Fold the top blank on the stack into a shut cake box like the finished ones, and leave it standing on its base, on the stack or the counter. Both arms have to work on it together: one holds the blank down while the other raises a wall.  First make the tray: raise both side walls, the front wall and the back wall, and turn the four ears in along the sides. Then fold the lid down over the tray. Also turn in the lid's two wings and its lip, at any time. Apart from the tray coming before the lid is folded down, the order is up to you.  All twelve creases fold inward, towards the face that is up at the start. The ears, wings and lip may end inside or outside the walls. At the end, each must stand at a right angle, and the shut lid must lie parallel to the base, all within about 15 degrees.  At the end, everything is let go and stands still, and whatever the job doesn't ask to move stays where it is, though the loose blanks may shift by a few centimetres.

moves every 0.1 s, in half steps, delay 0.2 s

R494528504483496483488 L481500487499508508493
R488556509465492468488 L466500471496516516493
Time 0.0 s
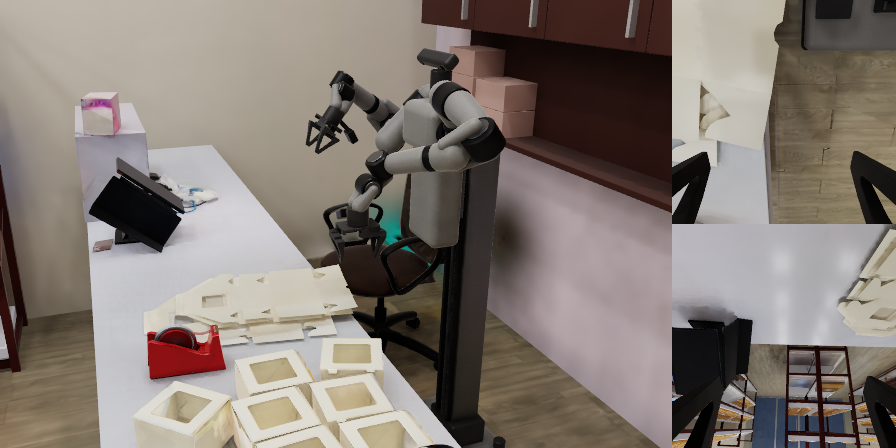C519 R485619766445582482534503406089e553614832 L517667661501600501594499534089e586578628

R483568513458496463480 L456498456494520521487
R483564505458498463487 L458500453495518519491
R484564492459500462481 L457502459495518519487e505484504
R480562486460504464488 L457504459495518519492e501486504
R479566469462506463482e477534487 L457500461495520519487
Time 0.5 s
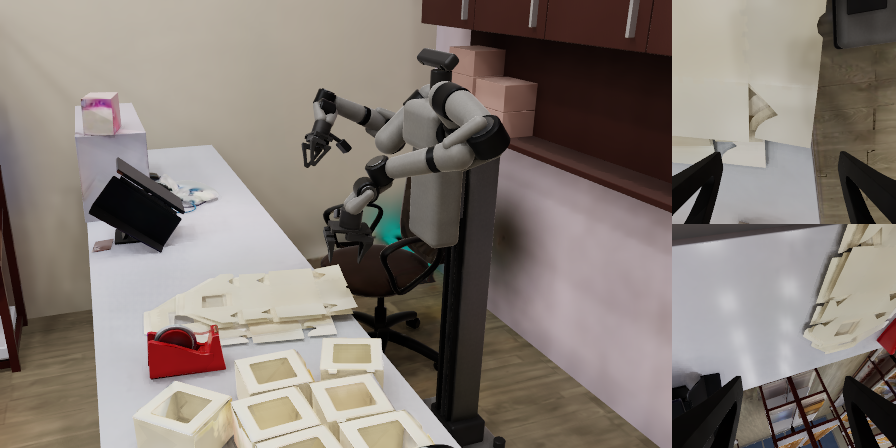C519 R481636766476583450531458415057e553620831 L506667655483599500597516516069e588577628

R476566461462510463488e473532486 L452498463494520521491
R470560447466516466483 L454502462494520521487
R468558437468522465489 L458508463498520518492
R474558425474522465486 L456508463498520518487
R471554421479524469492 L454508464497518520492
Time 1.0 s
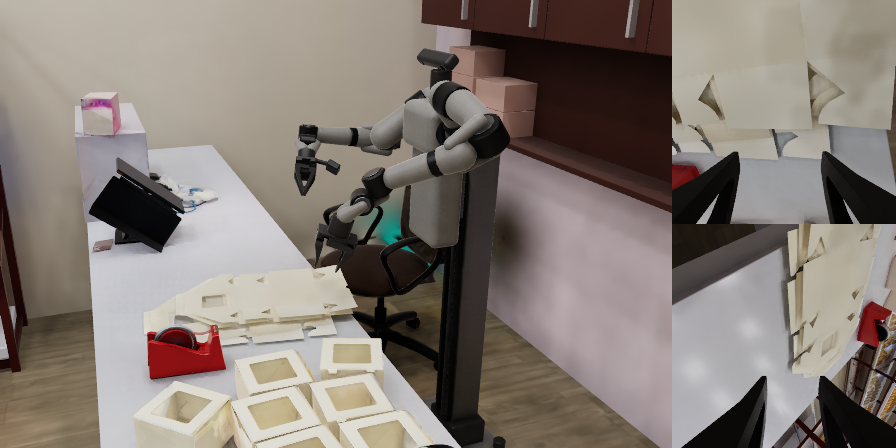C519 R477656754498568426501426432027e547626828 L494667646466594502594534496047e587578628

R473544416484524473490 L456512469497520520487
R475540412488526474494 L455512471497520520492
R474534408491528478494 L456514469497520520489
R476530402493526478500 L455514471497520520494
R479526401497526480500 L456518473498520518500
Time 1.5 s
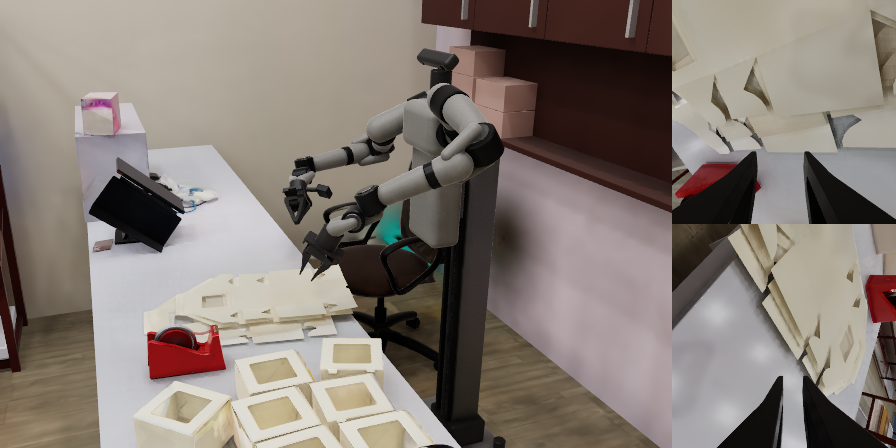C519 R472672733497559419463424447010e541632822 L481669637449586507583551478026e583583628

R474524401499528480500 L453520477498520518500
R478520398501526481500 L453524477497520520500
R481520395503526480500 L454526481497520520500
R478518396505528481500e494556411 L457532484498520518500
R478518396505528481500e493550404 L455532488499522519500
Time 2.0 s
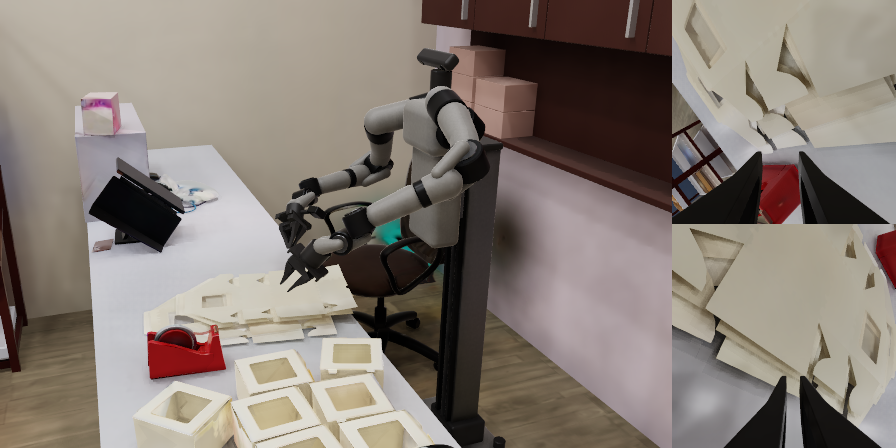C519 R469682708490561422437435458009e539645807 L469674630436575514566564461023e575594628

R481516395507526481492 L458538493499522519500
R481514395508526484492 L459542496499520519500
R481506406507524486500 L468542507500518517500
R485504418507520488500 L474540512499516515500
R485500441505514491500 L481528512500512511500
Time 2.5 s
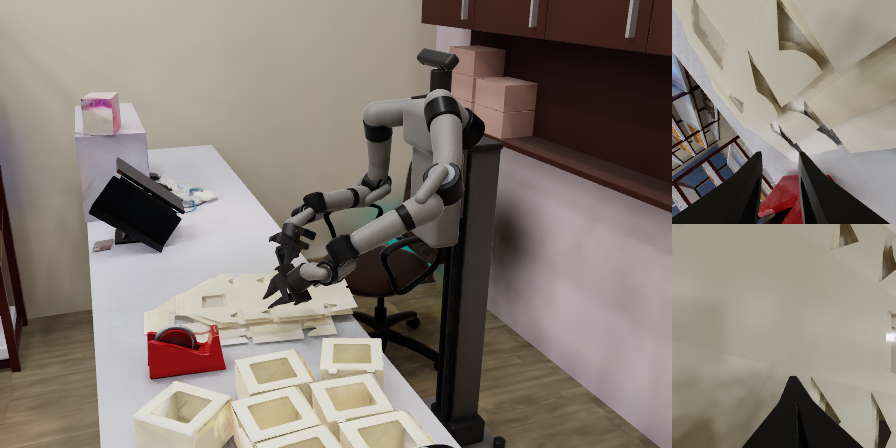C519 R465690683484570430418452470000e536654785 L459682626427564525546572448023e564607633

R490496458504510495500 L486518508502508507500
R492496480503506499500 L492506505e492522510
R497494490 L495500502e504514501
R496496499 L501502503
R496496501
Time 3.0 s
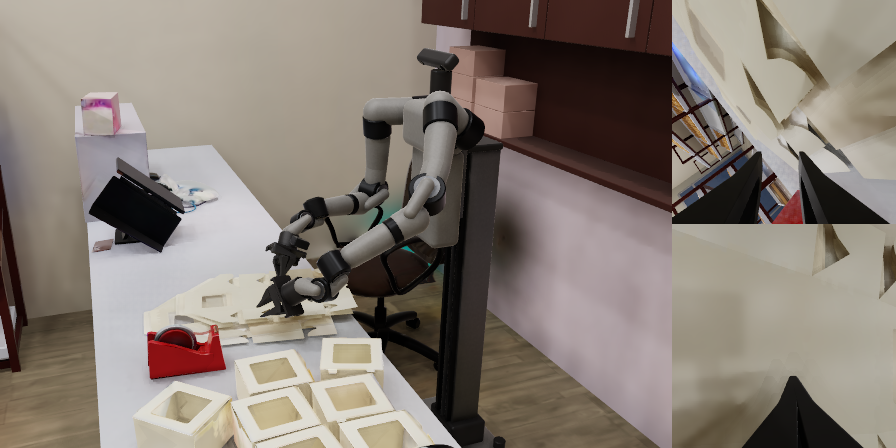C519 R464691674482573434414456475000e533655774 L456686627425559529538575446023e557614638

R496496501
R496496499
R496496499
hold
hold
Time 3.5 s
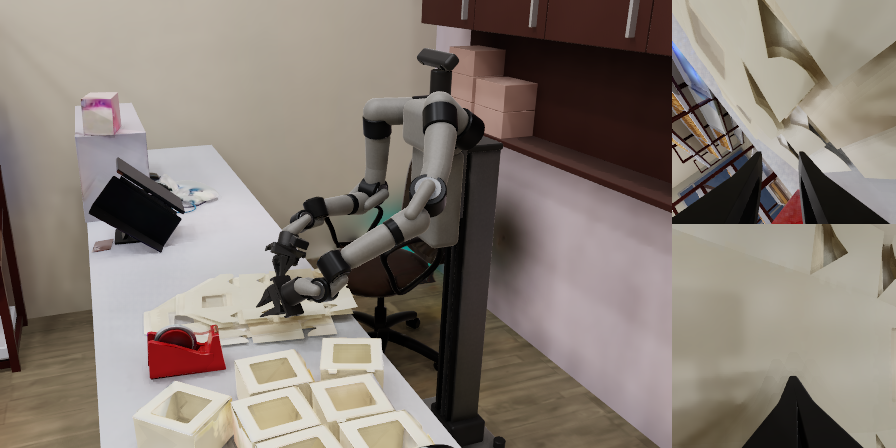C519 R463690674482573434414456475000e533655774 L456687627425560529538575446023e558615638

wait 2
R496514505 L496512505486500491500
R488526509499500497500 L493522508473502482500
R493530508 L486522514482500491500
R493522508 L482518515
R503510503 L491520518
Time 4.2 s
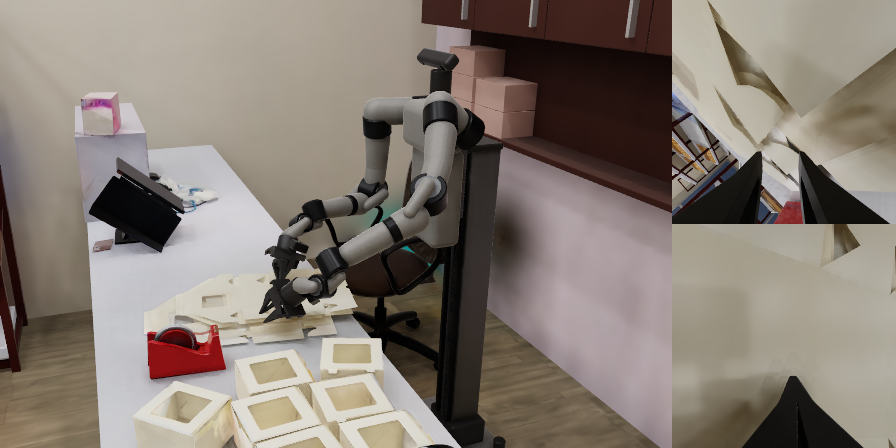C519 R463695675483574435413458475000e533655774 L456691628431569523544564437023e558615638

R504510506 L497516520
R504508508 L495504515
R502506505 L492500521
R501504503 L493488519e515508495
R501504503 L498480516e519502490
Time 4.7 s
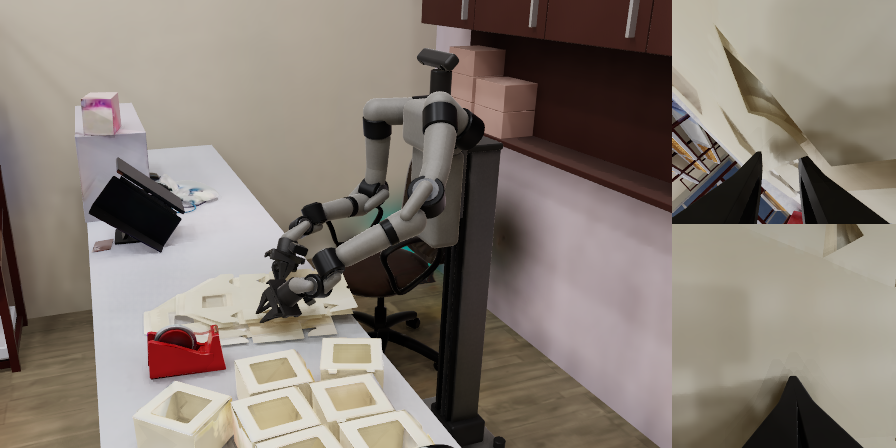C519 R463696675482573434413457475000e534655774 L454694633431569522544564437023e558616638

R501504504 L498464523
R501504504 L493450530
R501504503 L491450535
L491456537
L493468538
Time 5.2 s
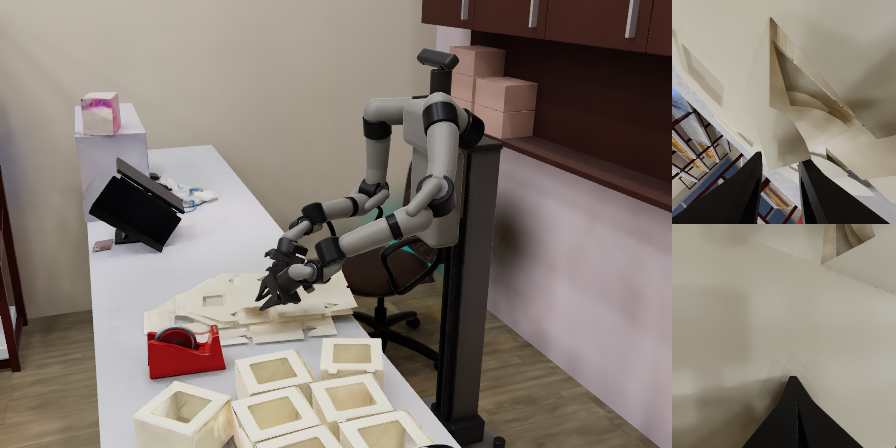C519 R463696675482573434413457476000e534655774 L453684639431569522544564437023e563614635

L494476540
L492484544
L488488545
L495480509
L500468477
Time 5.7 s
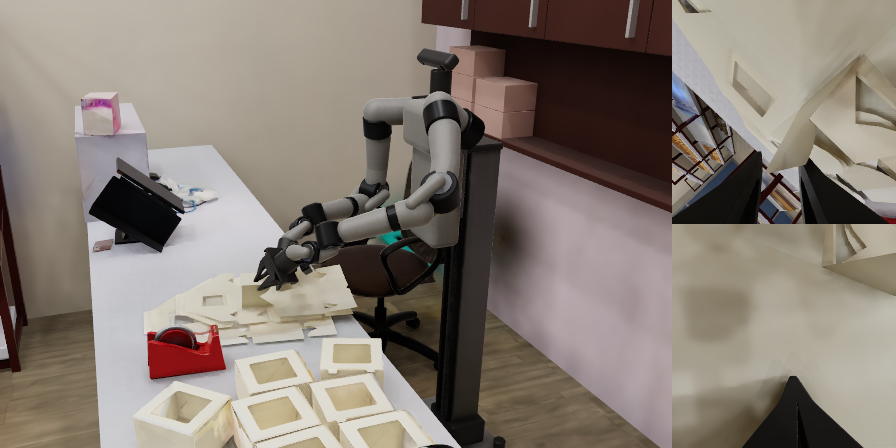C519 R463696675482572433413457476000e534655774 L452679650431569522544564436023e565610633

L534490453501504498500
L563514449504510495500
L581534448505510493500
L584542452505510493500
L584540450505510493500
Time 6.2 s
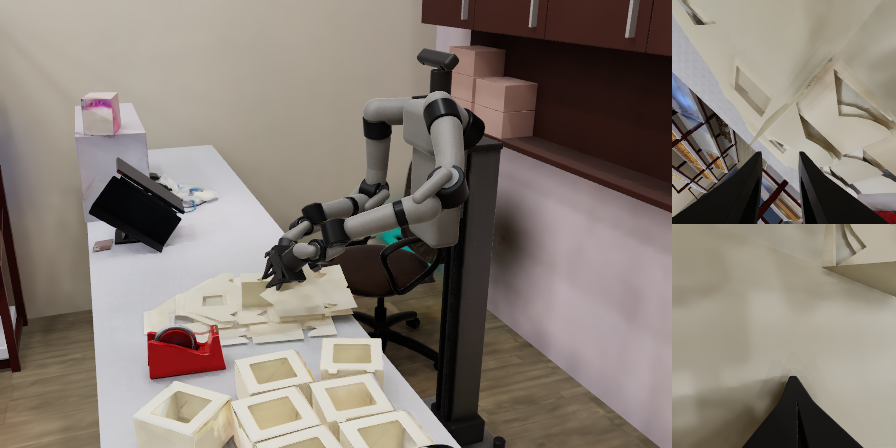C519 R463696675482572433413456476000e534655774 L462678644435570529541565436023e569607631

L582538451505510493500
L582538451505512493500
L584540452505512493500
L547536477501504496500
L509534503
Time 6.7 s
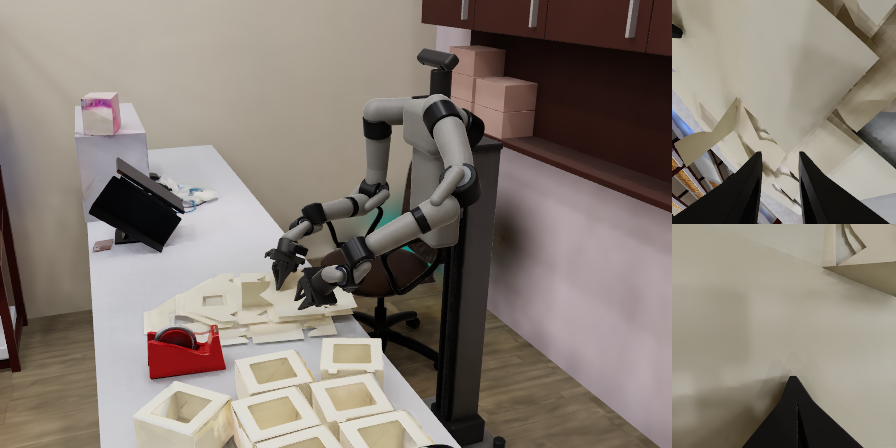C519 R463696675482572433413456476000e534655774 L483689634444573539537565434023e575606629

L492522521
L490512522
L491504518e510518502
L492500523e513518500
L497490520
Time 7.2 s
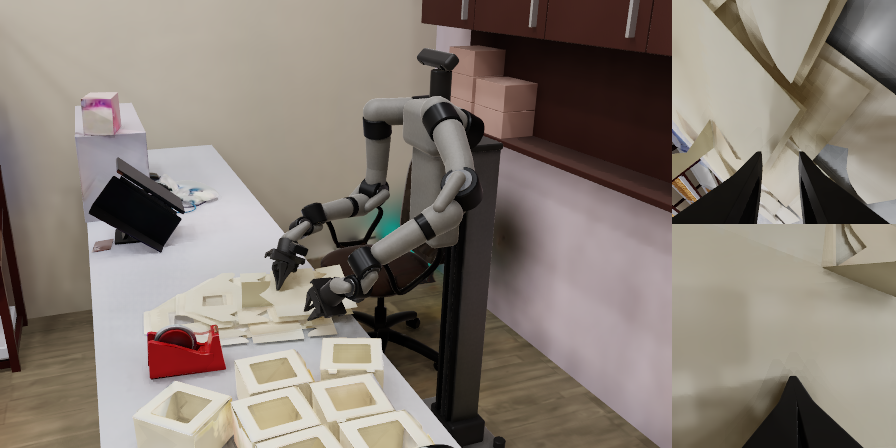C519 R463696675482572433413456476000e534655774 L484694636444574538538564433023e577608629

L501480509
L495460513
L489442524
L485438529
L486448527
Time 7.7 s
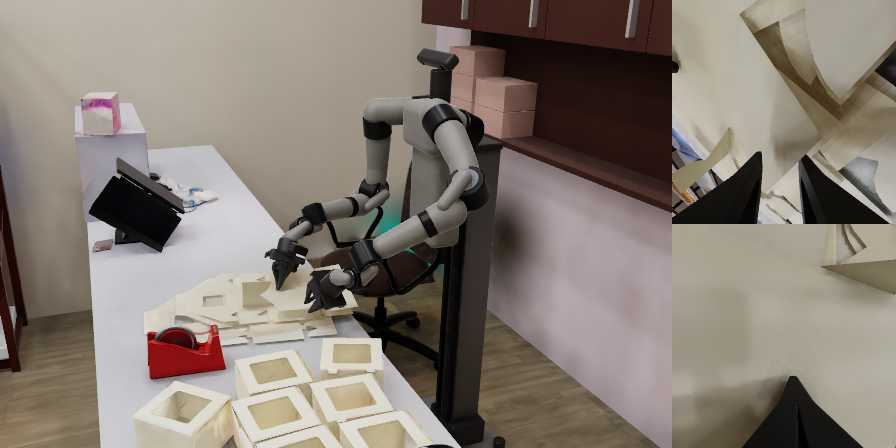C519 R463696675482572433413456476000e534655774 L485687642445574539539564434023e580606628

L490464533
L491470535
L489476543
L486480544
L493480514
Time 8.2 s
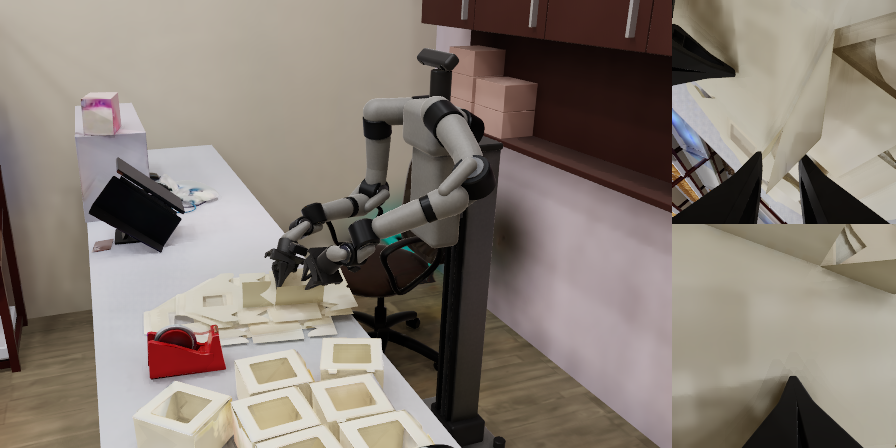C519 R463696675482572433413456476000e534655774 L482678652445574539538564433023e582600627

L498476482
L498476470
L496480475
L496488488
L496494492
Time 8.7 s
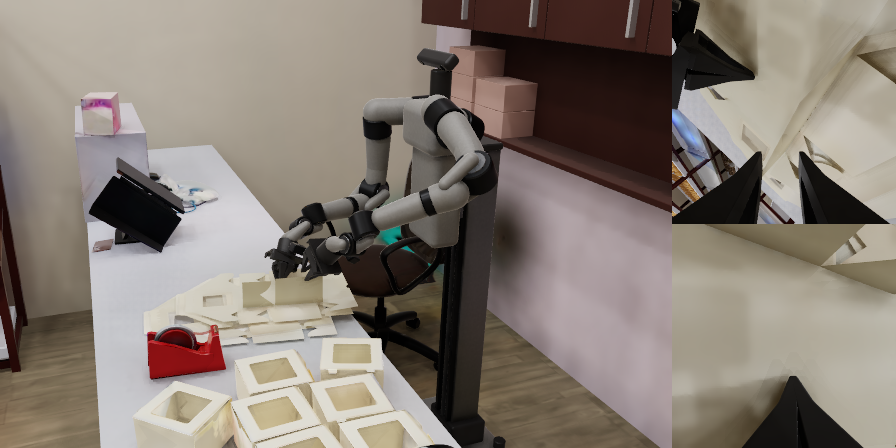C519 R463696675482572433413456476000e534655774 L482674653445574539538564433023e583597626

L496496494
L496496494
L496496494
L496496494
L496498499
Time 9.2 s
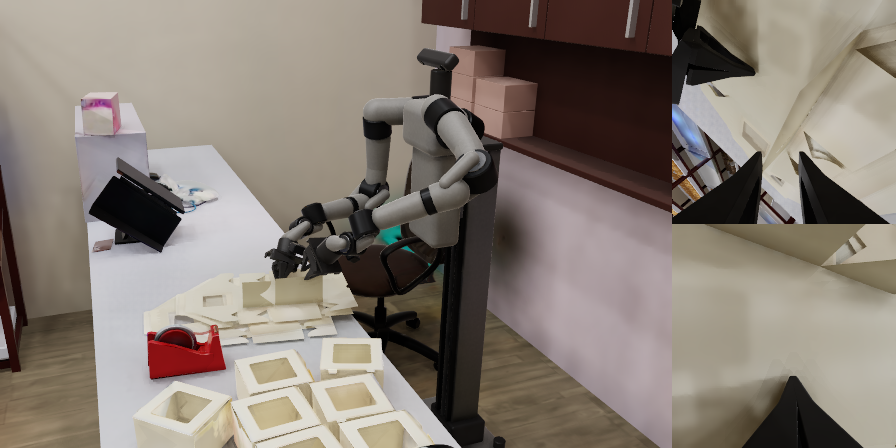C519 R463696675482572433413456476000e534655774 L482674653444573539538564433023e583597626

hold
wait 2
L537500503516486491500
L576502507530474483500
L600516511534470478500
L602526522535468474500
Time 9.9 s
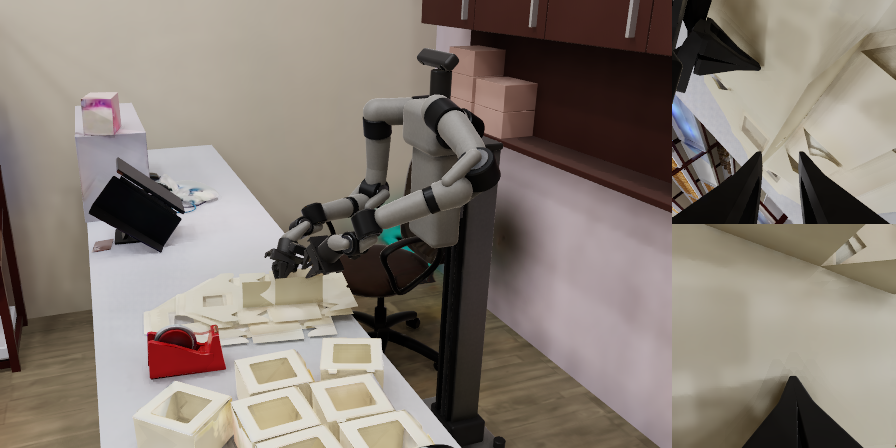C519 R463696675482572433413456476000e534655774 L488672652444571541547569445023e586594626

L592526534536468477500
L584526539535468479500
L573540550534468476500
L565548562536470477500
L538548561532474482500
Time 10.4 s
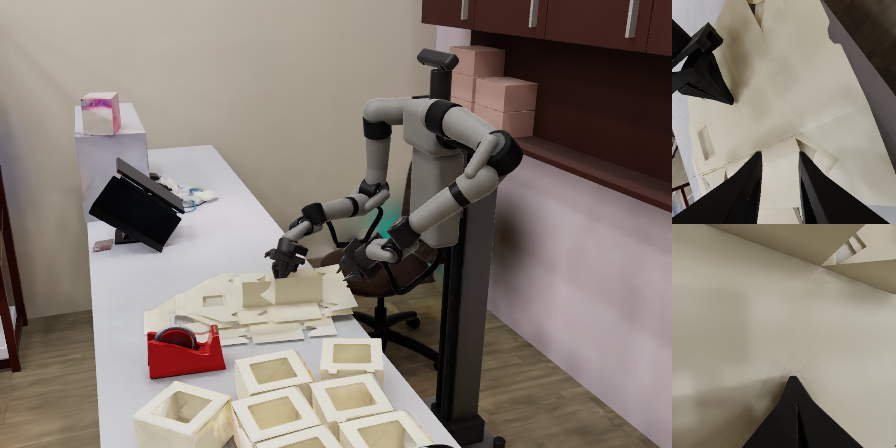C519 R463696675482572433413456476000e534655774 L510679660445568548572568485023e595587627

L521550554528478482500
L508538543521484489500
L505528532514488492500
L506518513506494494500
L507510505
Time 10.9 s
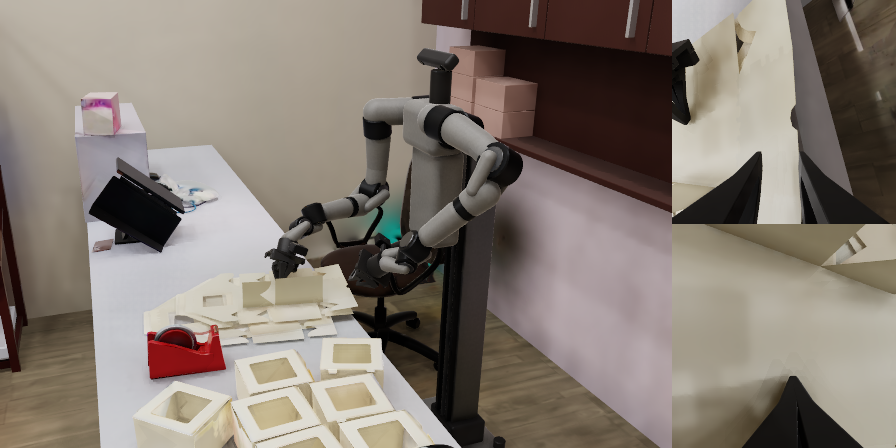C519 R463696675482572433413456476000e534655774 L514688672444563553579560513023e596593627

L505506504
L504504506
L504504506
L504504506
L503504503
L503502503
hold
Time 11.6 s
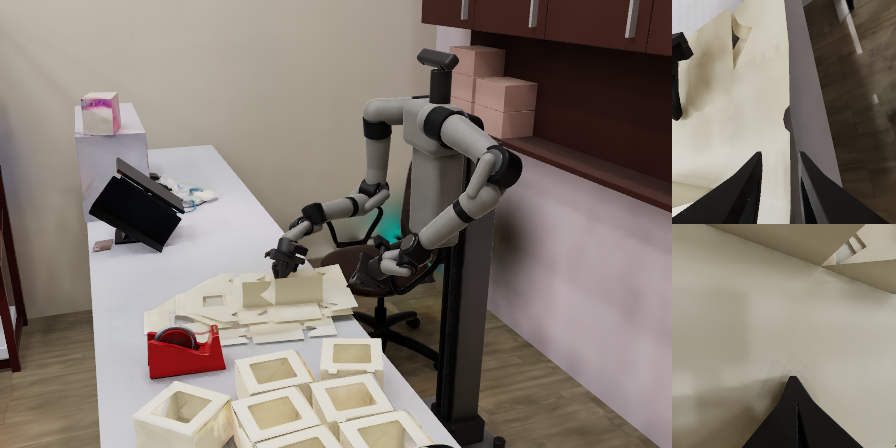C519 R463696675482572433413456476000e534655774 L515689672444563553580559515023e595595627

hold
L497520501
L492540499
L487534500
L481512499
L474498497
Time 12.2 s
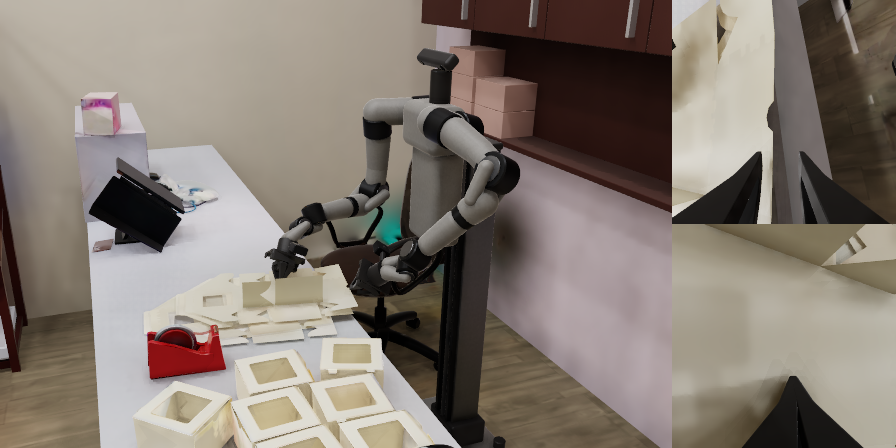C519 R463696675482572433413456476000e534655774 L515695672445564553581556516023e594599627

L471498492
L477486494
L481472495
L475450493
L467434492
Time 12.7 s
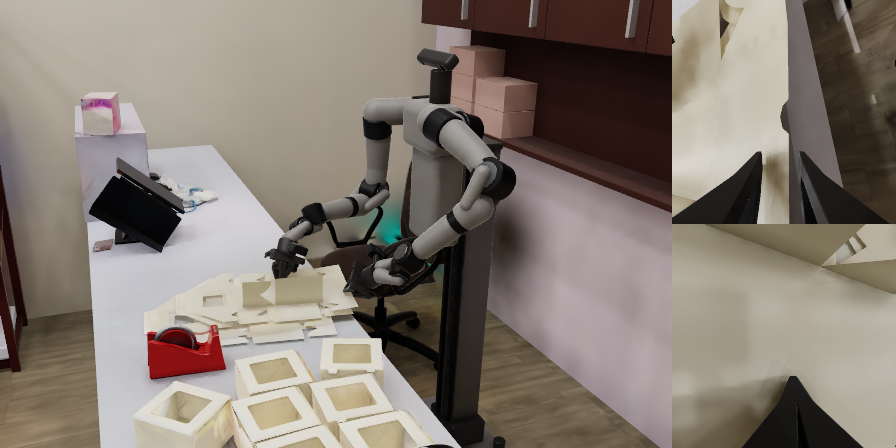C519 R463696675482572433413456476000e534655774 L510694672445564553581557515023e593600627

L458434491
L459446489
L455458488
L449464488
L443472486
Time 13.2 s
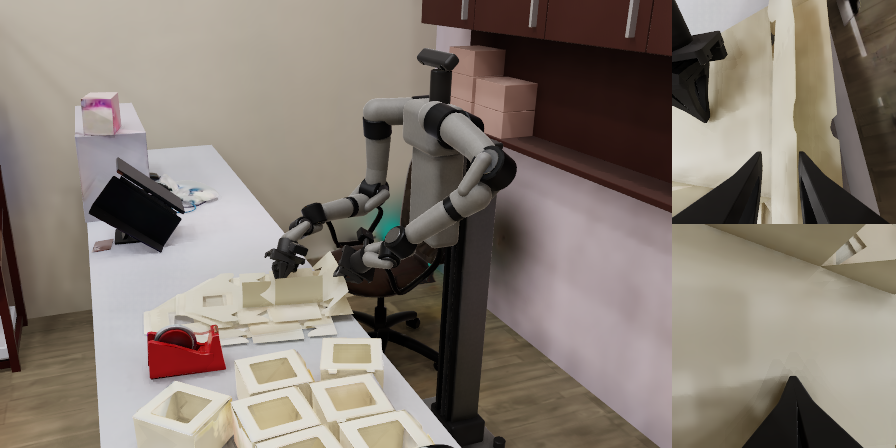C519 R463696675482572433413456476000e534655774 L502682670446564554581556515023e592595627

L440478489
L482476491
L518466502
L538486467511492493493
L534512431525484484493
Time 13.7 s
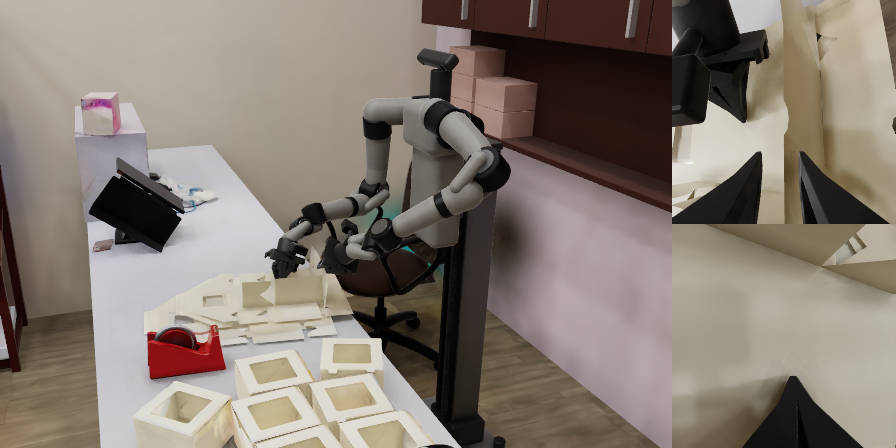C519 R463696675482572433413456476000e534655774 L495675670445564554581557514023e590595626

L531534405529482479490
L526538412531484479494
L507540422533486480489
L492544429533486480493
L465524457517498483500
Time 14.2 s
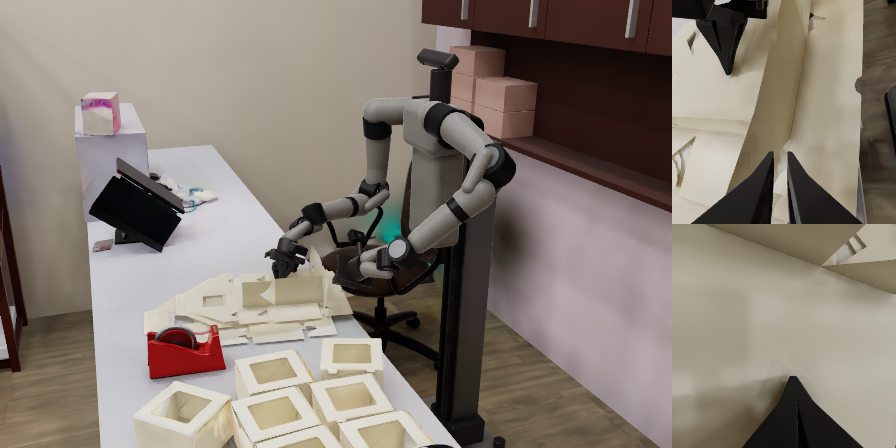C519 R463696675482572433413456476000e534655774 L502681650448558563586535538000e590596626

L447506487504510484500
L428488510498516489500
L425482513496514488500
L441492521495514485500
L450494531495516485500
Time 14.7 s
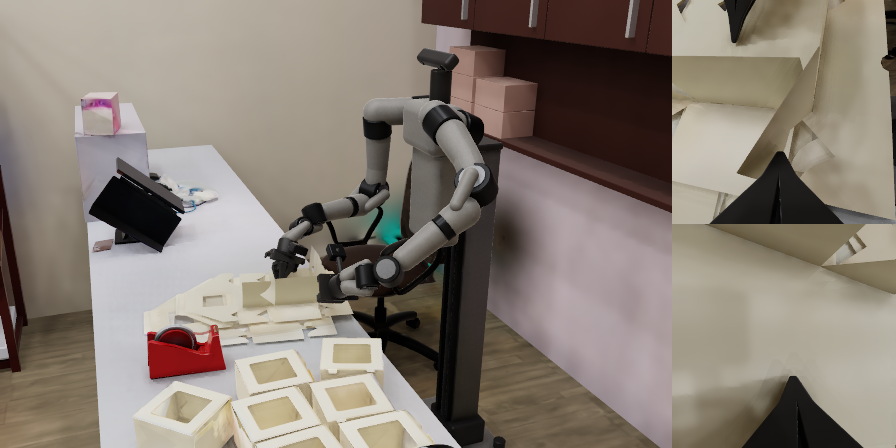C519 R463696675482572433413456476000e534655774 L491685646462561570592517535000e582606628

L462494535495516485500
L469492533495514485500
L481492523495514485500
L488494515495516483500
L509468499497508490514
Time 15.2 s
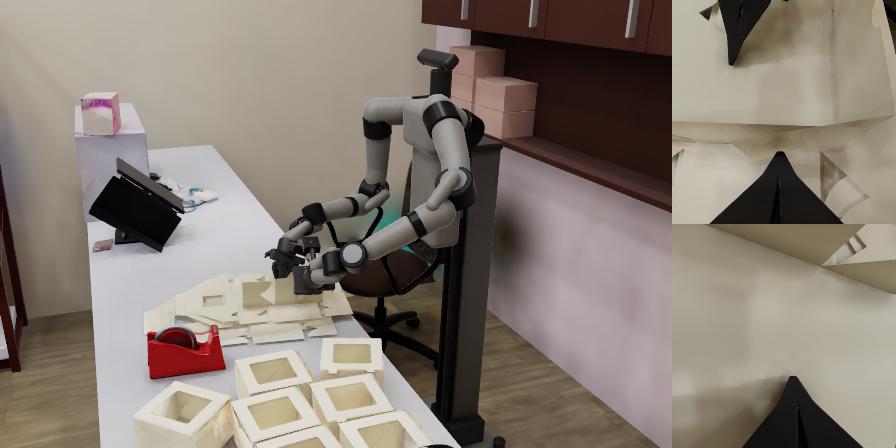C519 R463696675482572433413456476000e534655774 L483684654481567571598505522000e573607630

L522436487498502499506
L534430500497500501520
L537440522496498501515
L530470547497498501519
L521494548497498501510
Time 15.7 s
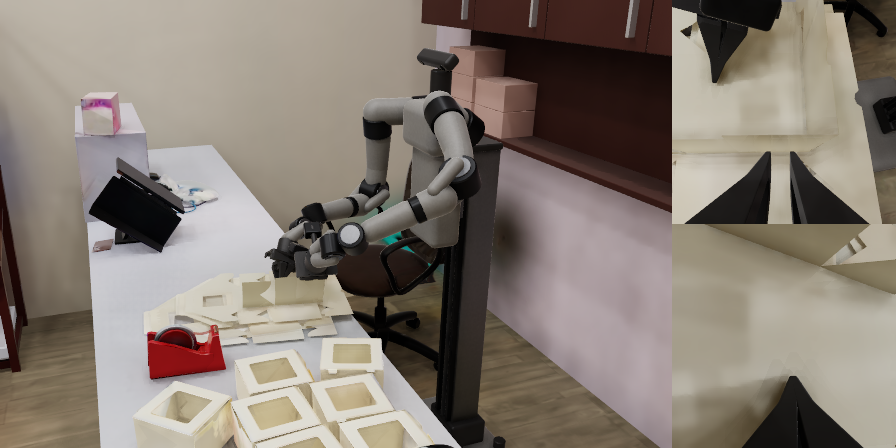C519 R463696675482572433413456476000e534655774 L489672657488569571599500517020e575600628

L513504535497498501505
L508502524
L501500509
hold
L498500495
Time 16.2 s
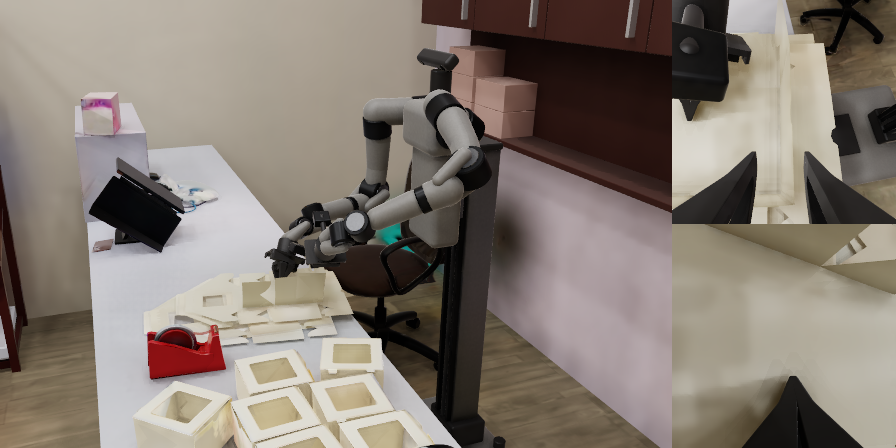C519 R463696675482572433413456476000e534655774 L493672667487569572598500517029e579595627

L498498495
L497498497
L497498497
hold
hold
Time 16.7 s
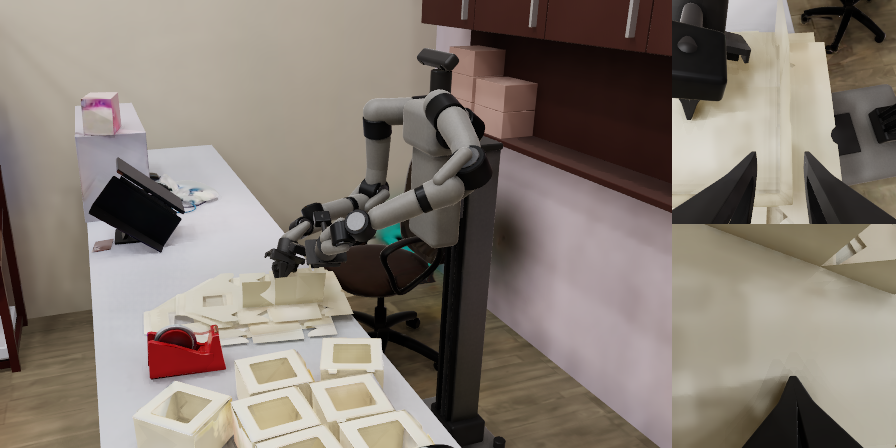C519 R463696675482572433413456476000e534655774 L493672666487569571598501518029e579595627

hold
L503518522
L507536545502500501500
L504538548505502498489
L494532538503500497489
L488516517501500498476
L487506502500500500483
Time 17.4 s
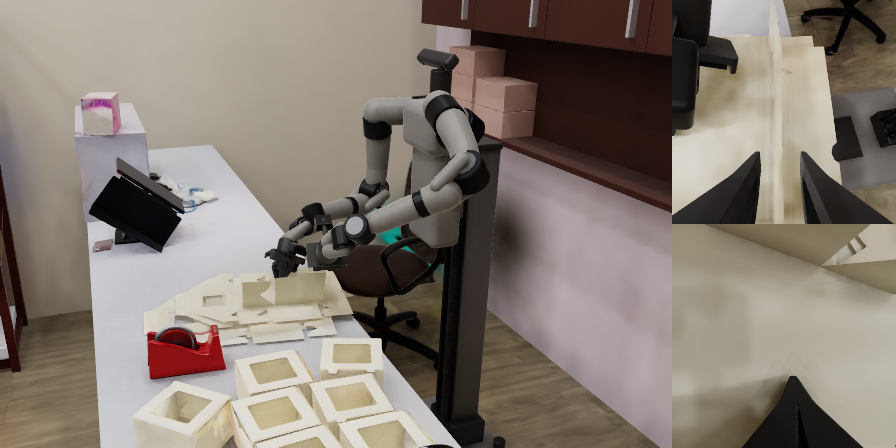C519 R463696675482572433413456476000e534655775 L493678674487569571598500517018e578598628

R488478510502492507500 L493506495
R476454519502486511500 L501504496
R460444534504472525514 L501504496
R449440541505460538506 L501504496
R449450547506456543507 L501504496
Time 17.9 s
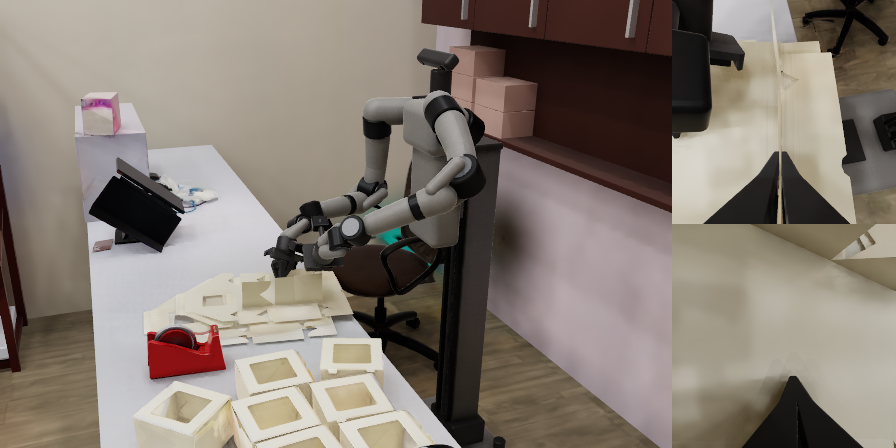C519 R461693679486574434419453465002e530652779 L491678675486569571598501518001e576600628

R452460551506458541500 L501504496
R450474554505458538510 L501504496
R451478552505458540508 L501502496
R451480552505458540510
R454484551505456540507
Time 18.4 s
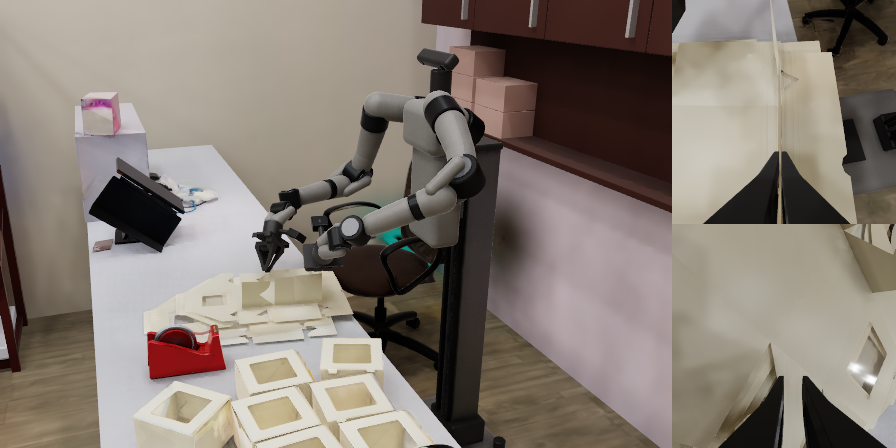C519 R452688693489573433459435436015e519642788 L491678675487569571598501518001e576600628

R459496543504462536500
R468502531504468531500
R483498513501476522500
R486490503499482515500
R491480490495490509500
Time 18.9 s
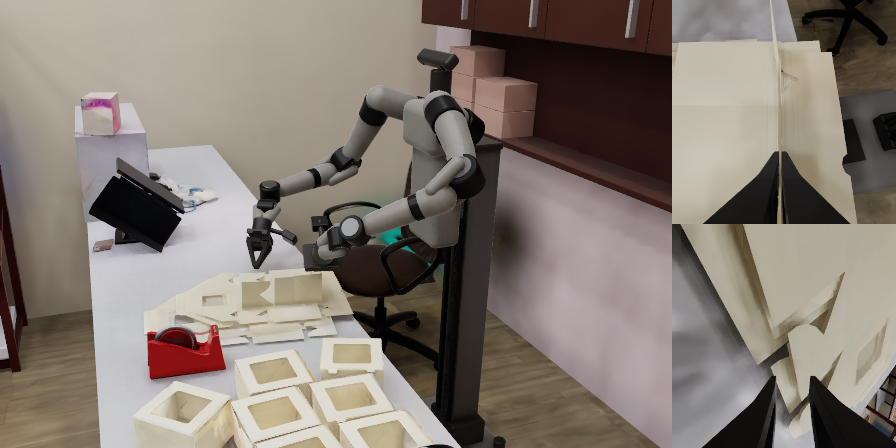C519 R444693706490575435498435424021e511634790 L491678675487569571598501517001e576600628

R490476486495496507500e499504491
R495478485494498504500
R498484487
R503484486
R498482487
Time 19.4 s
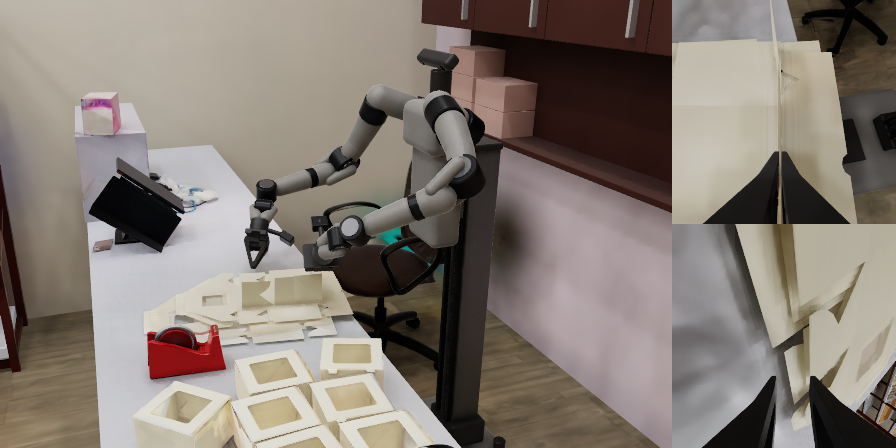C519 R443693707489575434501434425021e510634788 L491678675487569571598501517001e576600628

R500486489
R500492494
R497492497
R499496497
R498496499
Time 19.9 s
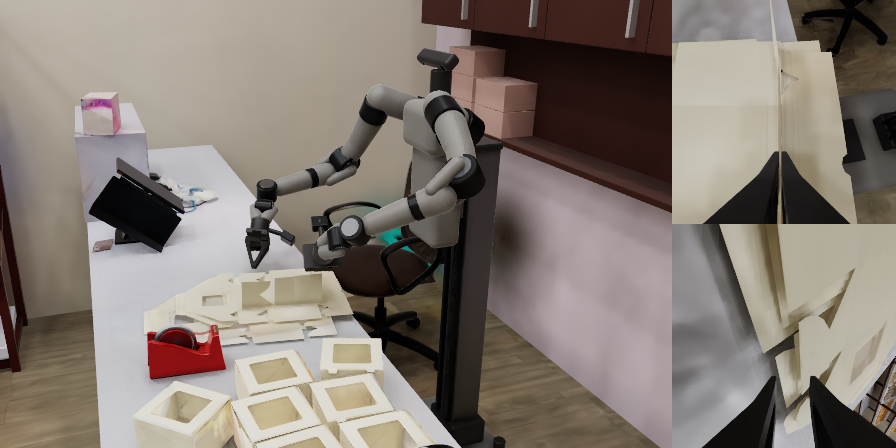C519 R443692705490574433503433426021e510634788 L491678675487569571598501517001e576600628

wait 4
R499508491
R501516481501502503500
R504516476
R507514481
R513514477
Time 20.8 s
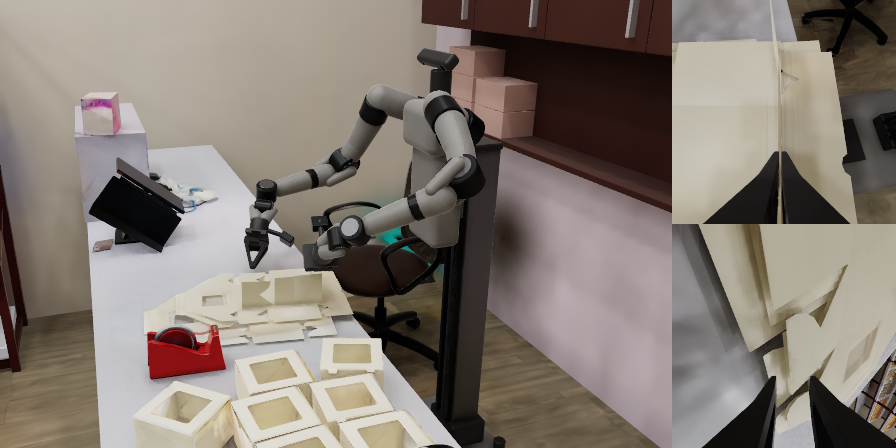C519 R442691702487573433504433426021e510635786 L491678675487569571598501517001e576600628

R512514473
R510500478
R509488486
R499478485516500504500
R494472476531498509500
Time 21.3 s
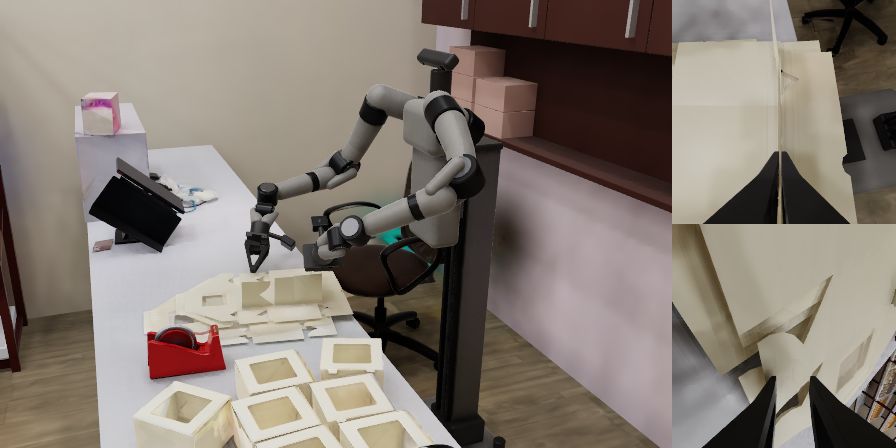C519 R443691697488573433504433426021e510635783 L491678675487569571598501517001e576600628

R490470475536498513500
R486470474533498514500
R492478469534496512500
R491482471536498513500
R488484468536498513500e482482444
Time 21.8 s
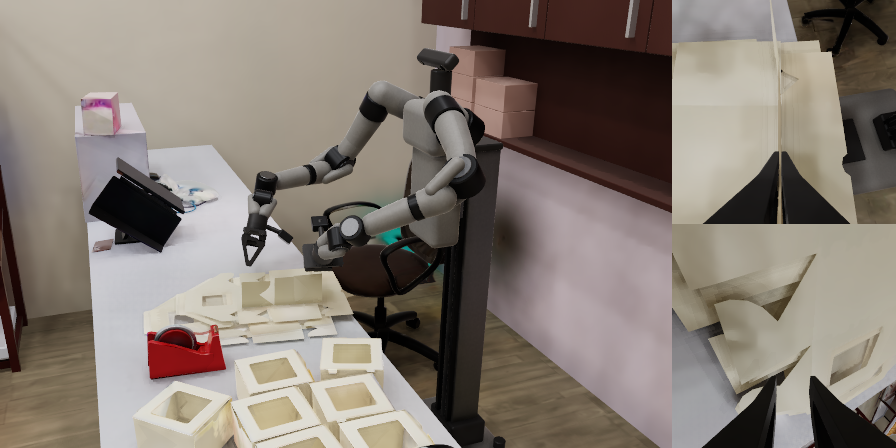C519 R441684692480588457511458410021e506630778 L491678675487569571598501517001e576600628

R489490471536498513500e485480437
R493492466536496513500
R494494464536496513500
R492494463536498513500
R492496463536498513500
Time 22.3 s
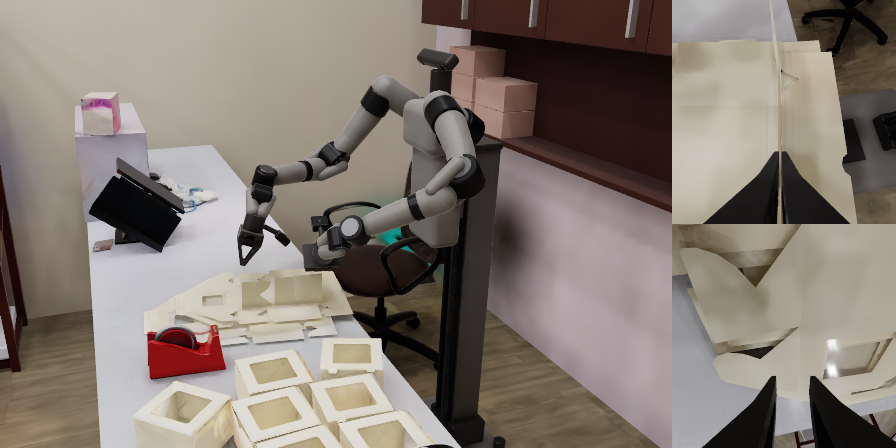C519 R437681685469594486516490402021e501624764 L491678675487569571598501517001e576600628

R499498474521498508495
R503498486508498503495
R501502503504500499495
R502506505503500499495
R500506506503500499495
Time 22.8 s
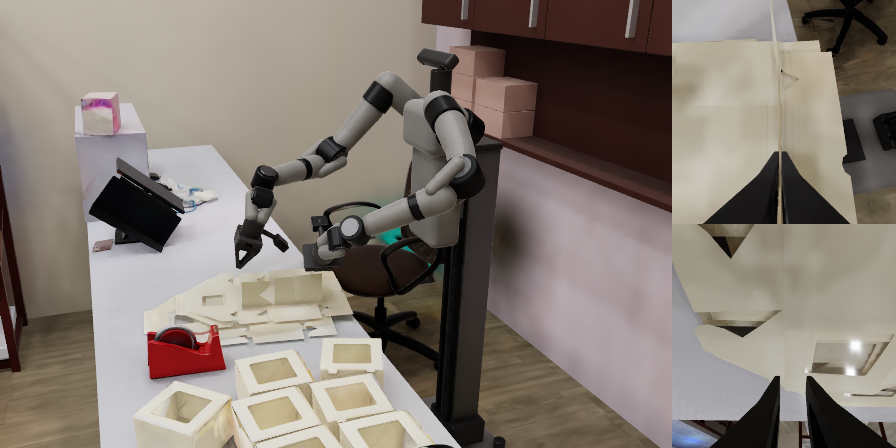C519 R436680679464593499517506402016e500618752 L491678675487569571598501517001e576600628

R501506504502500501495
R503504503502500501495
R501502503502500501495
hold
hold
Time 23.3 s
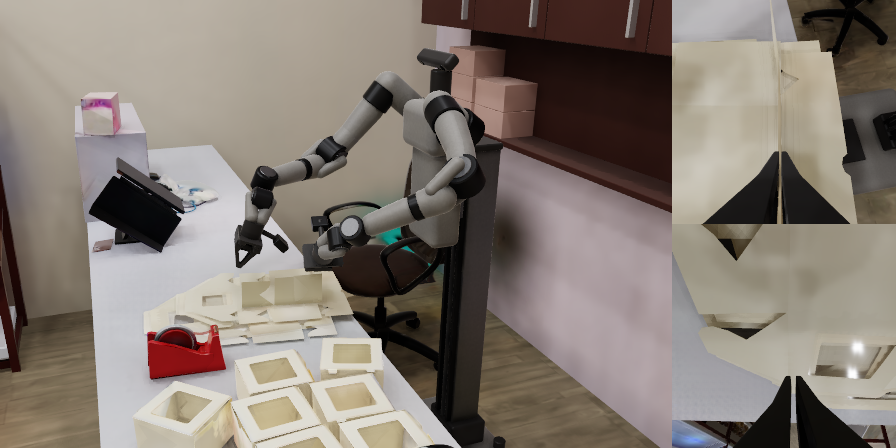C519 R436680680464593500517507402000e500619753 L491678675487569571598501517001e576600628

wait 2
R524482504499502496500
R549462507501504492500
R560460509500506489500
R562472516500508489500
R566490522500506489500
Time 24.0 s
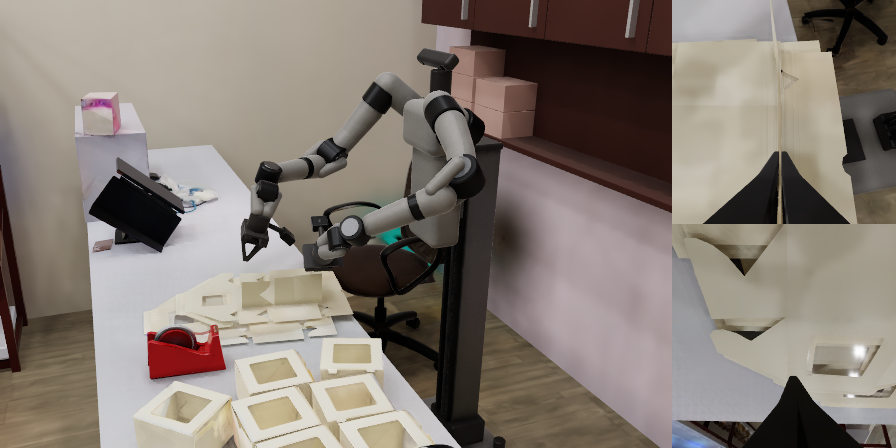C519 R444673680468595501515506401000e500621758 L491678675487569571598501517001e576600628

R572498520498504489500e500502553
R572508518498504487500e498494552
R564508523500506489500
R559514519495506490500
R569532515496502488500e508504541
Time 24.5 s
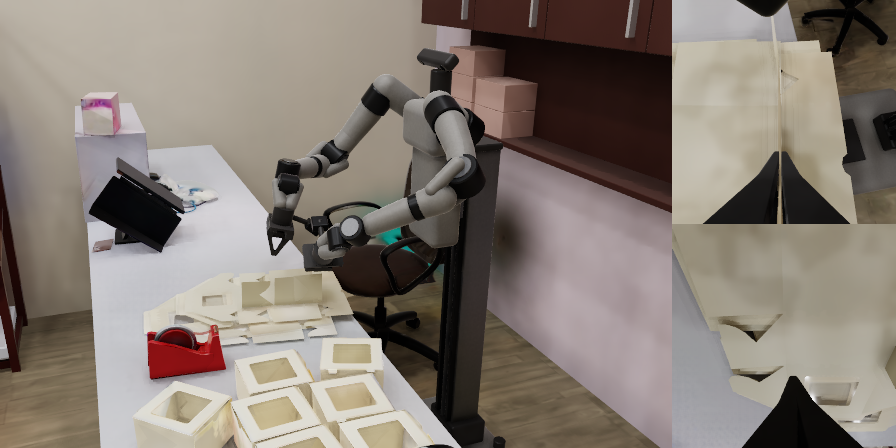C519 R462672684477597501511504401000e502624769 L491678675487569571598501517001e576600628

R560544516498502489500e502494535
R538534514
R519518507494502498500
R521516501e493480514
R511514504e490476509
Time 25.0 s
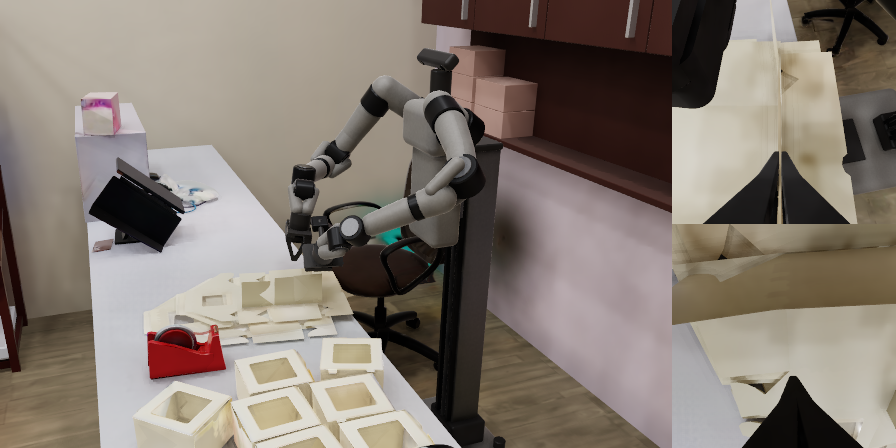C519 R475679686484599499510500401000e503625776 L491678675487569571598501517001e576600628

R495498502
R485494501
R491498501
R491498501
R493498502
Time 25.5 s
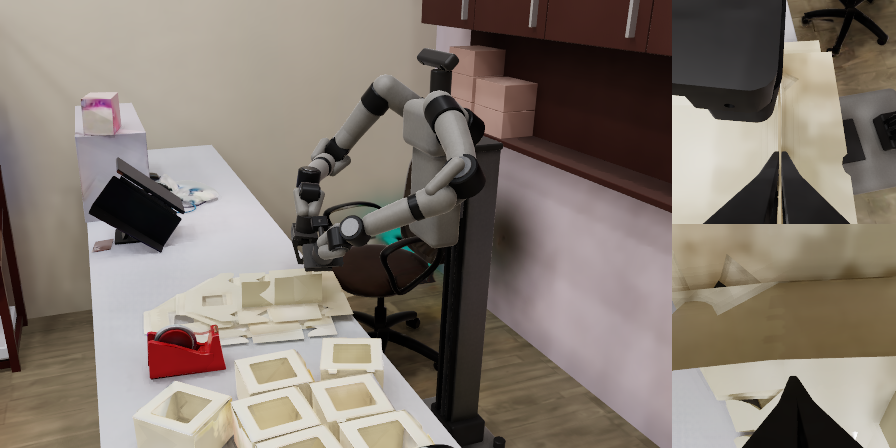C519 R478681686485599498512500401000e503623777 L491678675487569571598501517001e576600628

R496498501
hold
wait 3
R462498518482502498508
R422494538465502498508
R399506566458504498514
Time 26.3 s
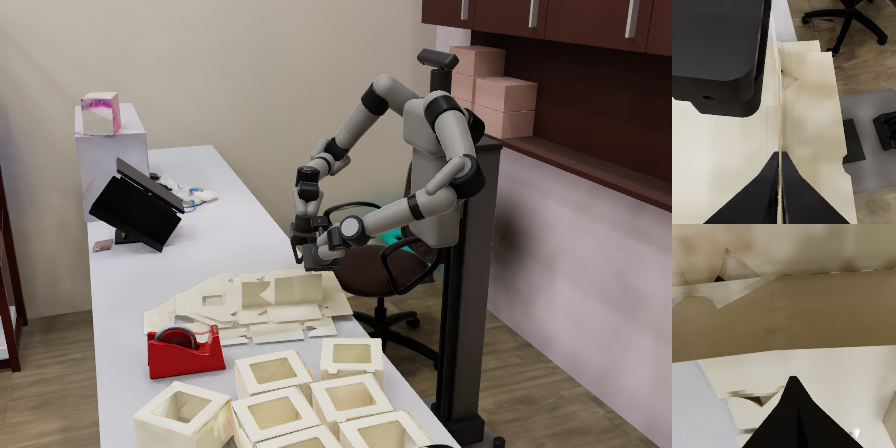C519 R475680686486599491511492401000e503623780 L491678675487569571598501517001e576600628

R415518565455502494510
R424538564453504494513
R422542561453504494509
R436566541453502494505
R449582518451502493500e515562452
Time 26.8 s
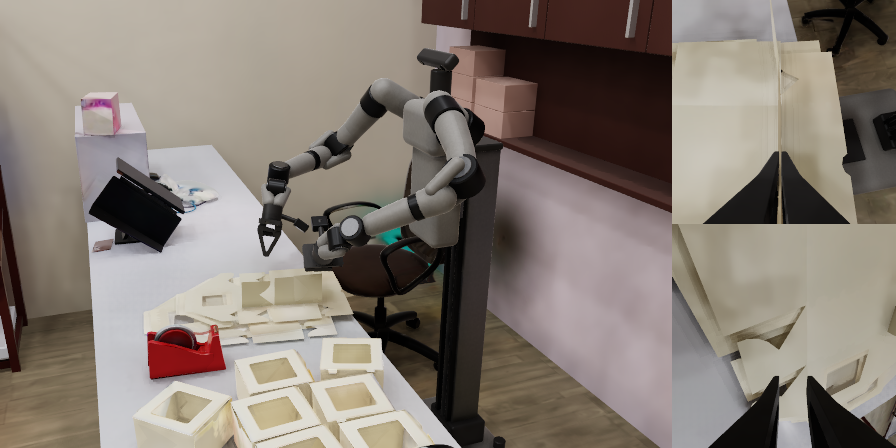C519 R449681700487585449506450414021e506624791 L491678675487569571598501517001e576600628

R491566488470498493500e512552451
R523538466489496494500
R517504464496496499500
R506496483
R506500494
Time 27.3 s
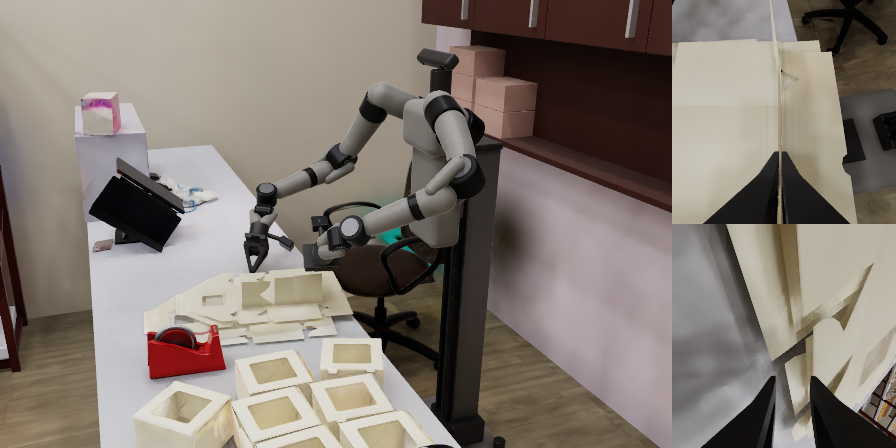C519 R442694702488573433502432426021e508631787 L491678675487569571598501517001e576600628

R506502496
R506502496
R506504496
R506504496
R505502498
R504502499
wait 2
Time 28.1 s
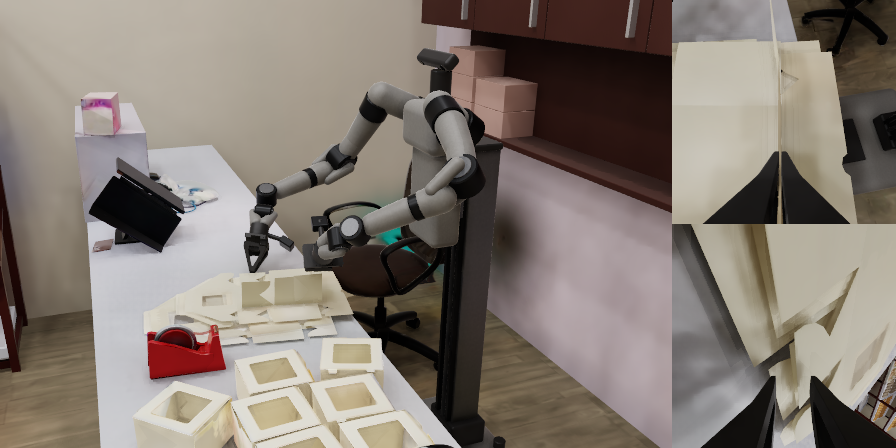C519 R442694702488573433503433426021e508631786 L491678675487569571598501517001e576600628

hold
hold
R503502492
R505504485502498501500
R506504483
R506502479
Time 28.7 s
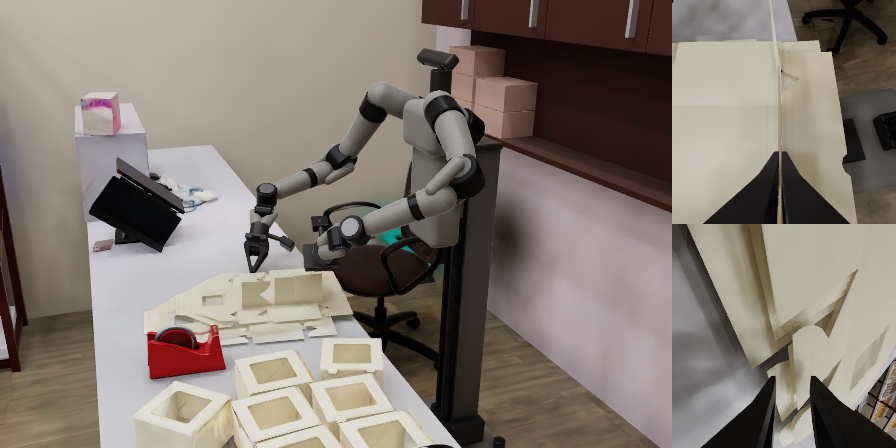C519 R443695701488574434503433425021e508631786 L491678675487569571598501517001e576600628

R502488484
R500478489
R494466483512500507500
R487460478527498512500
R484458473533496514500
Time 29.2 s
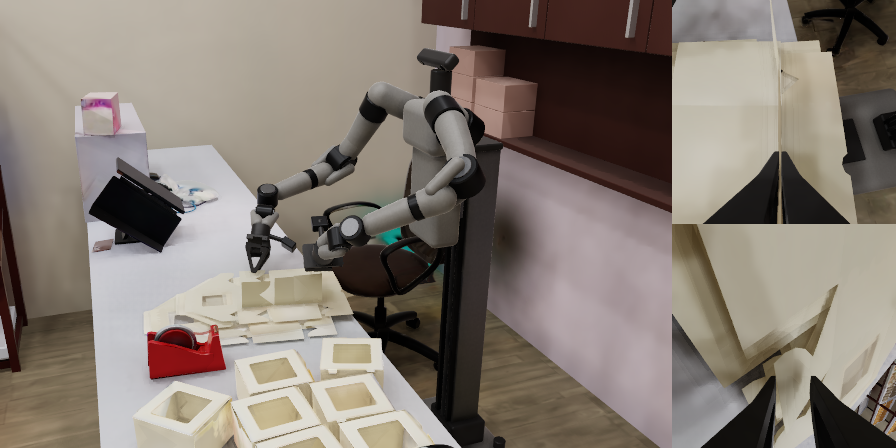C519 R444693697488577437504437422021e507631784 L491678675487569571598501517001e576600628

R479462475532498516500
R486468467531498514500
R489474466531496514500
R485474465531496514500e485486443
R484482469533498514500e487486438
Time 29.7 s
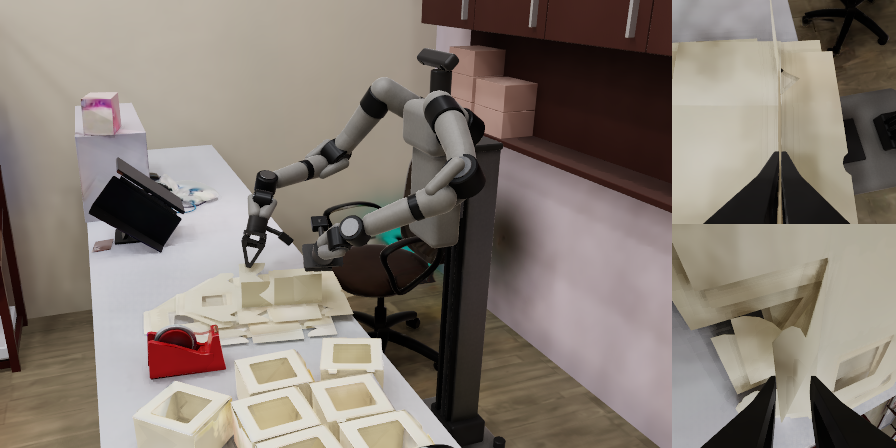C519 R441685691479590463513465407022e502625777 L491678674487569571598501517001e576600628

R488484464533498514500
R488486464533498514500
R487488459533496514500
R487490459534496512500
R496492471519498507495
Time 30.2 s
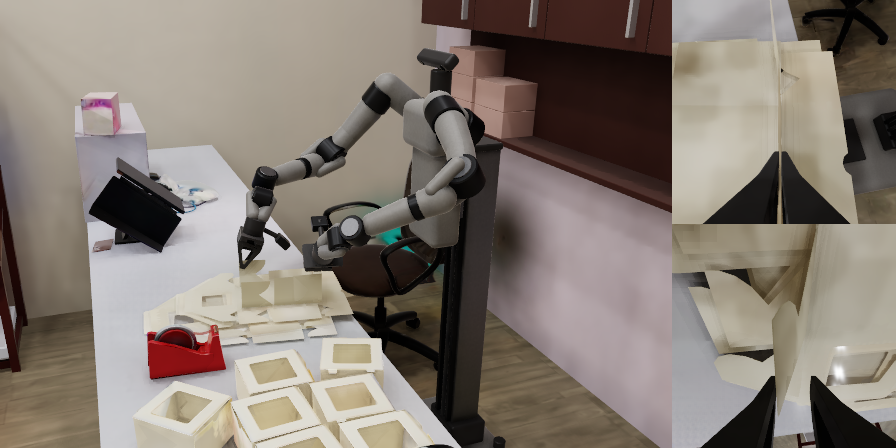C519 R436683684467594493516498401022e499620762 L491678674487569571598501517001e576600628

R502492482503498503495
R499498497500500500495
R498504506503500499495
R499502504500500500495
R498500506500500500495
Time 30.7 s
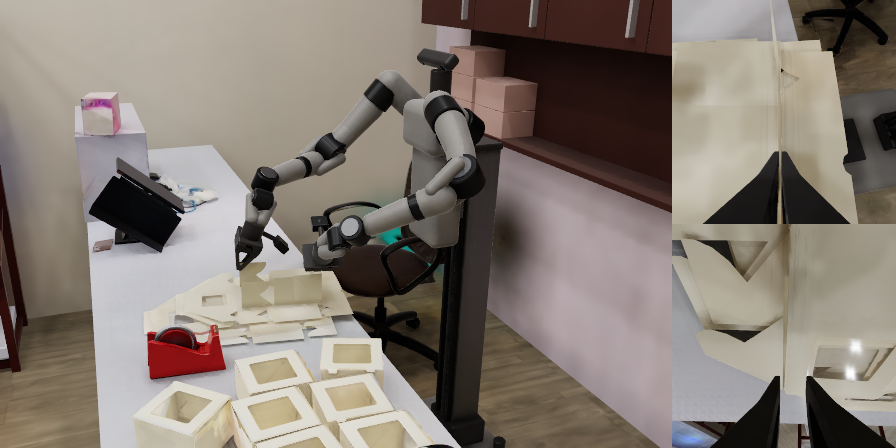C519 R436682680464593500518507402014e499615753 L491678674487569571598501517001e576600628

R499500502500500500495
R499500502500500500495
R500500500500500500495
hold
hold
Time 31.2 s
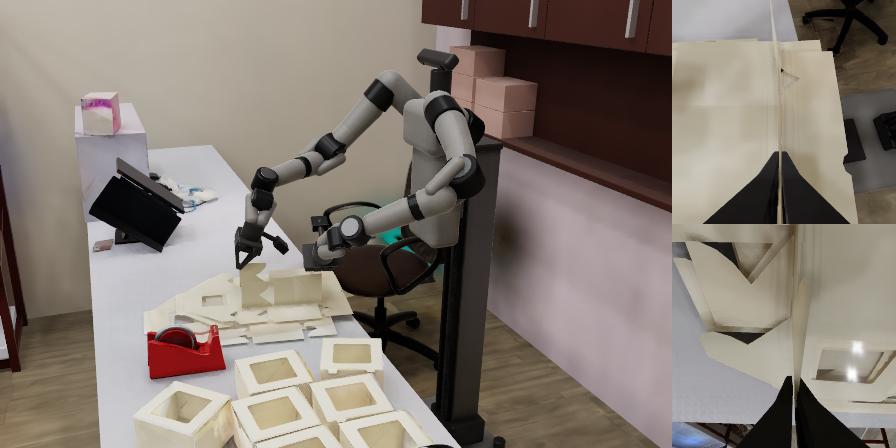C519 R436682680464593500518507402001e499616754 L491678674487569571598501517001e576600628

hold
R523480506499502496509
R548462509501506492500
R564464511500504489500
R574482514501504485500
R578494514499504485500
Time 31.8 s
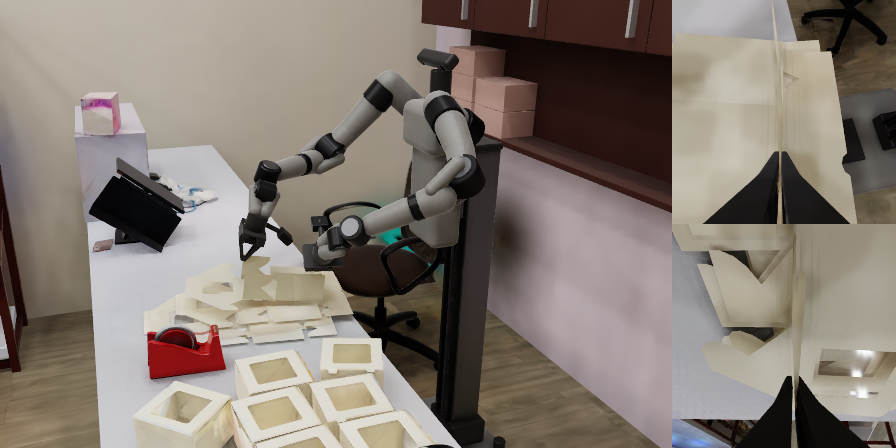C519 R442674681467594502514507401002e499617759 L491678674487569571598501517001e576600628

R578498514498504487500
R580508514498502487500e502498548
R580516514498502489500e498488546
R571522515497502490500
R568526512495502490500
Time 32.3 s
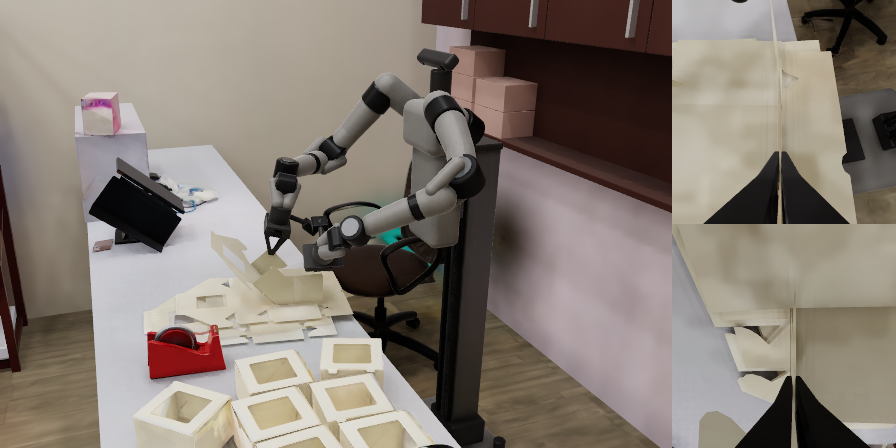C519 R462674685478598501511504401002e500621770 L491678674487569571598501517001e576600628

R562540512498500489500
R556546510497498490500e501490522
R536532507498500495500e492474516
R519518507499500497500
R504504499
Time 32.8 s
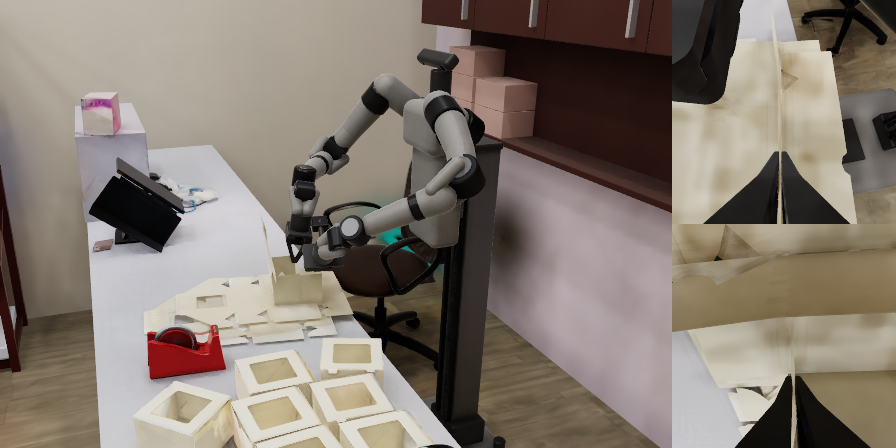C519 R476682687484599499512501401002e502622776 L491678674487569571598501517001e576600628

hold
hold
hold
R502502501500500500517
R501502503500500500517
R503500499500500500510
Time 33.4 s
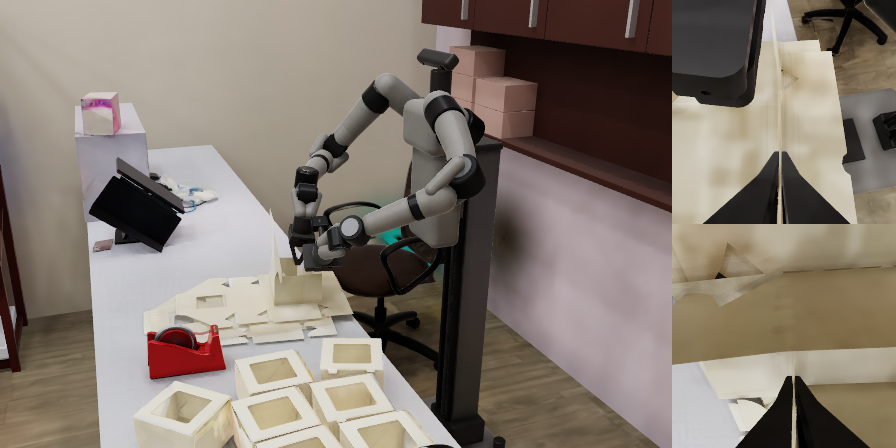C519 R476682687485599498511500401008e501620777 L491678674487569571598501517001e576600628

R501498496
R501498496
hold
R502486501484500496505
R502474501468500495505
R495470509464502493500
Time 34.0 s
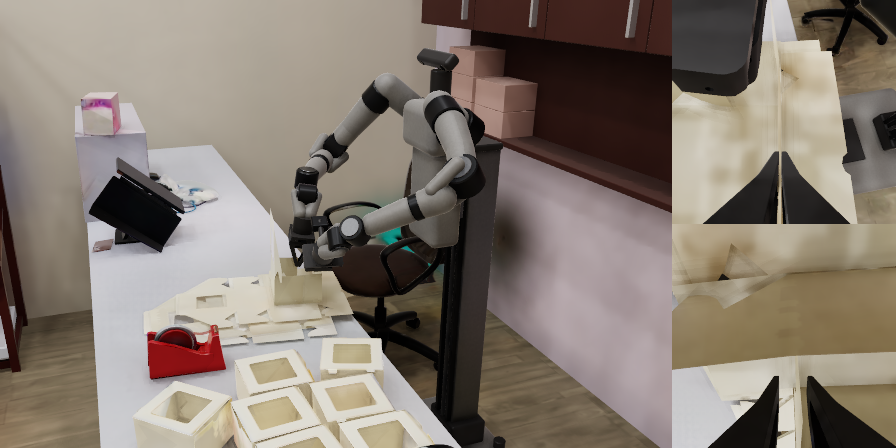C519 R477681687486599494512495401019e502620781 L491678674487569571598501517001e576600628

R490474516467502492500
R490470545472506496500
R485464576476510502500
R513478588480512501488
R542490583482514502488
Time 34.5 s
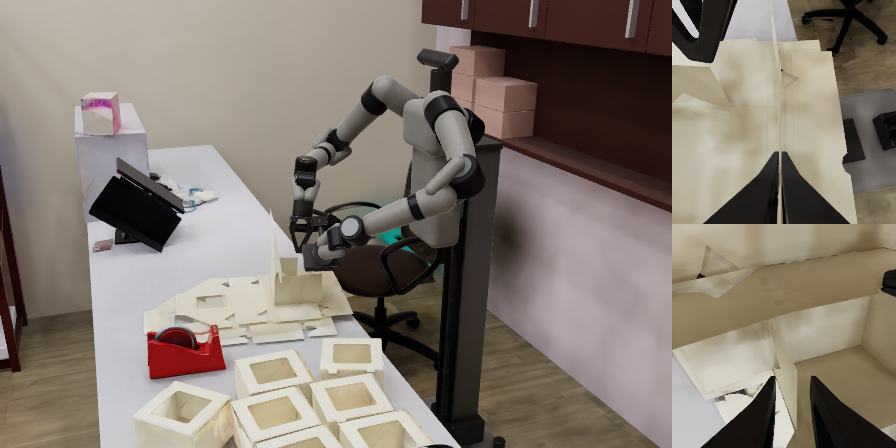C519 R476671693488593464509465407022e507618797 L491678674487569571598501517001e576600628

R567520561480512501485
R569548549482512502492
R554584528484512498500
R528596510482512498500
R480558497484502496500
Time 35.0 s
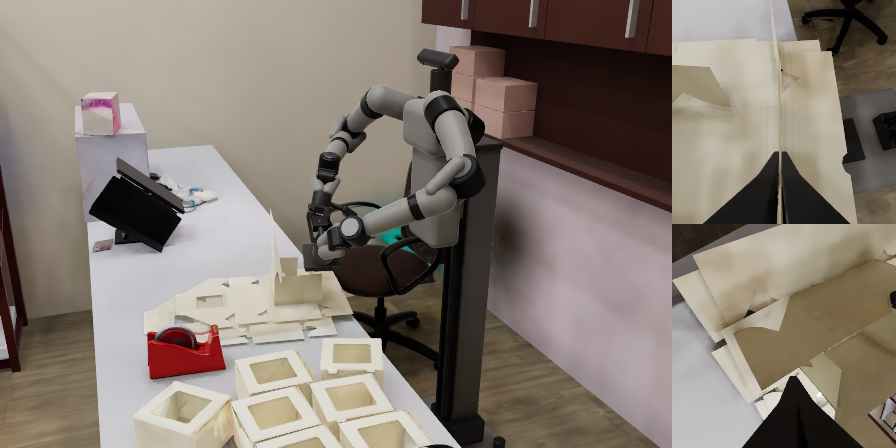C519 R490676706482584449500448415000e517614815 L491678674487569571598501517001e576600628

R444522495489494494500
R419488477489492500500
R429486461489490500500
R456492450489488496500
R464494446487490495500
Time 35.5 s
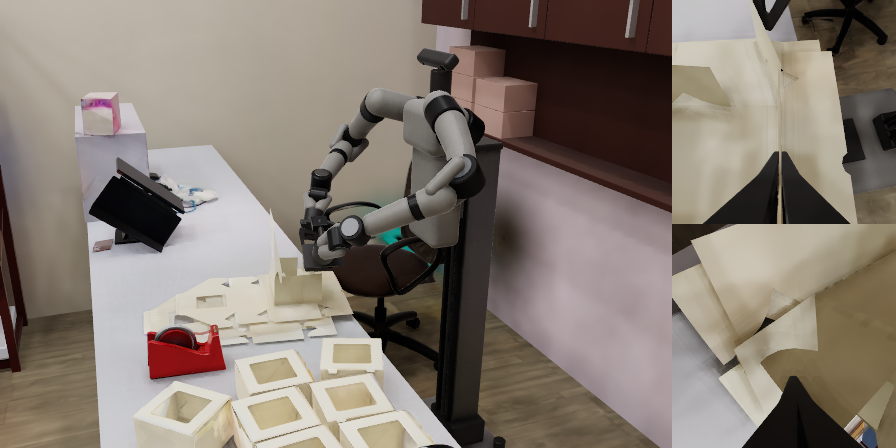C519 R480685703487579440501439420000e517620812 L491678674487569571598501517001e576600628

R475490446486490497500e489536455
R484492450488490498500e492534459
R495494456489490496500
R502500465489490494500
R493494514492494497514
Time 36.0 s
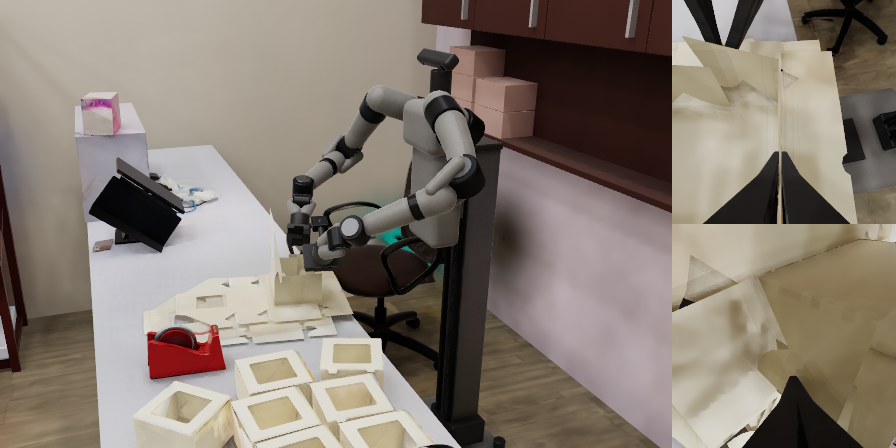C519 R476684691497573432506432427000e514626803 L491678674487569571598501517001e576600628

R481488563497500501509
R474508595503502503512
R478522594502502501506e521484546
R491542567503500499511e523510523
R498556542502500501508
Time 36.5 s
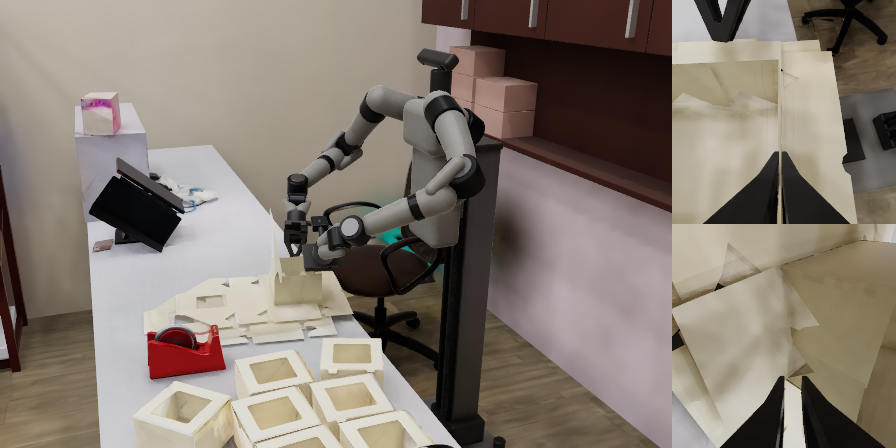C519 R473684703499570429507429430014e515624806 L491678674487569571598501517001e576600628

R501544520501500498505
R497532514
R492510505
R493500502
R494498500
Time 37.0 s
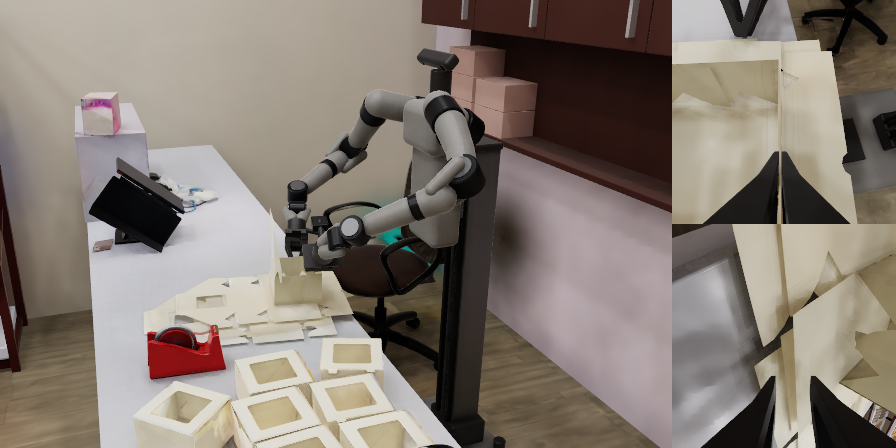C519 R473694709500571430507430429021e518627808 L491678674487569571598501517001e576600628

R494498500
R494496500
R494498500
R496498501
hold
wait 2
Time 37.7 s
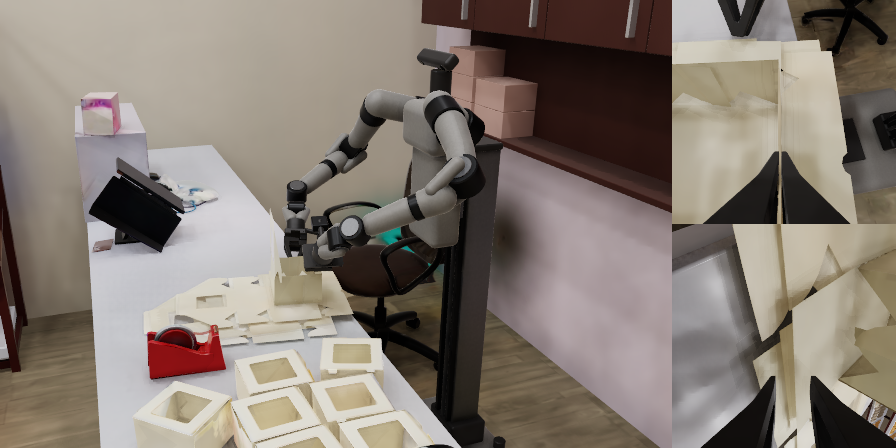C519 R472693709499571430507430429021e518627808 L491678674487569571598501517001e576600628

hold
R499506491497500501500
R501510481
R504508476
R507502475
R506492483
R506482489
R508460479501502498507
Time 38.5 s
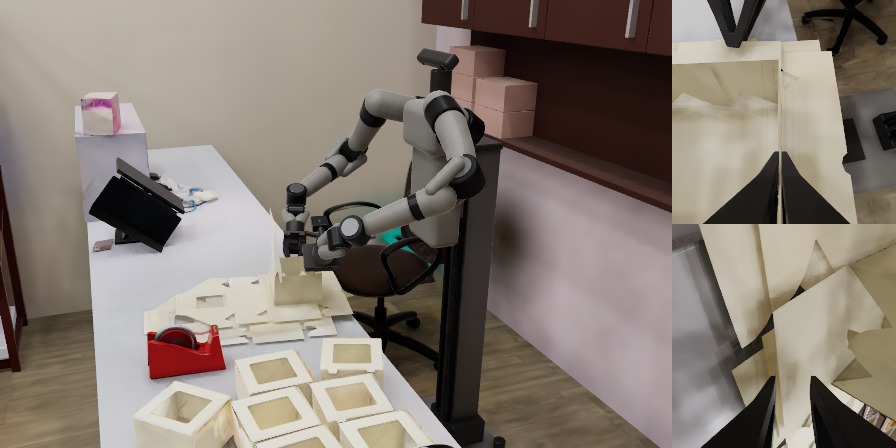C519 R472694705499570429507429430021e517629806 L491678674487569571598501517001e576600628

R510434465500500500507
R509438463
R508452467e496502494
R512466462e499514485
R516468450
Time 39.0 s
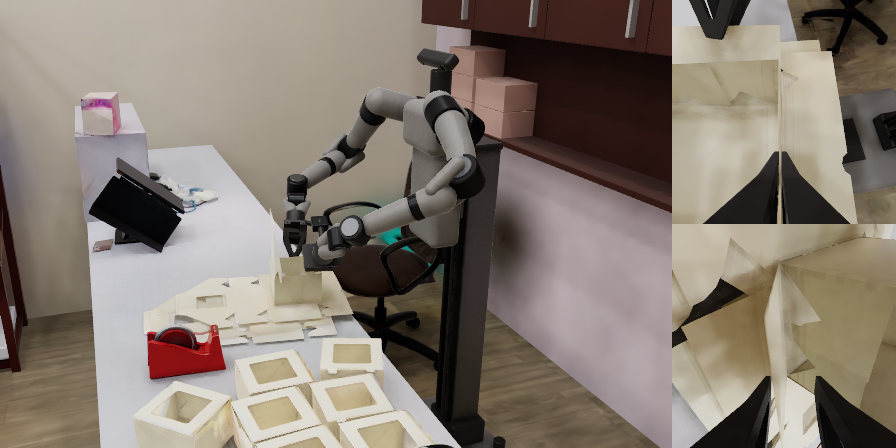C519 R473682699498571430507430429028e516627805 L491678674487569571598501517001e576600628

R515474442
R516480440
R509474480
R501468522
R490482545497510480500
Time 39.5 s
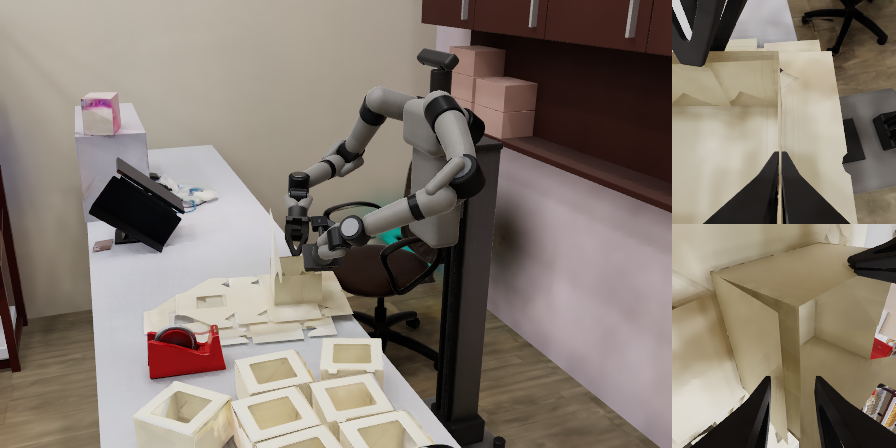C519 R476675687499569428507428431028e515630801 L491678674487569571598501517001e576600628

R482490543492522459500
R484498539488526451500e516504521
R482506543491526450500e518508519
R489506541489524447500
R487504540489524449500
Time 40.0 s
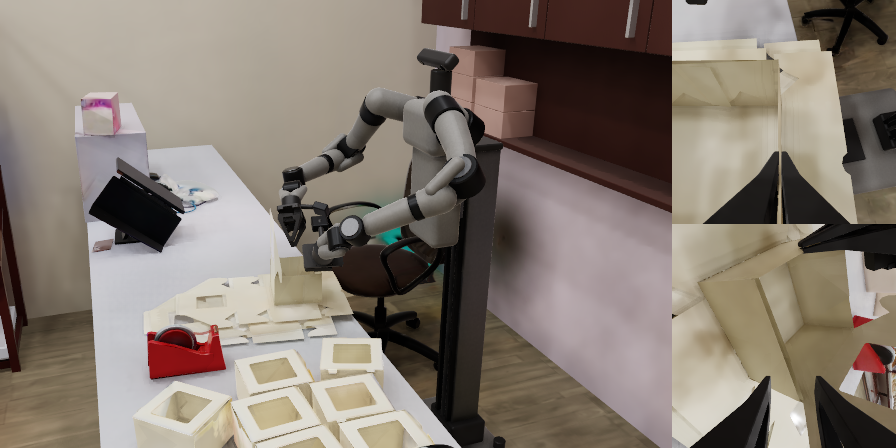C519 R472669696508560421473425440028e516627806 L491678674487569571598501517001e576600628

R479500539490526452500
R479500539491524450500
R483500536489524449505
R478500537489524449505
R479498533489524449500
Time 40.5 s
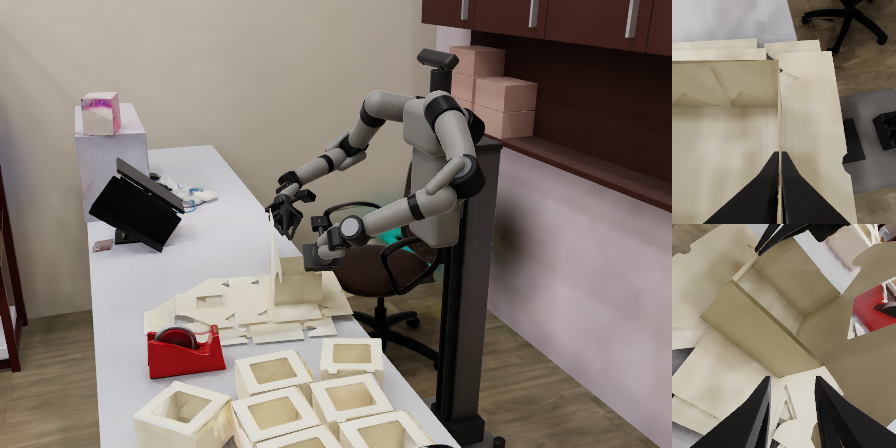C519 R467666704514543411430441460029e519626810 L491678674487569571598501517001e576600628

R476496530491524450500e515506512
R475492523489522449500e514508509
R477492517487522448500
R481490506489520455500
R484496503493516461500
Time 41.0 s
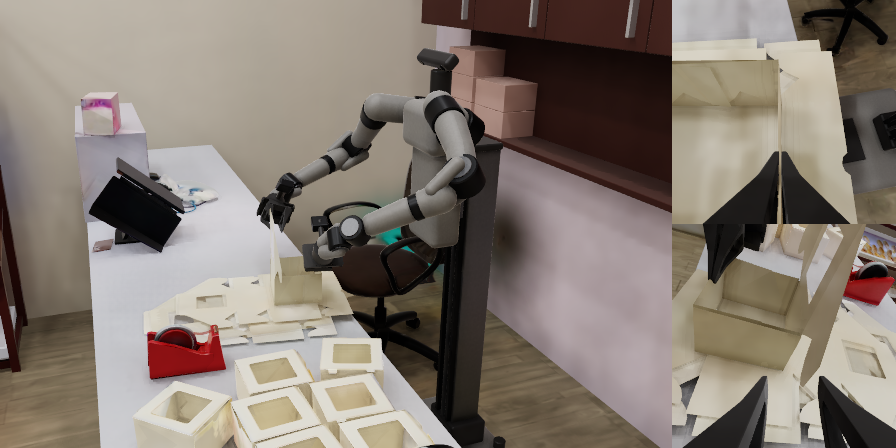C519 R459663710509525404404476484032e521627813 L491678674487569571598501517001e576600628

R487496500495512473500
R492496499496508482500
R498498499498504489500
hold
hold
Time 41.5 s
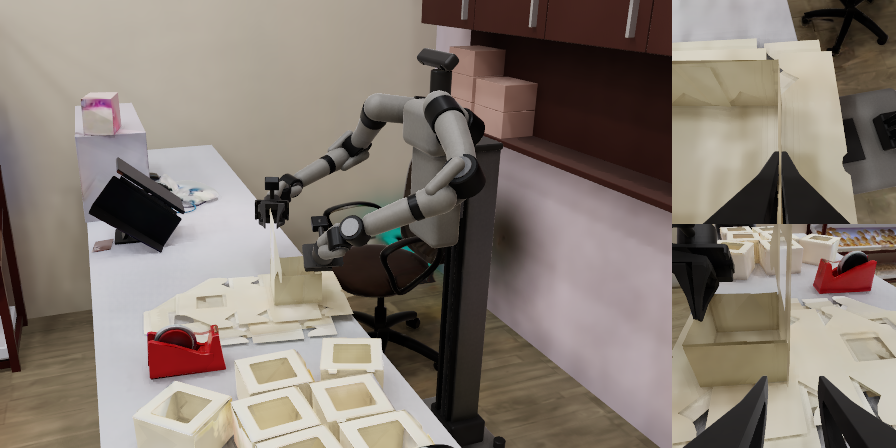C519 R456662710505519402400498495032e521627812 L491678674487569571598501517001e576600628

hold
R506508472
R508514448
R512512438499498497488
R509510446499498497488
R500506472500498500474
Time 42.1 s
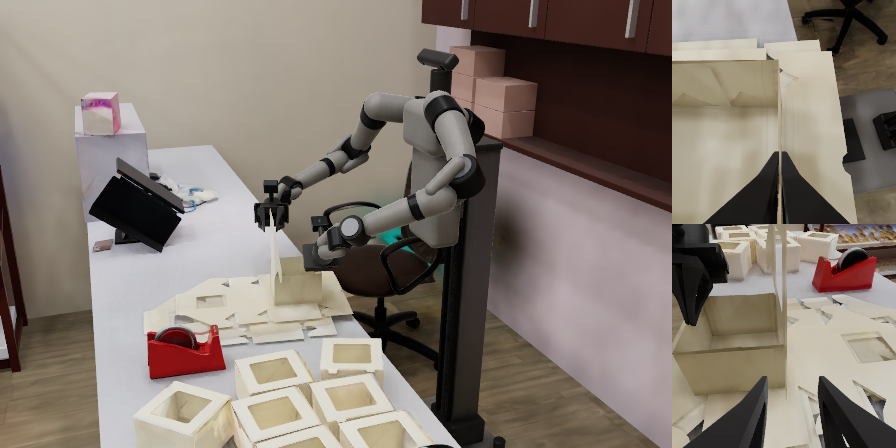C519 R457664703505520402400499495026e520629810 L491678674487569571598501517001e576600628

R502500488500498500481
R503502497502498501495
R505502498
R505502498
R505502498
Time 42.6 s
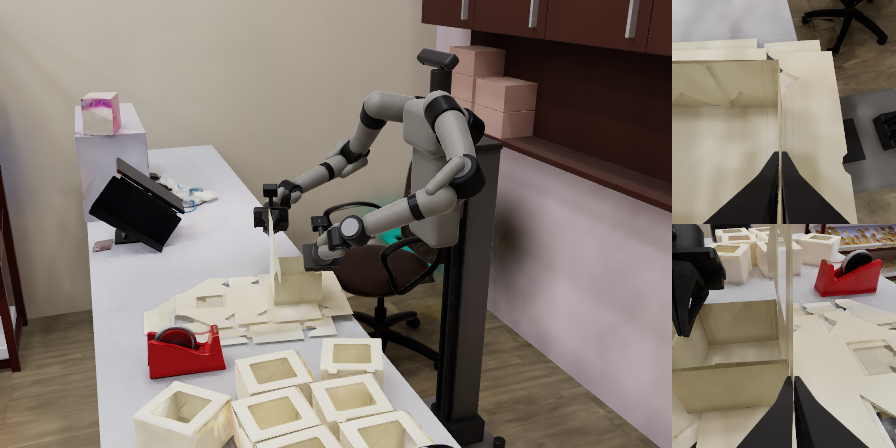C519 R456664700505520402400499495002e519631806 L491678674487569571598501517001e576600628

R495502496501500492499
R487502495504500484499
R491504497502500488499 L500500500500500500516
L500500500500500500516
L500500500500500500512
hold
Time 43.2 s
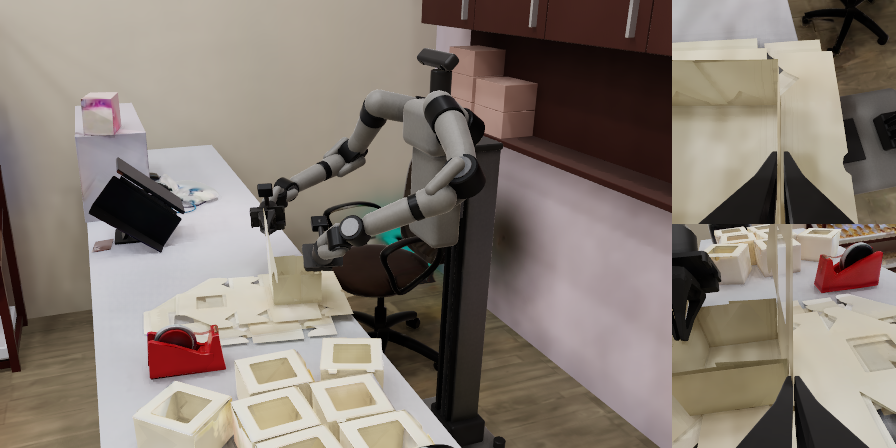C519 R454664699506521402400505495002e517630805 L491678674487569571598501517014e576600628

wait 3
L500472500
L500440500
R506502502497496514499 L525444490497502509485
R509500503495492530499 L549466482491504518485
R509502503495492537499 L552492479490500516500
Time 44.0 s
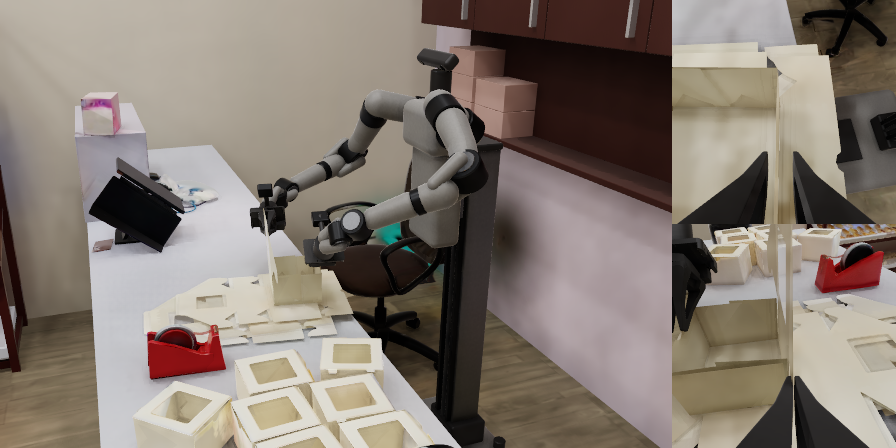C519 R455664699506520402400501494002e518631805 L492670673485569571598504518004e579595628

R508502503496494535499e517524494 L542498485492500510500
R504504506496494535499e516526491 L516494497498502506500
R505502504495494537499 L506496502
R505504504495494537499 L501498503
R502504505497496537499 L501498504
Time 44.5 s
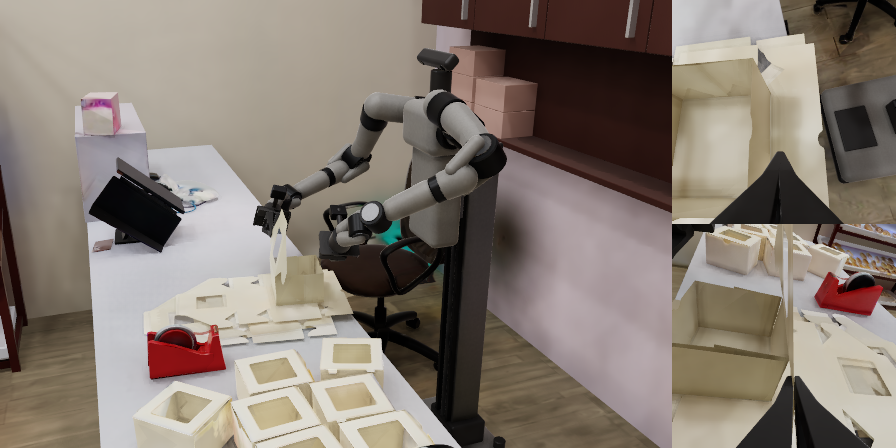C519 R459665699508518402406469486002e521635803 L500669669479572566598512518000e586588627

R501504504498496535499 L502498505
R501504504498496535499 L502498505
R501506504497496537499
R501506504499496538499
R501506504500498536499
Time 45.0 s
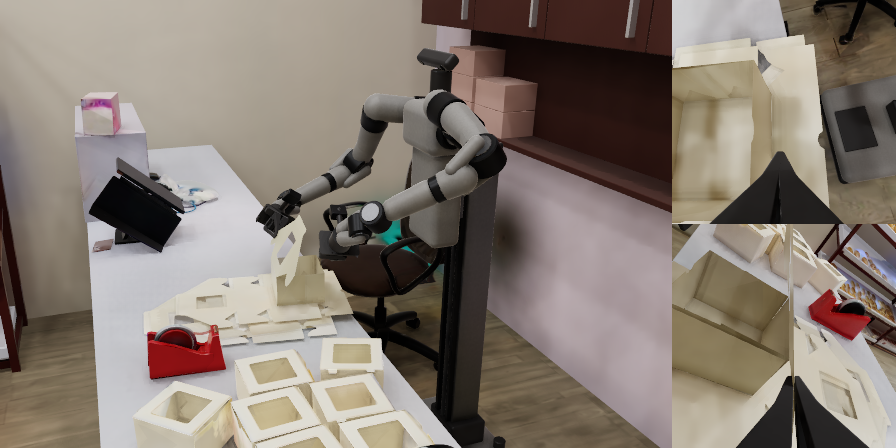C519 R461666700509518402423439482002e522639801 L500669670479571567598513517000e586588627

R501504504500498536499
R501506504500498536499e515524482
R500508506500498536499e516526480
R503508503500498536499
R506508502499496538499
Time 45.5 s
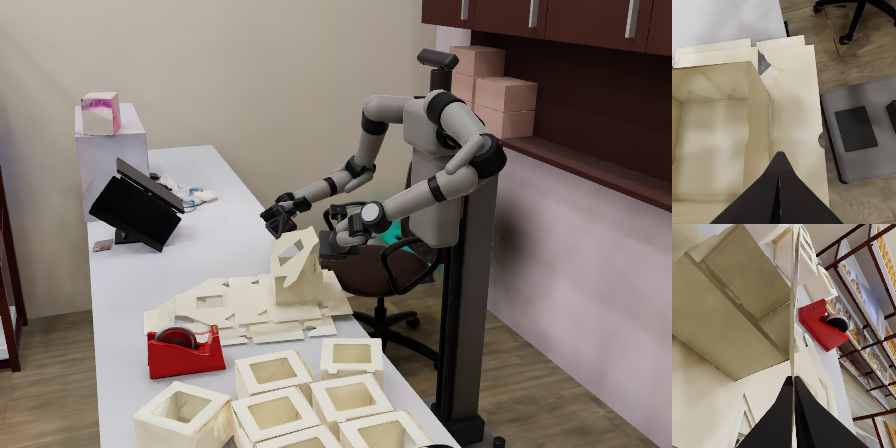C519 R463668700506520402448417480002e525643797 L500669670479571567598513517000e586588627

R503506503501498539499
R501506503500500536499
R503512503501500537499
R504508501501498537499
R503508503501500532499
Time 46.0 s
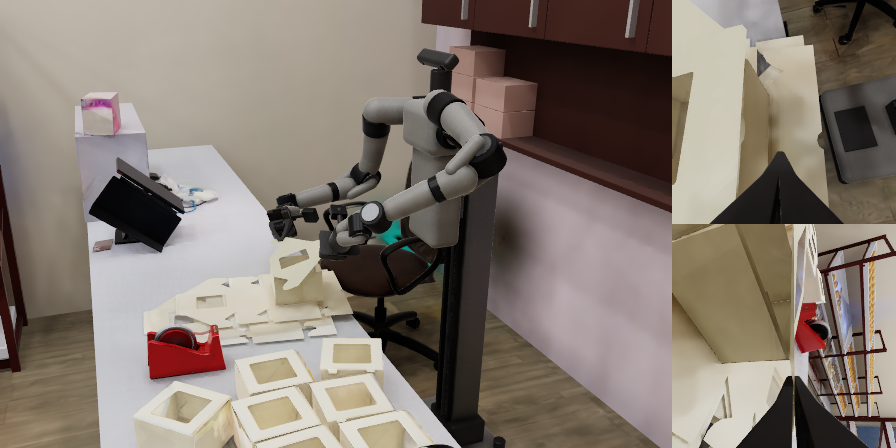C519 R464670700502522402479405479002e529649792 L500669670479571567598513517000e586588627

R501506503500500528499e525524473
R501504503501500520499
R499502502500502513499
R499502504499502508499
R496502505
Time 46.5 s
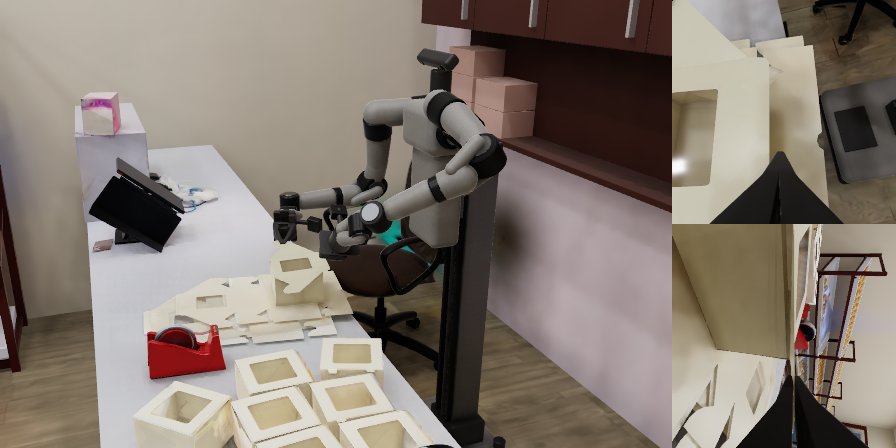C519 R465672700498522402499402478002e533653787 L500669670479571567598513517000e586588627

R495498507
R495498507
R495498507
R497498503
hold
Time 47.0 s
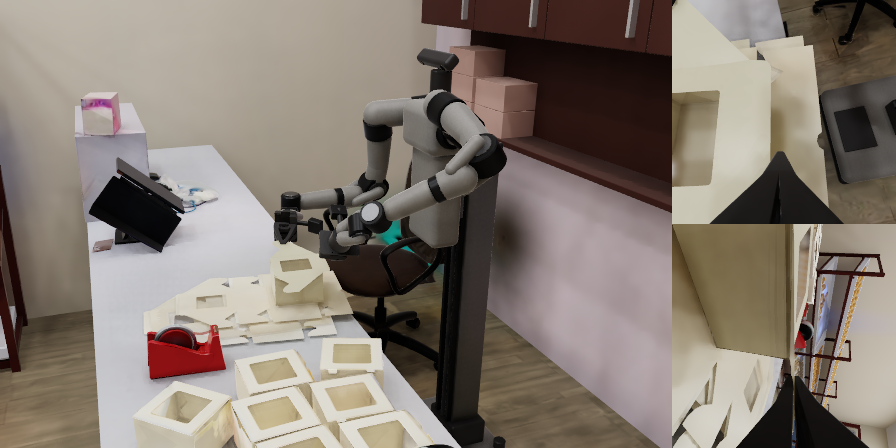C519 R465672700497521402501402479002e534654787 L500669670479571567598513517000e586588627

hold
hold
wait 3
L477508498495498502500
L455518496487498506500
L465522498485498507500
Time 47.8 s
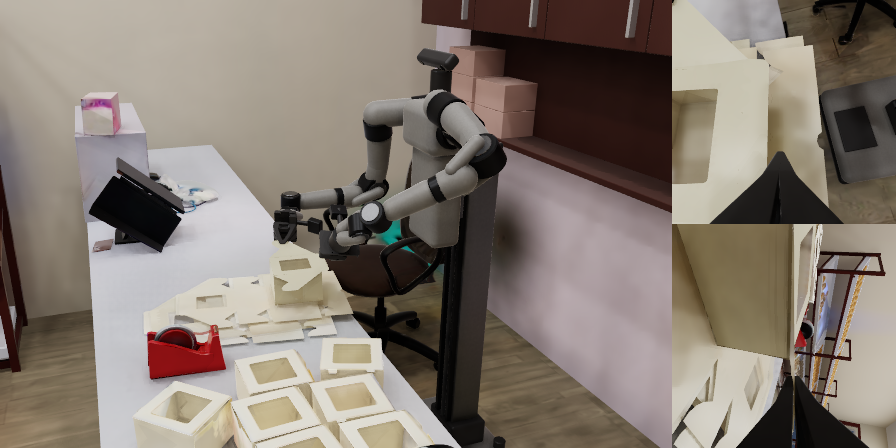C519 R465672700497522402501402478002e534654787 L499670670480572567598513516000e586588627

L486520493485494507500
L499522491483494505500
L499522496483496505500
L489518494485494507500
L486516493489494507500
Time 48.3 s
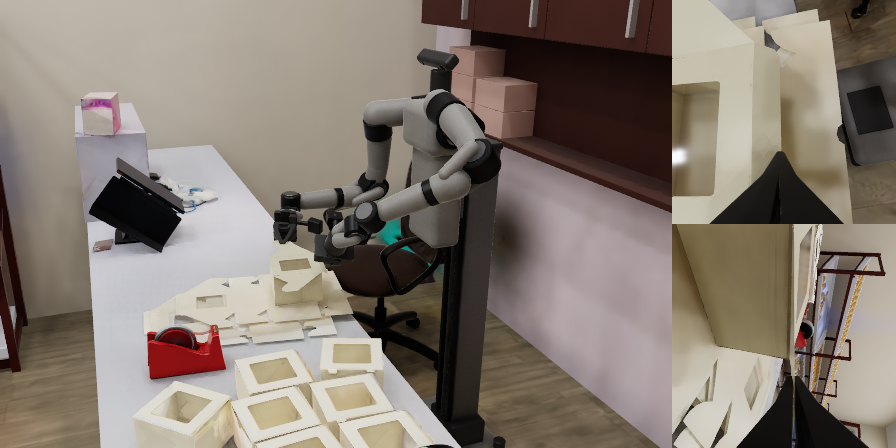C519 R465672700497522402501402478001e534654787 L496676670475579556597519515000e583591627

L482512496494498504500
L481510495
L483506494
L488506487
L505500491
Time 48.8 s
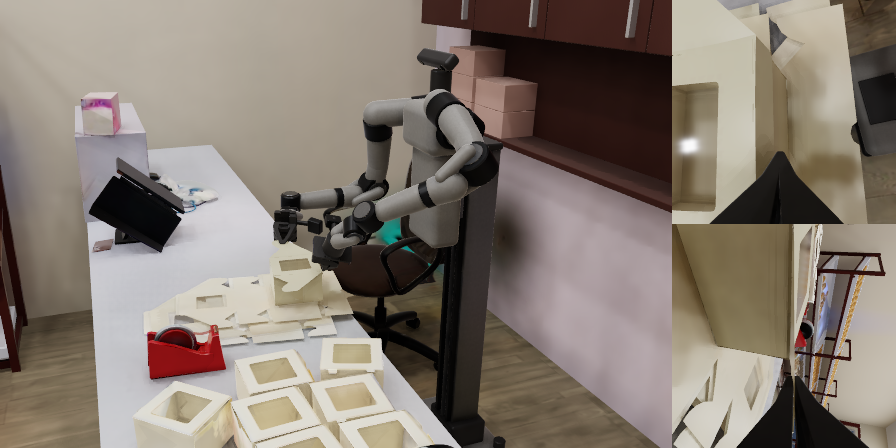C519 R465672700497522402501402478001e534654787 L494679672473581553596523515000e583592627

L525498494
R500500500500500500517 L529478462508480490500
R500502500500500500517 L525462432516466478500
R501492532500500500513 L497456409518462475500
R501480566 L474456403517462476500
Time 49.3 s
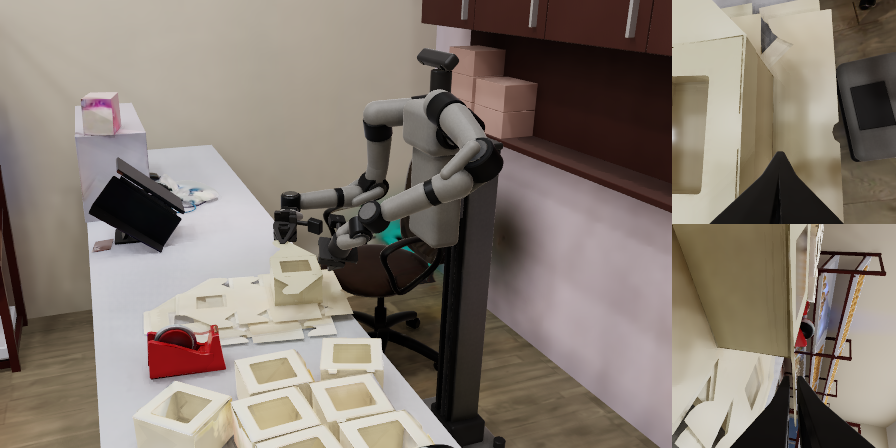C519 R465672701496522403501403478016e534653789 L499675668474579556596513526000e585590627

R500468551522498499492 L458470412520460475500
R503460514544496497492 L447480423520462475500
R501460475549492499487 L432494437522464476500
R492482463551494500492 L423500448523464477500
R491504465545496499500 L429512468520468480500
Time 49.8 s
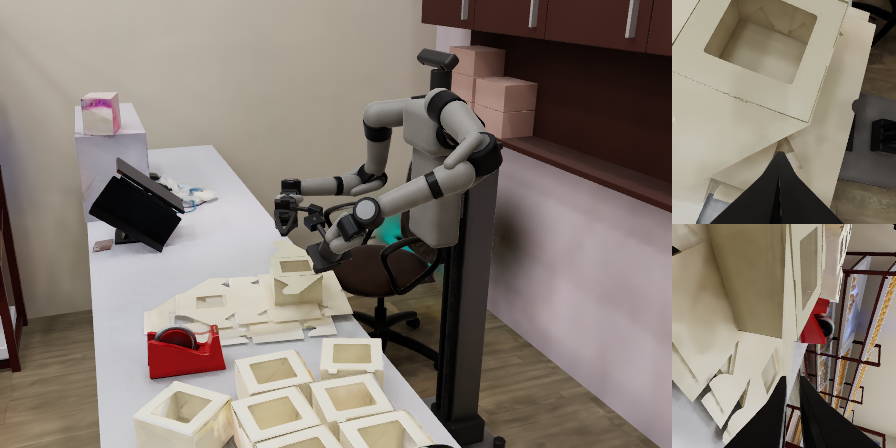C519 R465665707499545411500411455000e531647798 L489669646472575560581485556000e581589627

R495506468537496499500 L437518481517472483500
R494502475524498498500 L452514491516480487500
R494496481515498499500 L464508493512486491500
R495500490507500498500 L481502495506492496500
R503498491 L491498495
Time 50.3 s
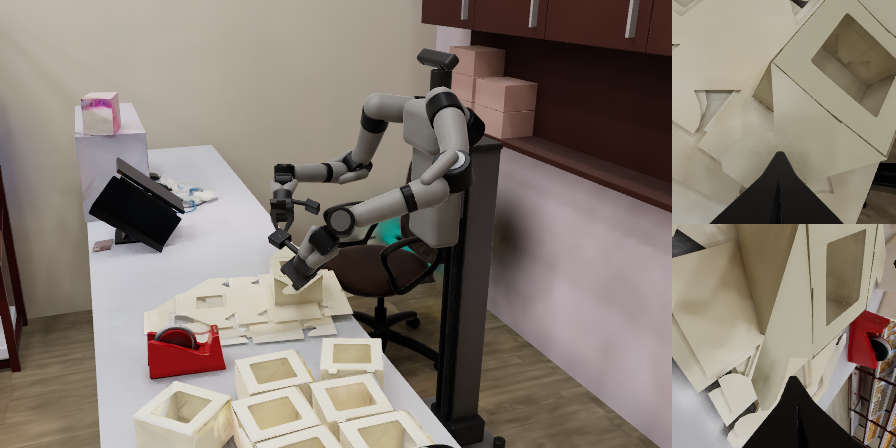C519 R463668701501571429500429429000e521639799 L475673640470571564565466568000e570598629

R502496494 L498496495
R502498494 L498496493
R502498494 L498498493
R502498494 L498498495
R503498497 L498498493
L498498495
hold
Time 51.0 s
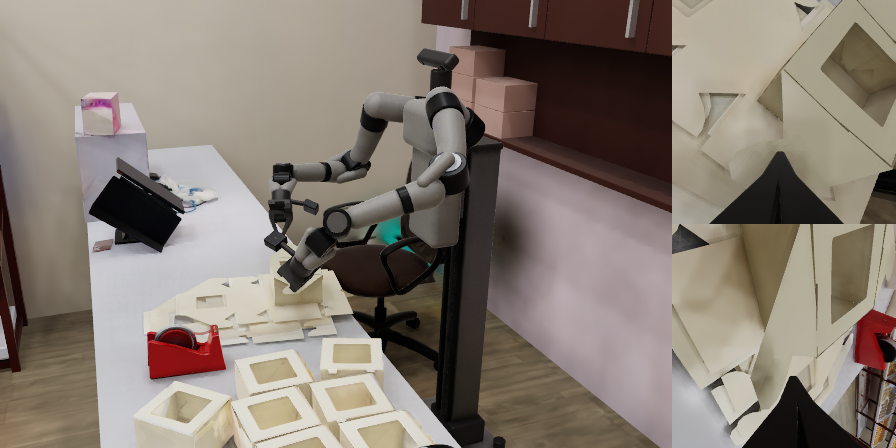C519 R464668700502571429500429429000e519639798 L474673640470570564564465569000e568599630

hold
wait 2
R499540504501498503500 L503522497
R497580508501496503500 L507546492498498499500
R503592497 L506566506
R509576480 L502574524
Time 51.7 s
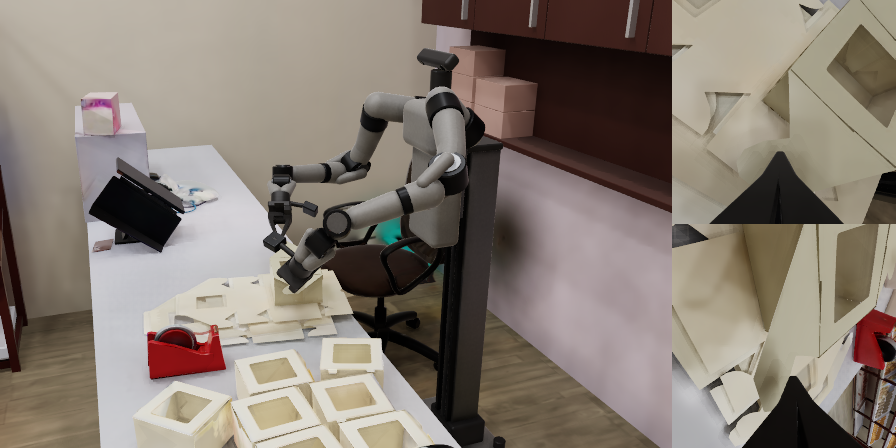C519 R462675701501571430502430429000e520640796 L474675638468570564562465570000e567601630

R511550459 L496564541
R509538452 L492552546
R508528456 L491536542
R507518458 L493528542
R504506465e503512467 L497518533
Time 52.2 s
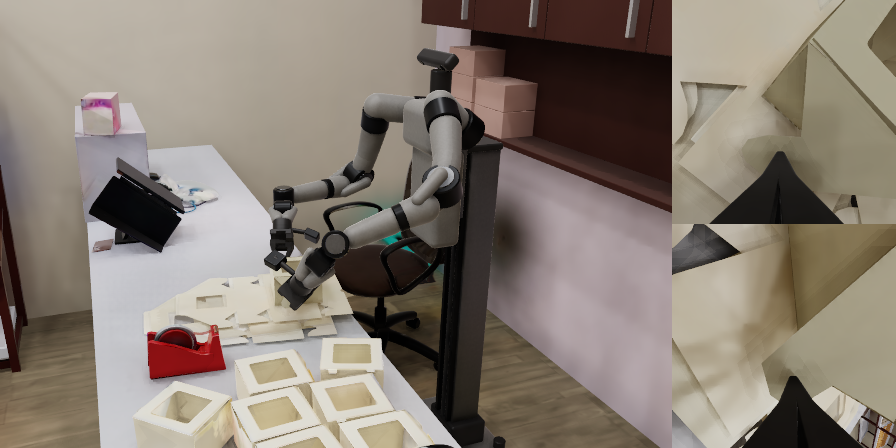C519 R465690693502571430501430429000e522646787 L473688646468570563562465570000e565608633

R502502471e504510472 L499512532
R501500481 L498506523
R501506492 L499506519
R498506499 L502506511
R500504500 L503506510
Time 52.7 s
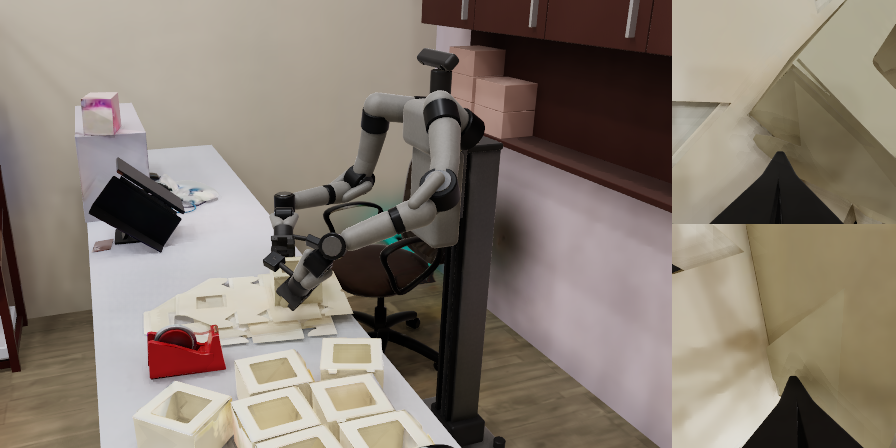C519 R466690686502570429502429430000e522648782 L472691650468571563562466571000e564610634

R500504500 L502504507
R499504502 L502504507
R499504502 L502504507
R499504502 L502504505
L502504505
L501502503
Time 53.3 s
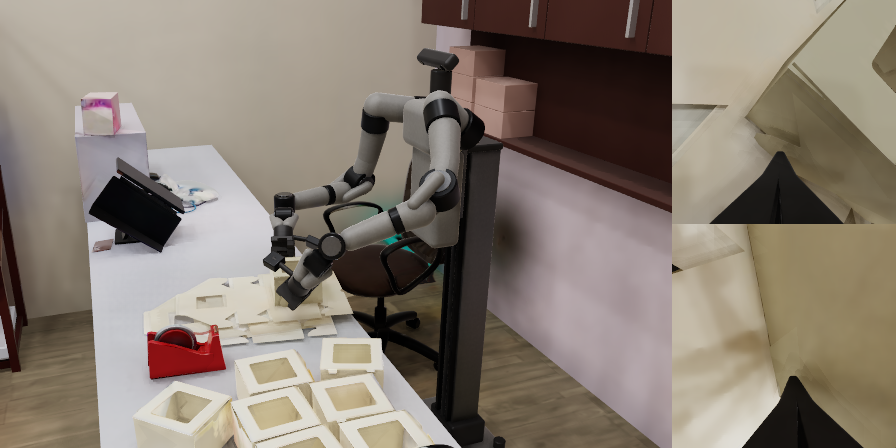C519 R466691686502570429502429430000e522648781 L472691651468571563562466571000e564610634

hold
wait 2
R498492518 L504490482
R493482536 L506482466
R494448551499500502520 L522452451500500500520
R493420559501500503520 L531422443499500502520
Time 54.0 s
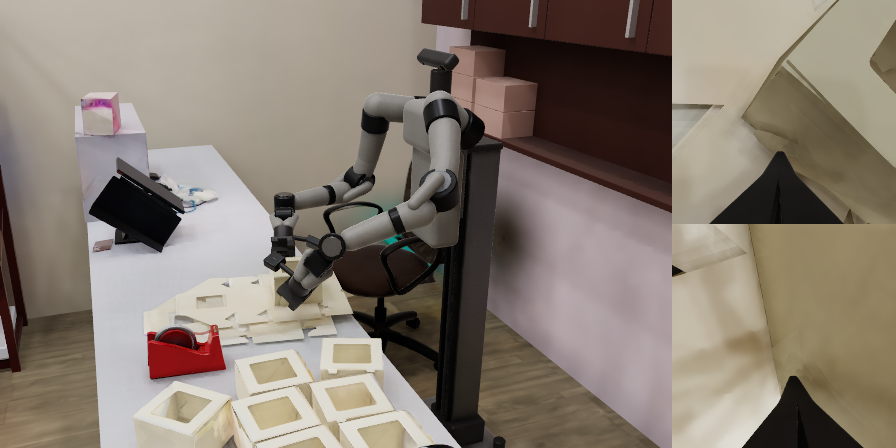C519 R466689688503570429501429430000e522647784 L473691651469571564562464570000e566608633

R498406557499500502535 L537404439499500502536
R496410558502502501522 L540408442497500501522
R496424552502500501531 L537424450498500499532
R499434544501500503522e498476540 L533434457501500498522
R497452533501500503511e500484528 L526452469501500498512
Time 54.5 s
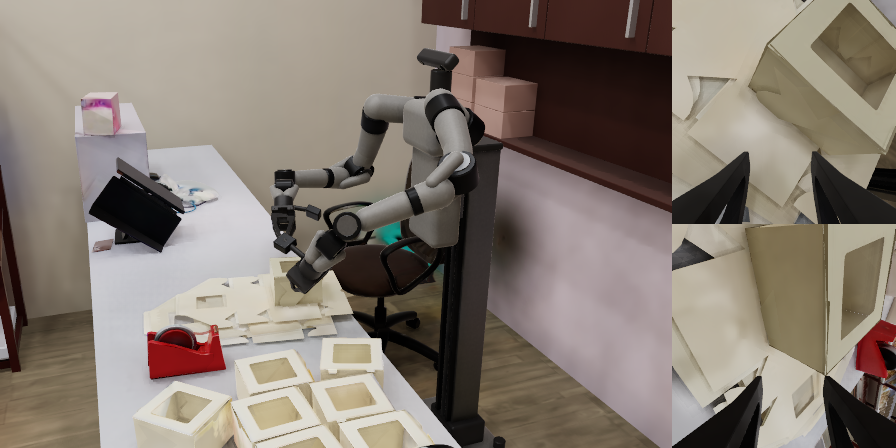C519 R466669701504570429501429430049e522642797 L481671637468571563563467570048e574596628

R501464522 L516464480
R502486511 L508480490
R497494508 L503490497
R499494502 L503496499
R499496502 L503496499
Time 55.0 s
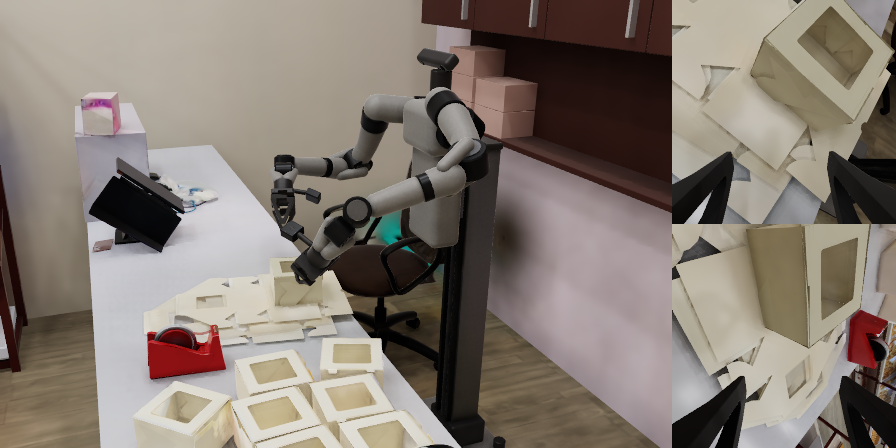C519 R466661706503571429502429429059e521638802 L485664633468571563563466570059e578590627

R499494502
R499496502
hold
hold
hold
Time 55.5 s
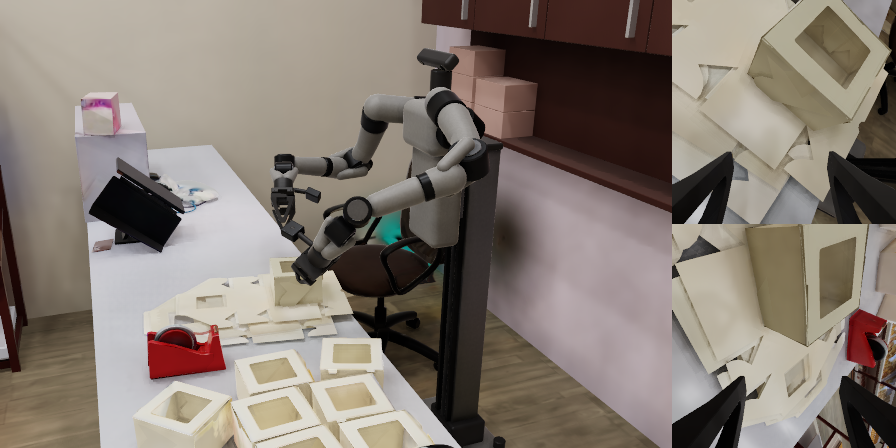C519 R465661706503571429502429430059e521638802 L485664634469571563563465570059e578590627

hold
hold
hold
hold
hold
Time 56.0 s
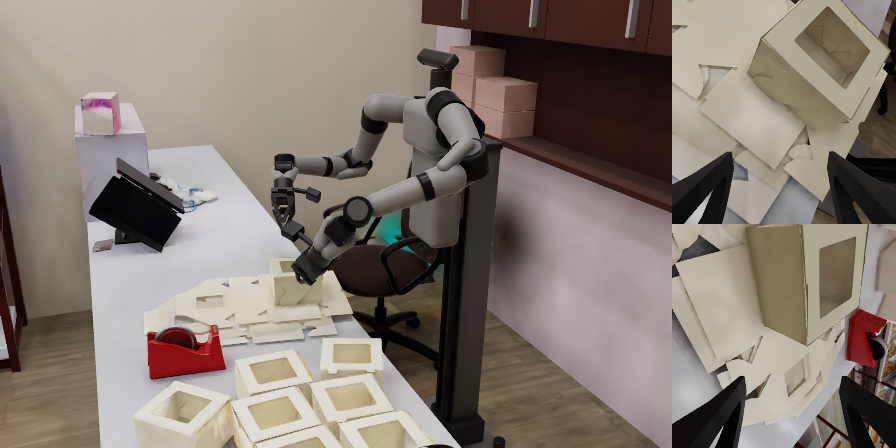C519 R465661706503571429502429429059e521638802 L485664634469571563563465570059e578590627

hold
hold
hold
hold
hold
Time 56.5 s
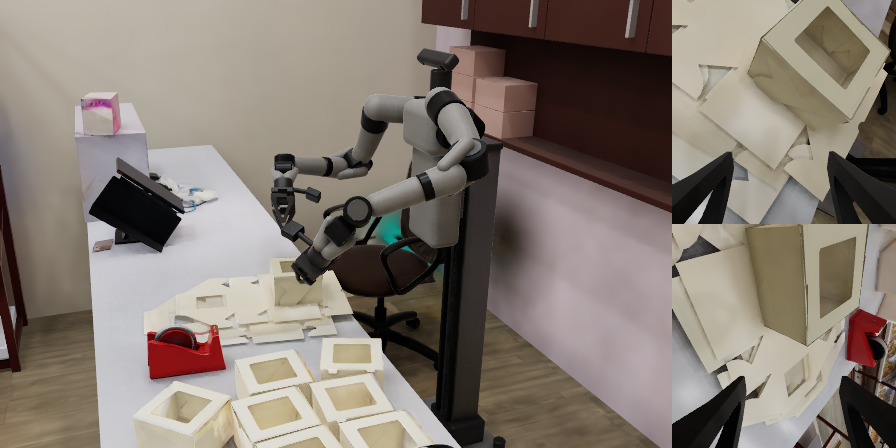C519 R465661706503571429502429429059e521638802 L485664634469571563563465570059e578590627

done
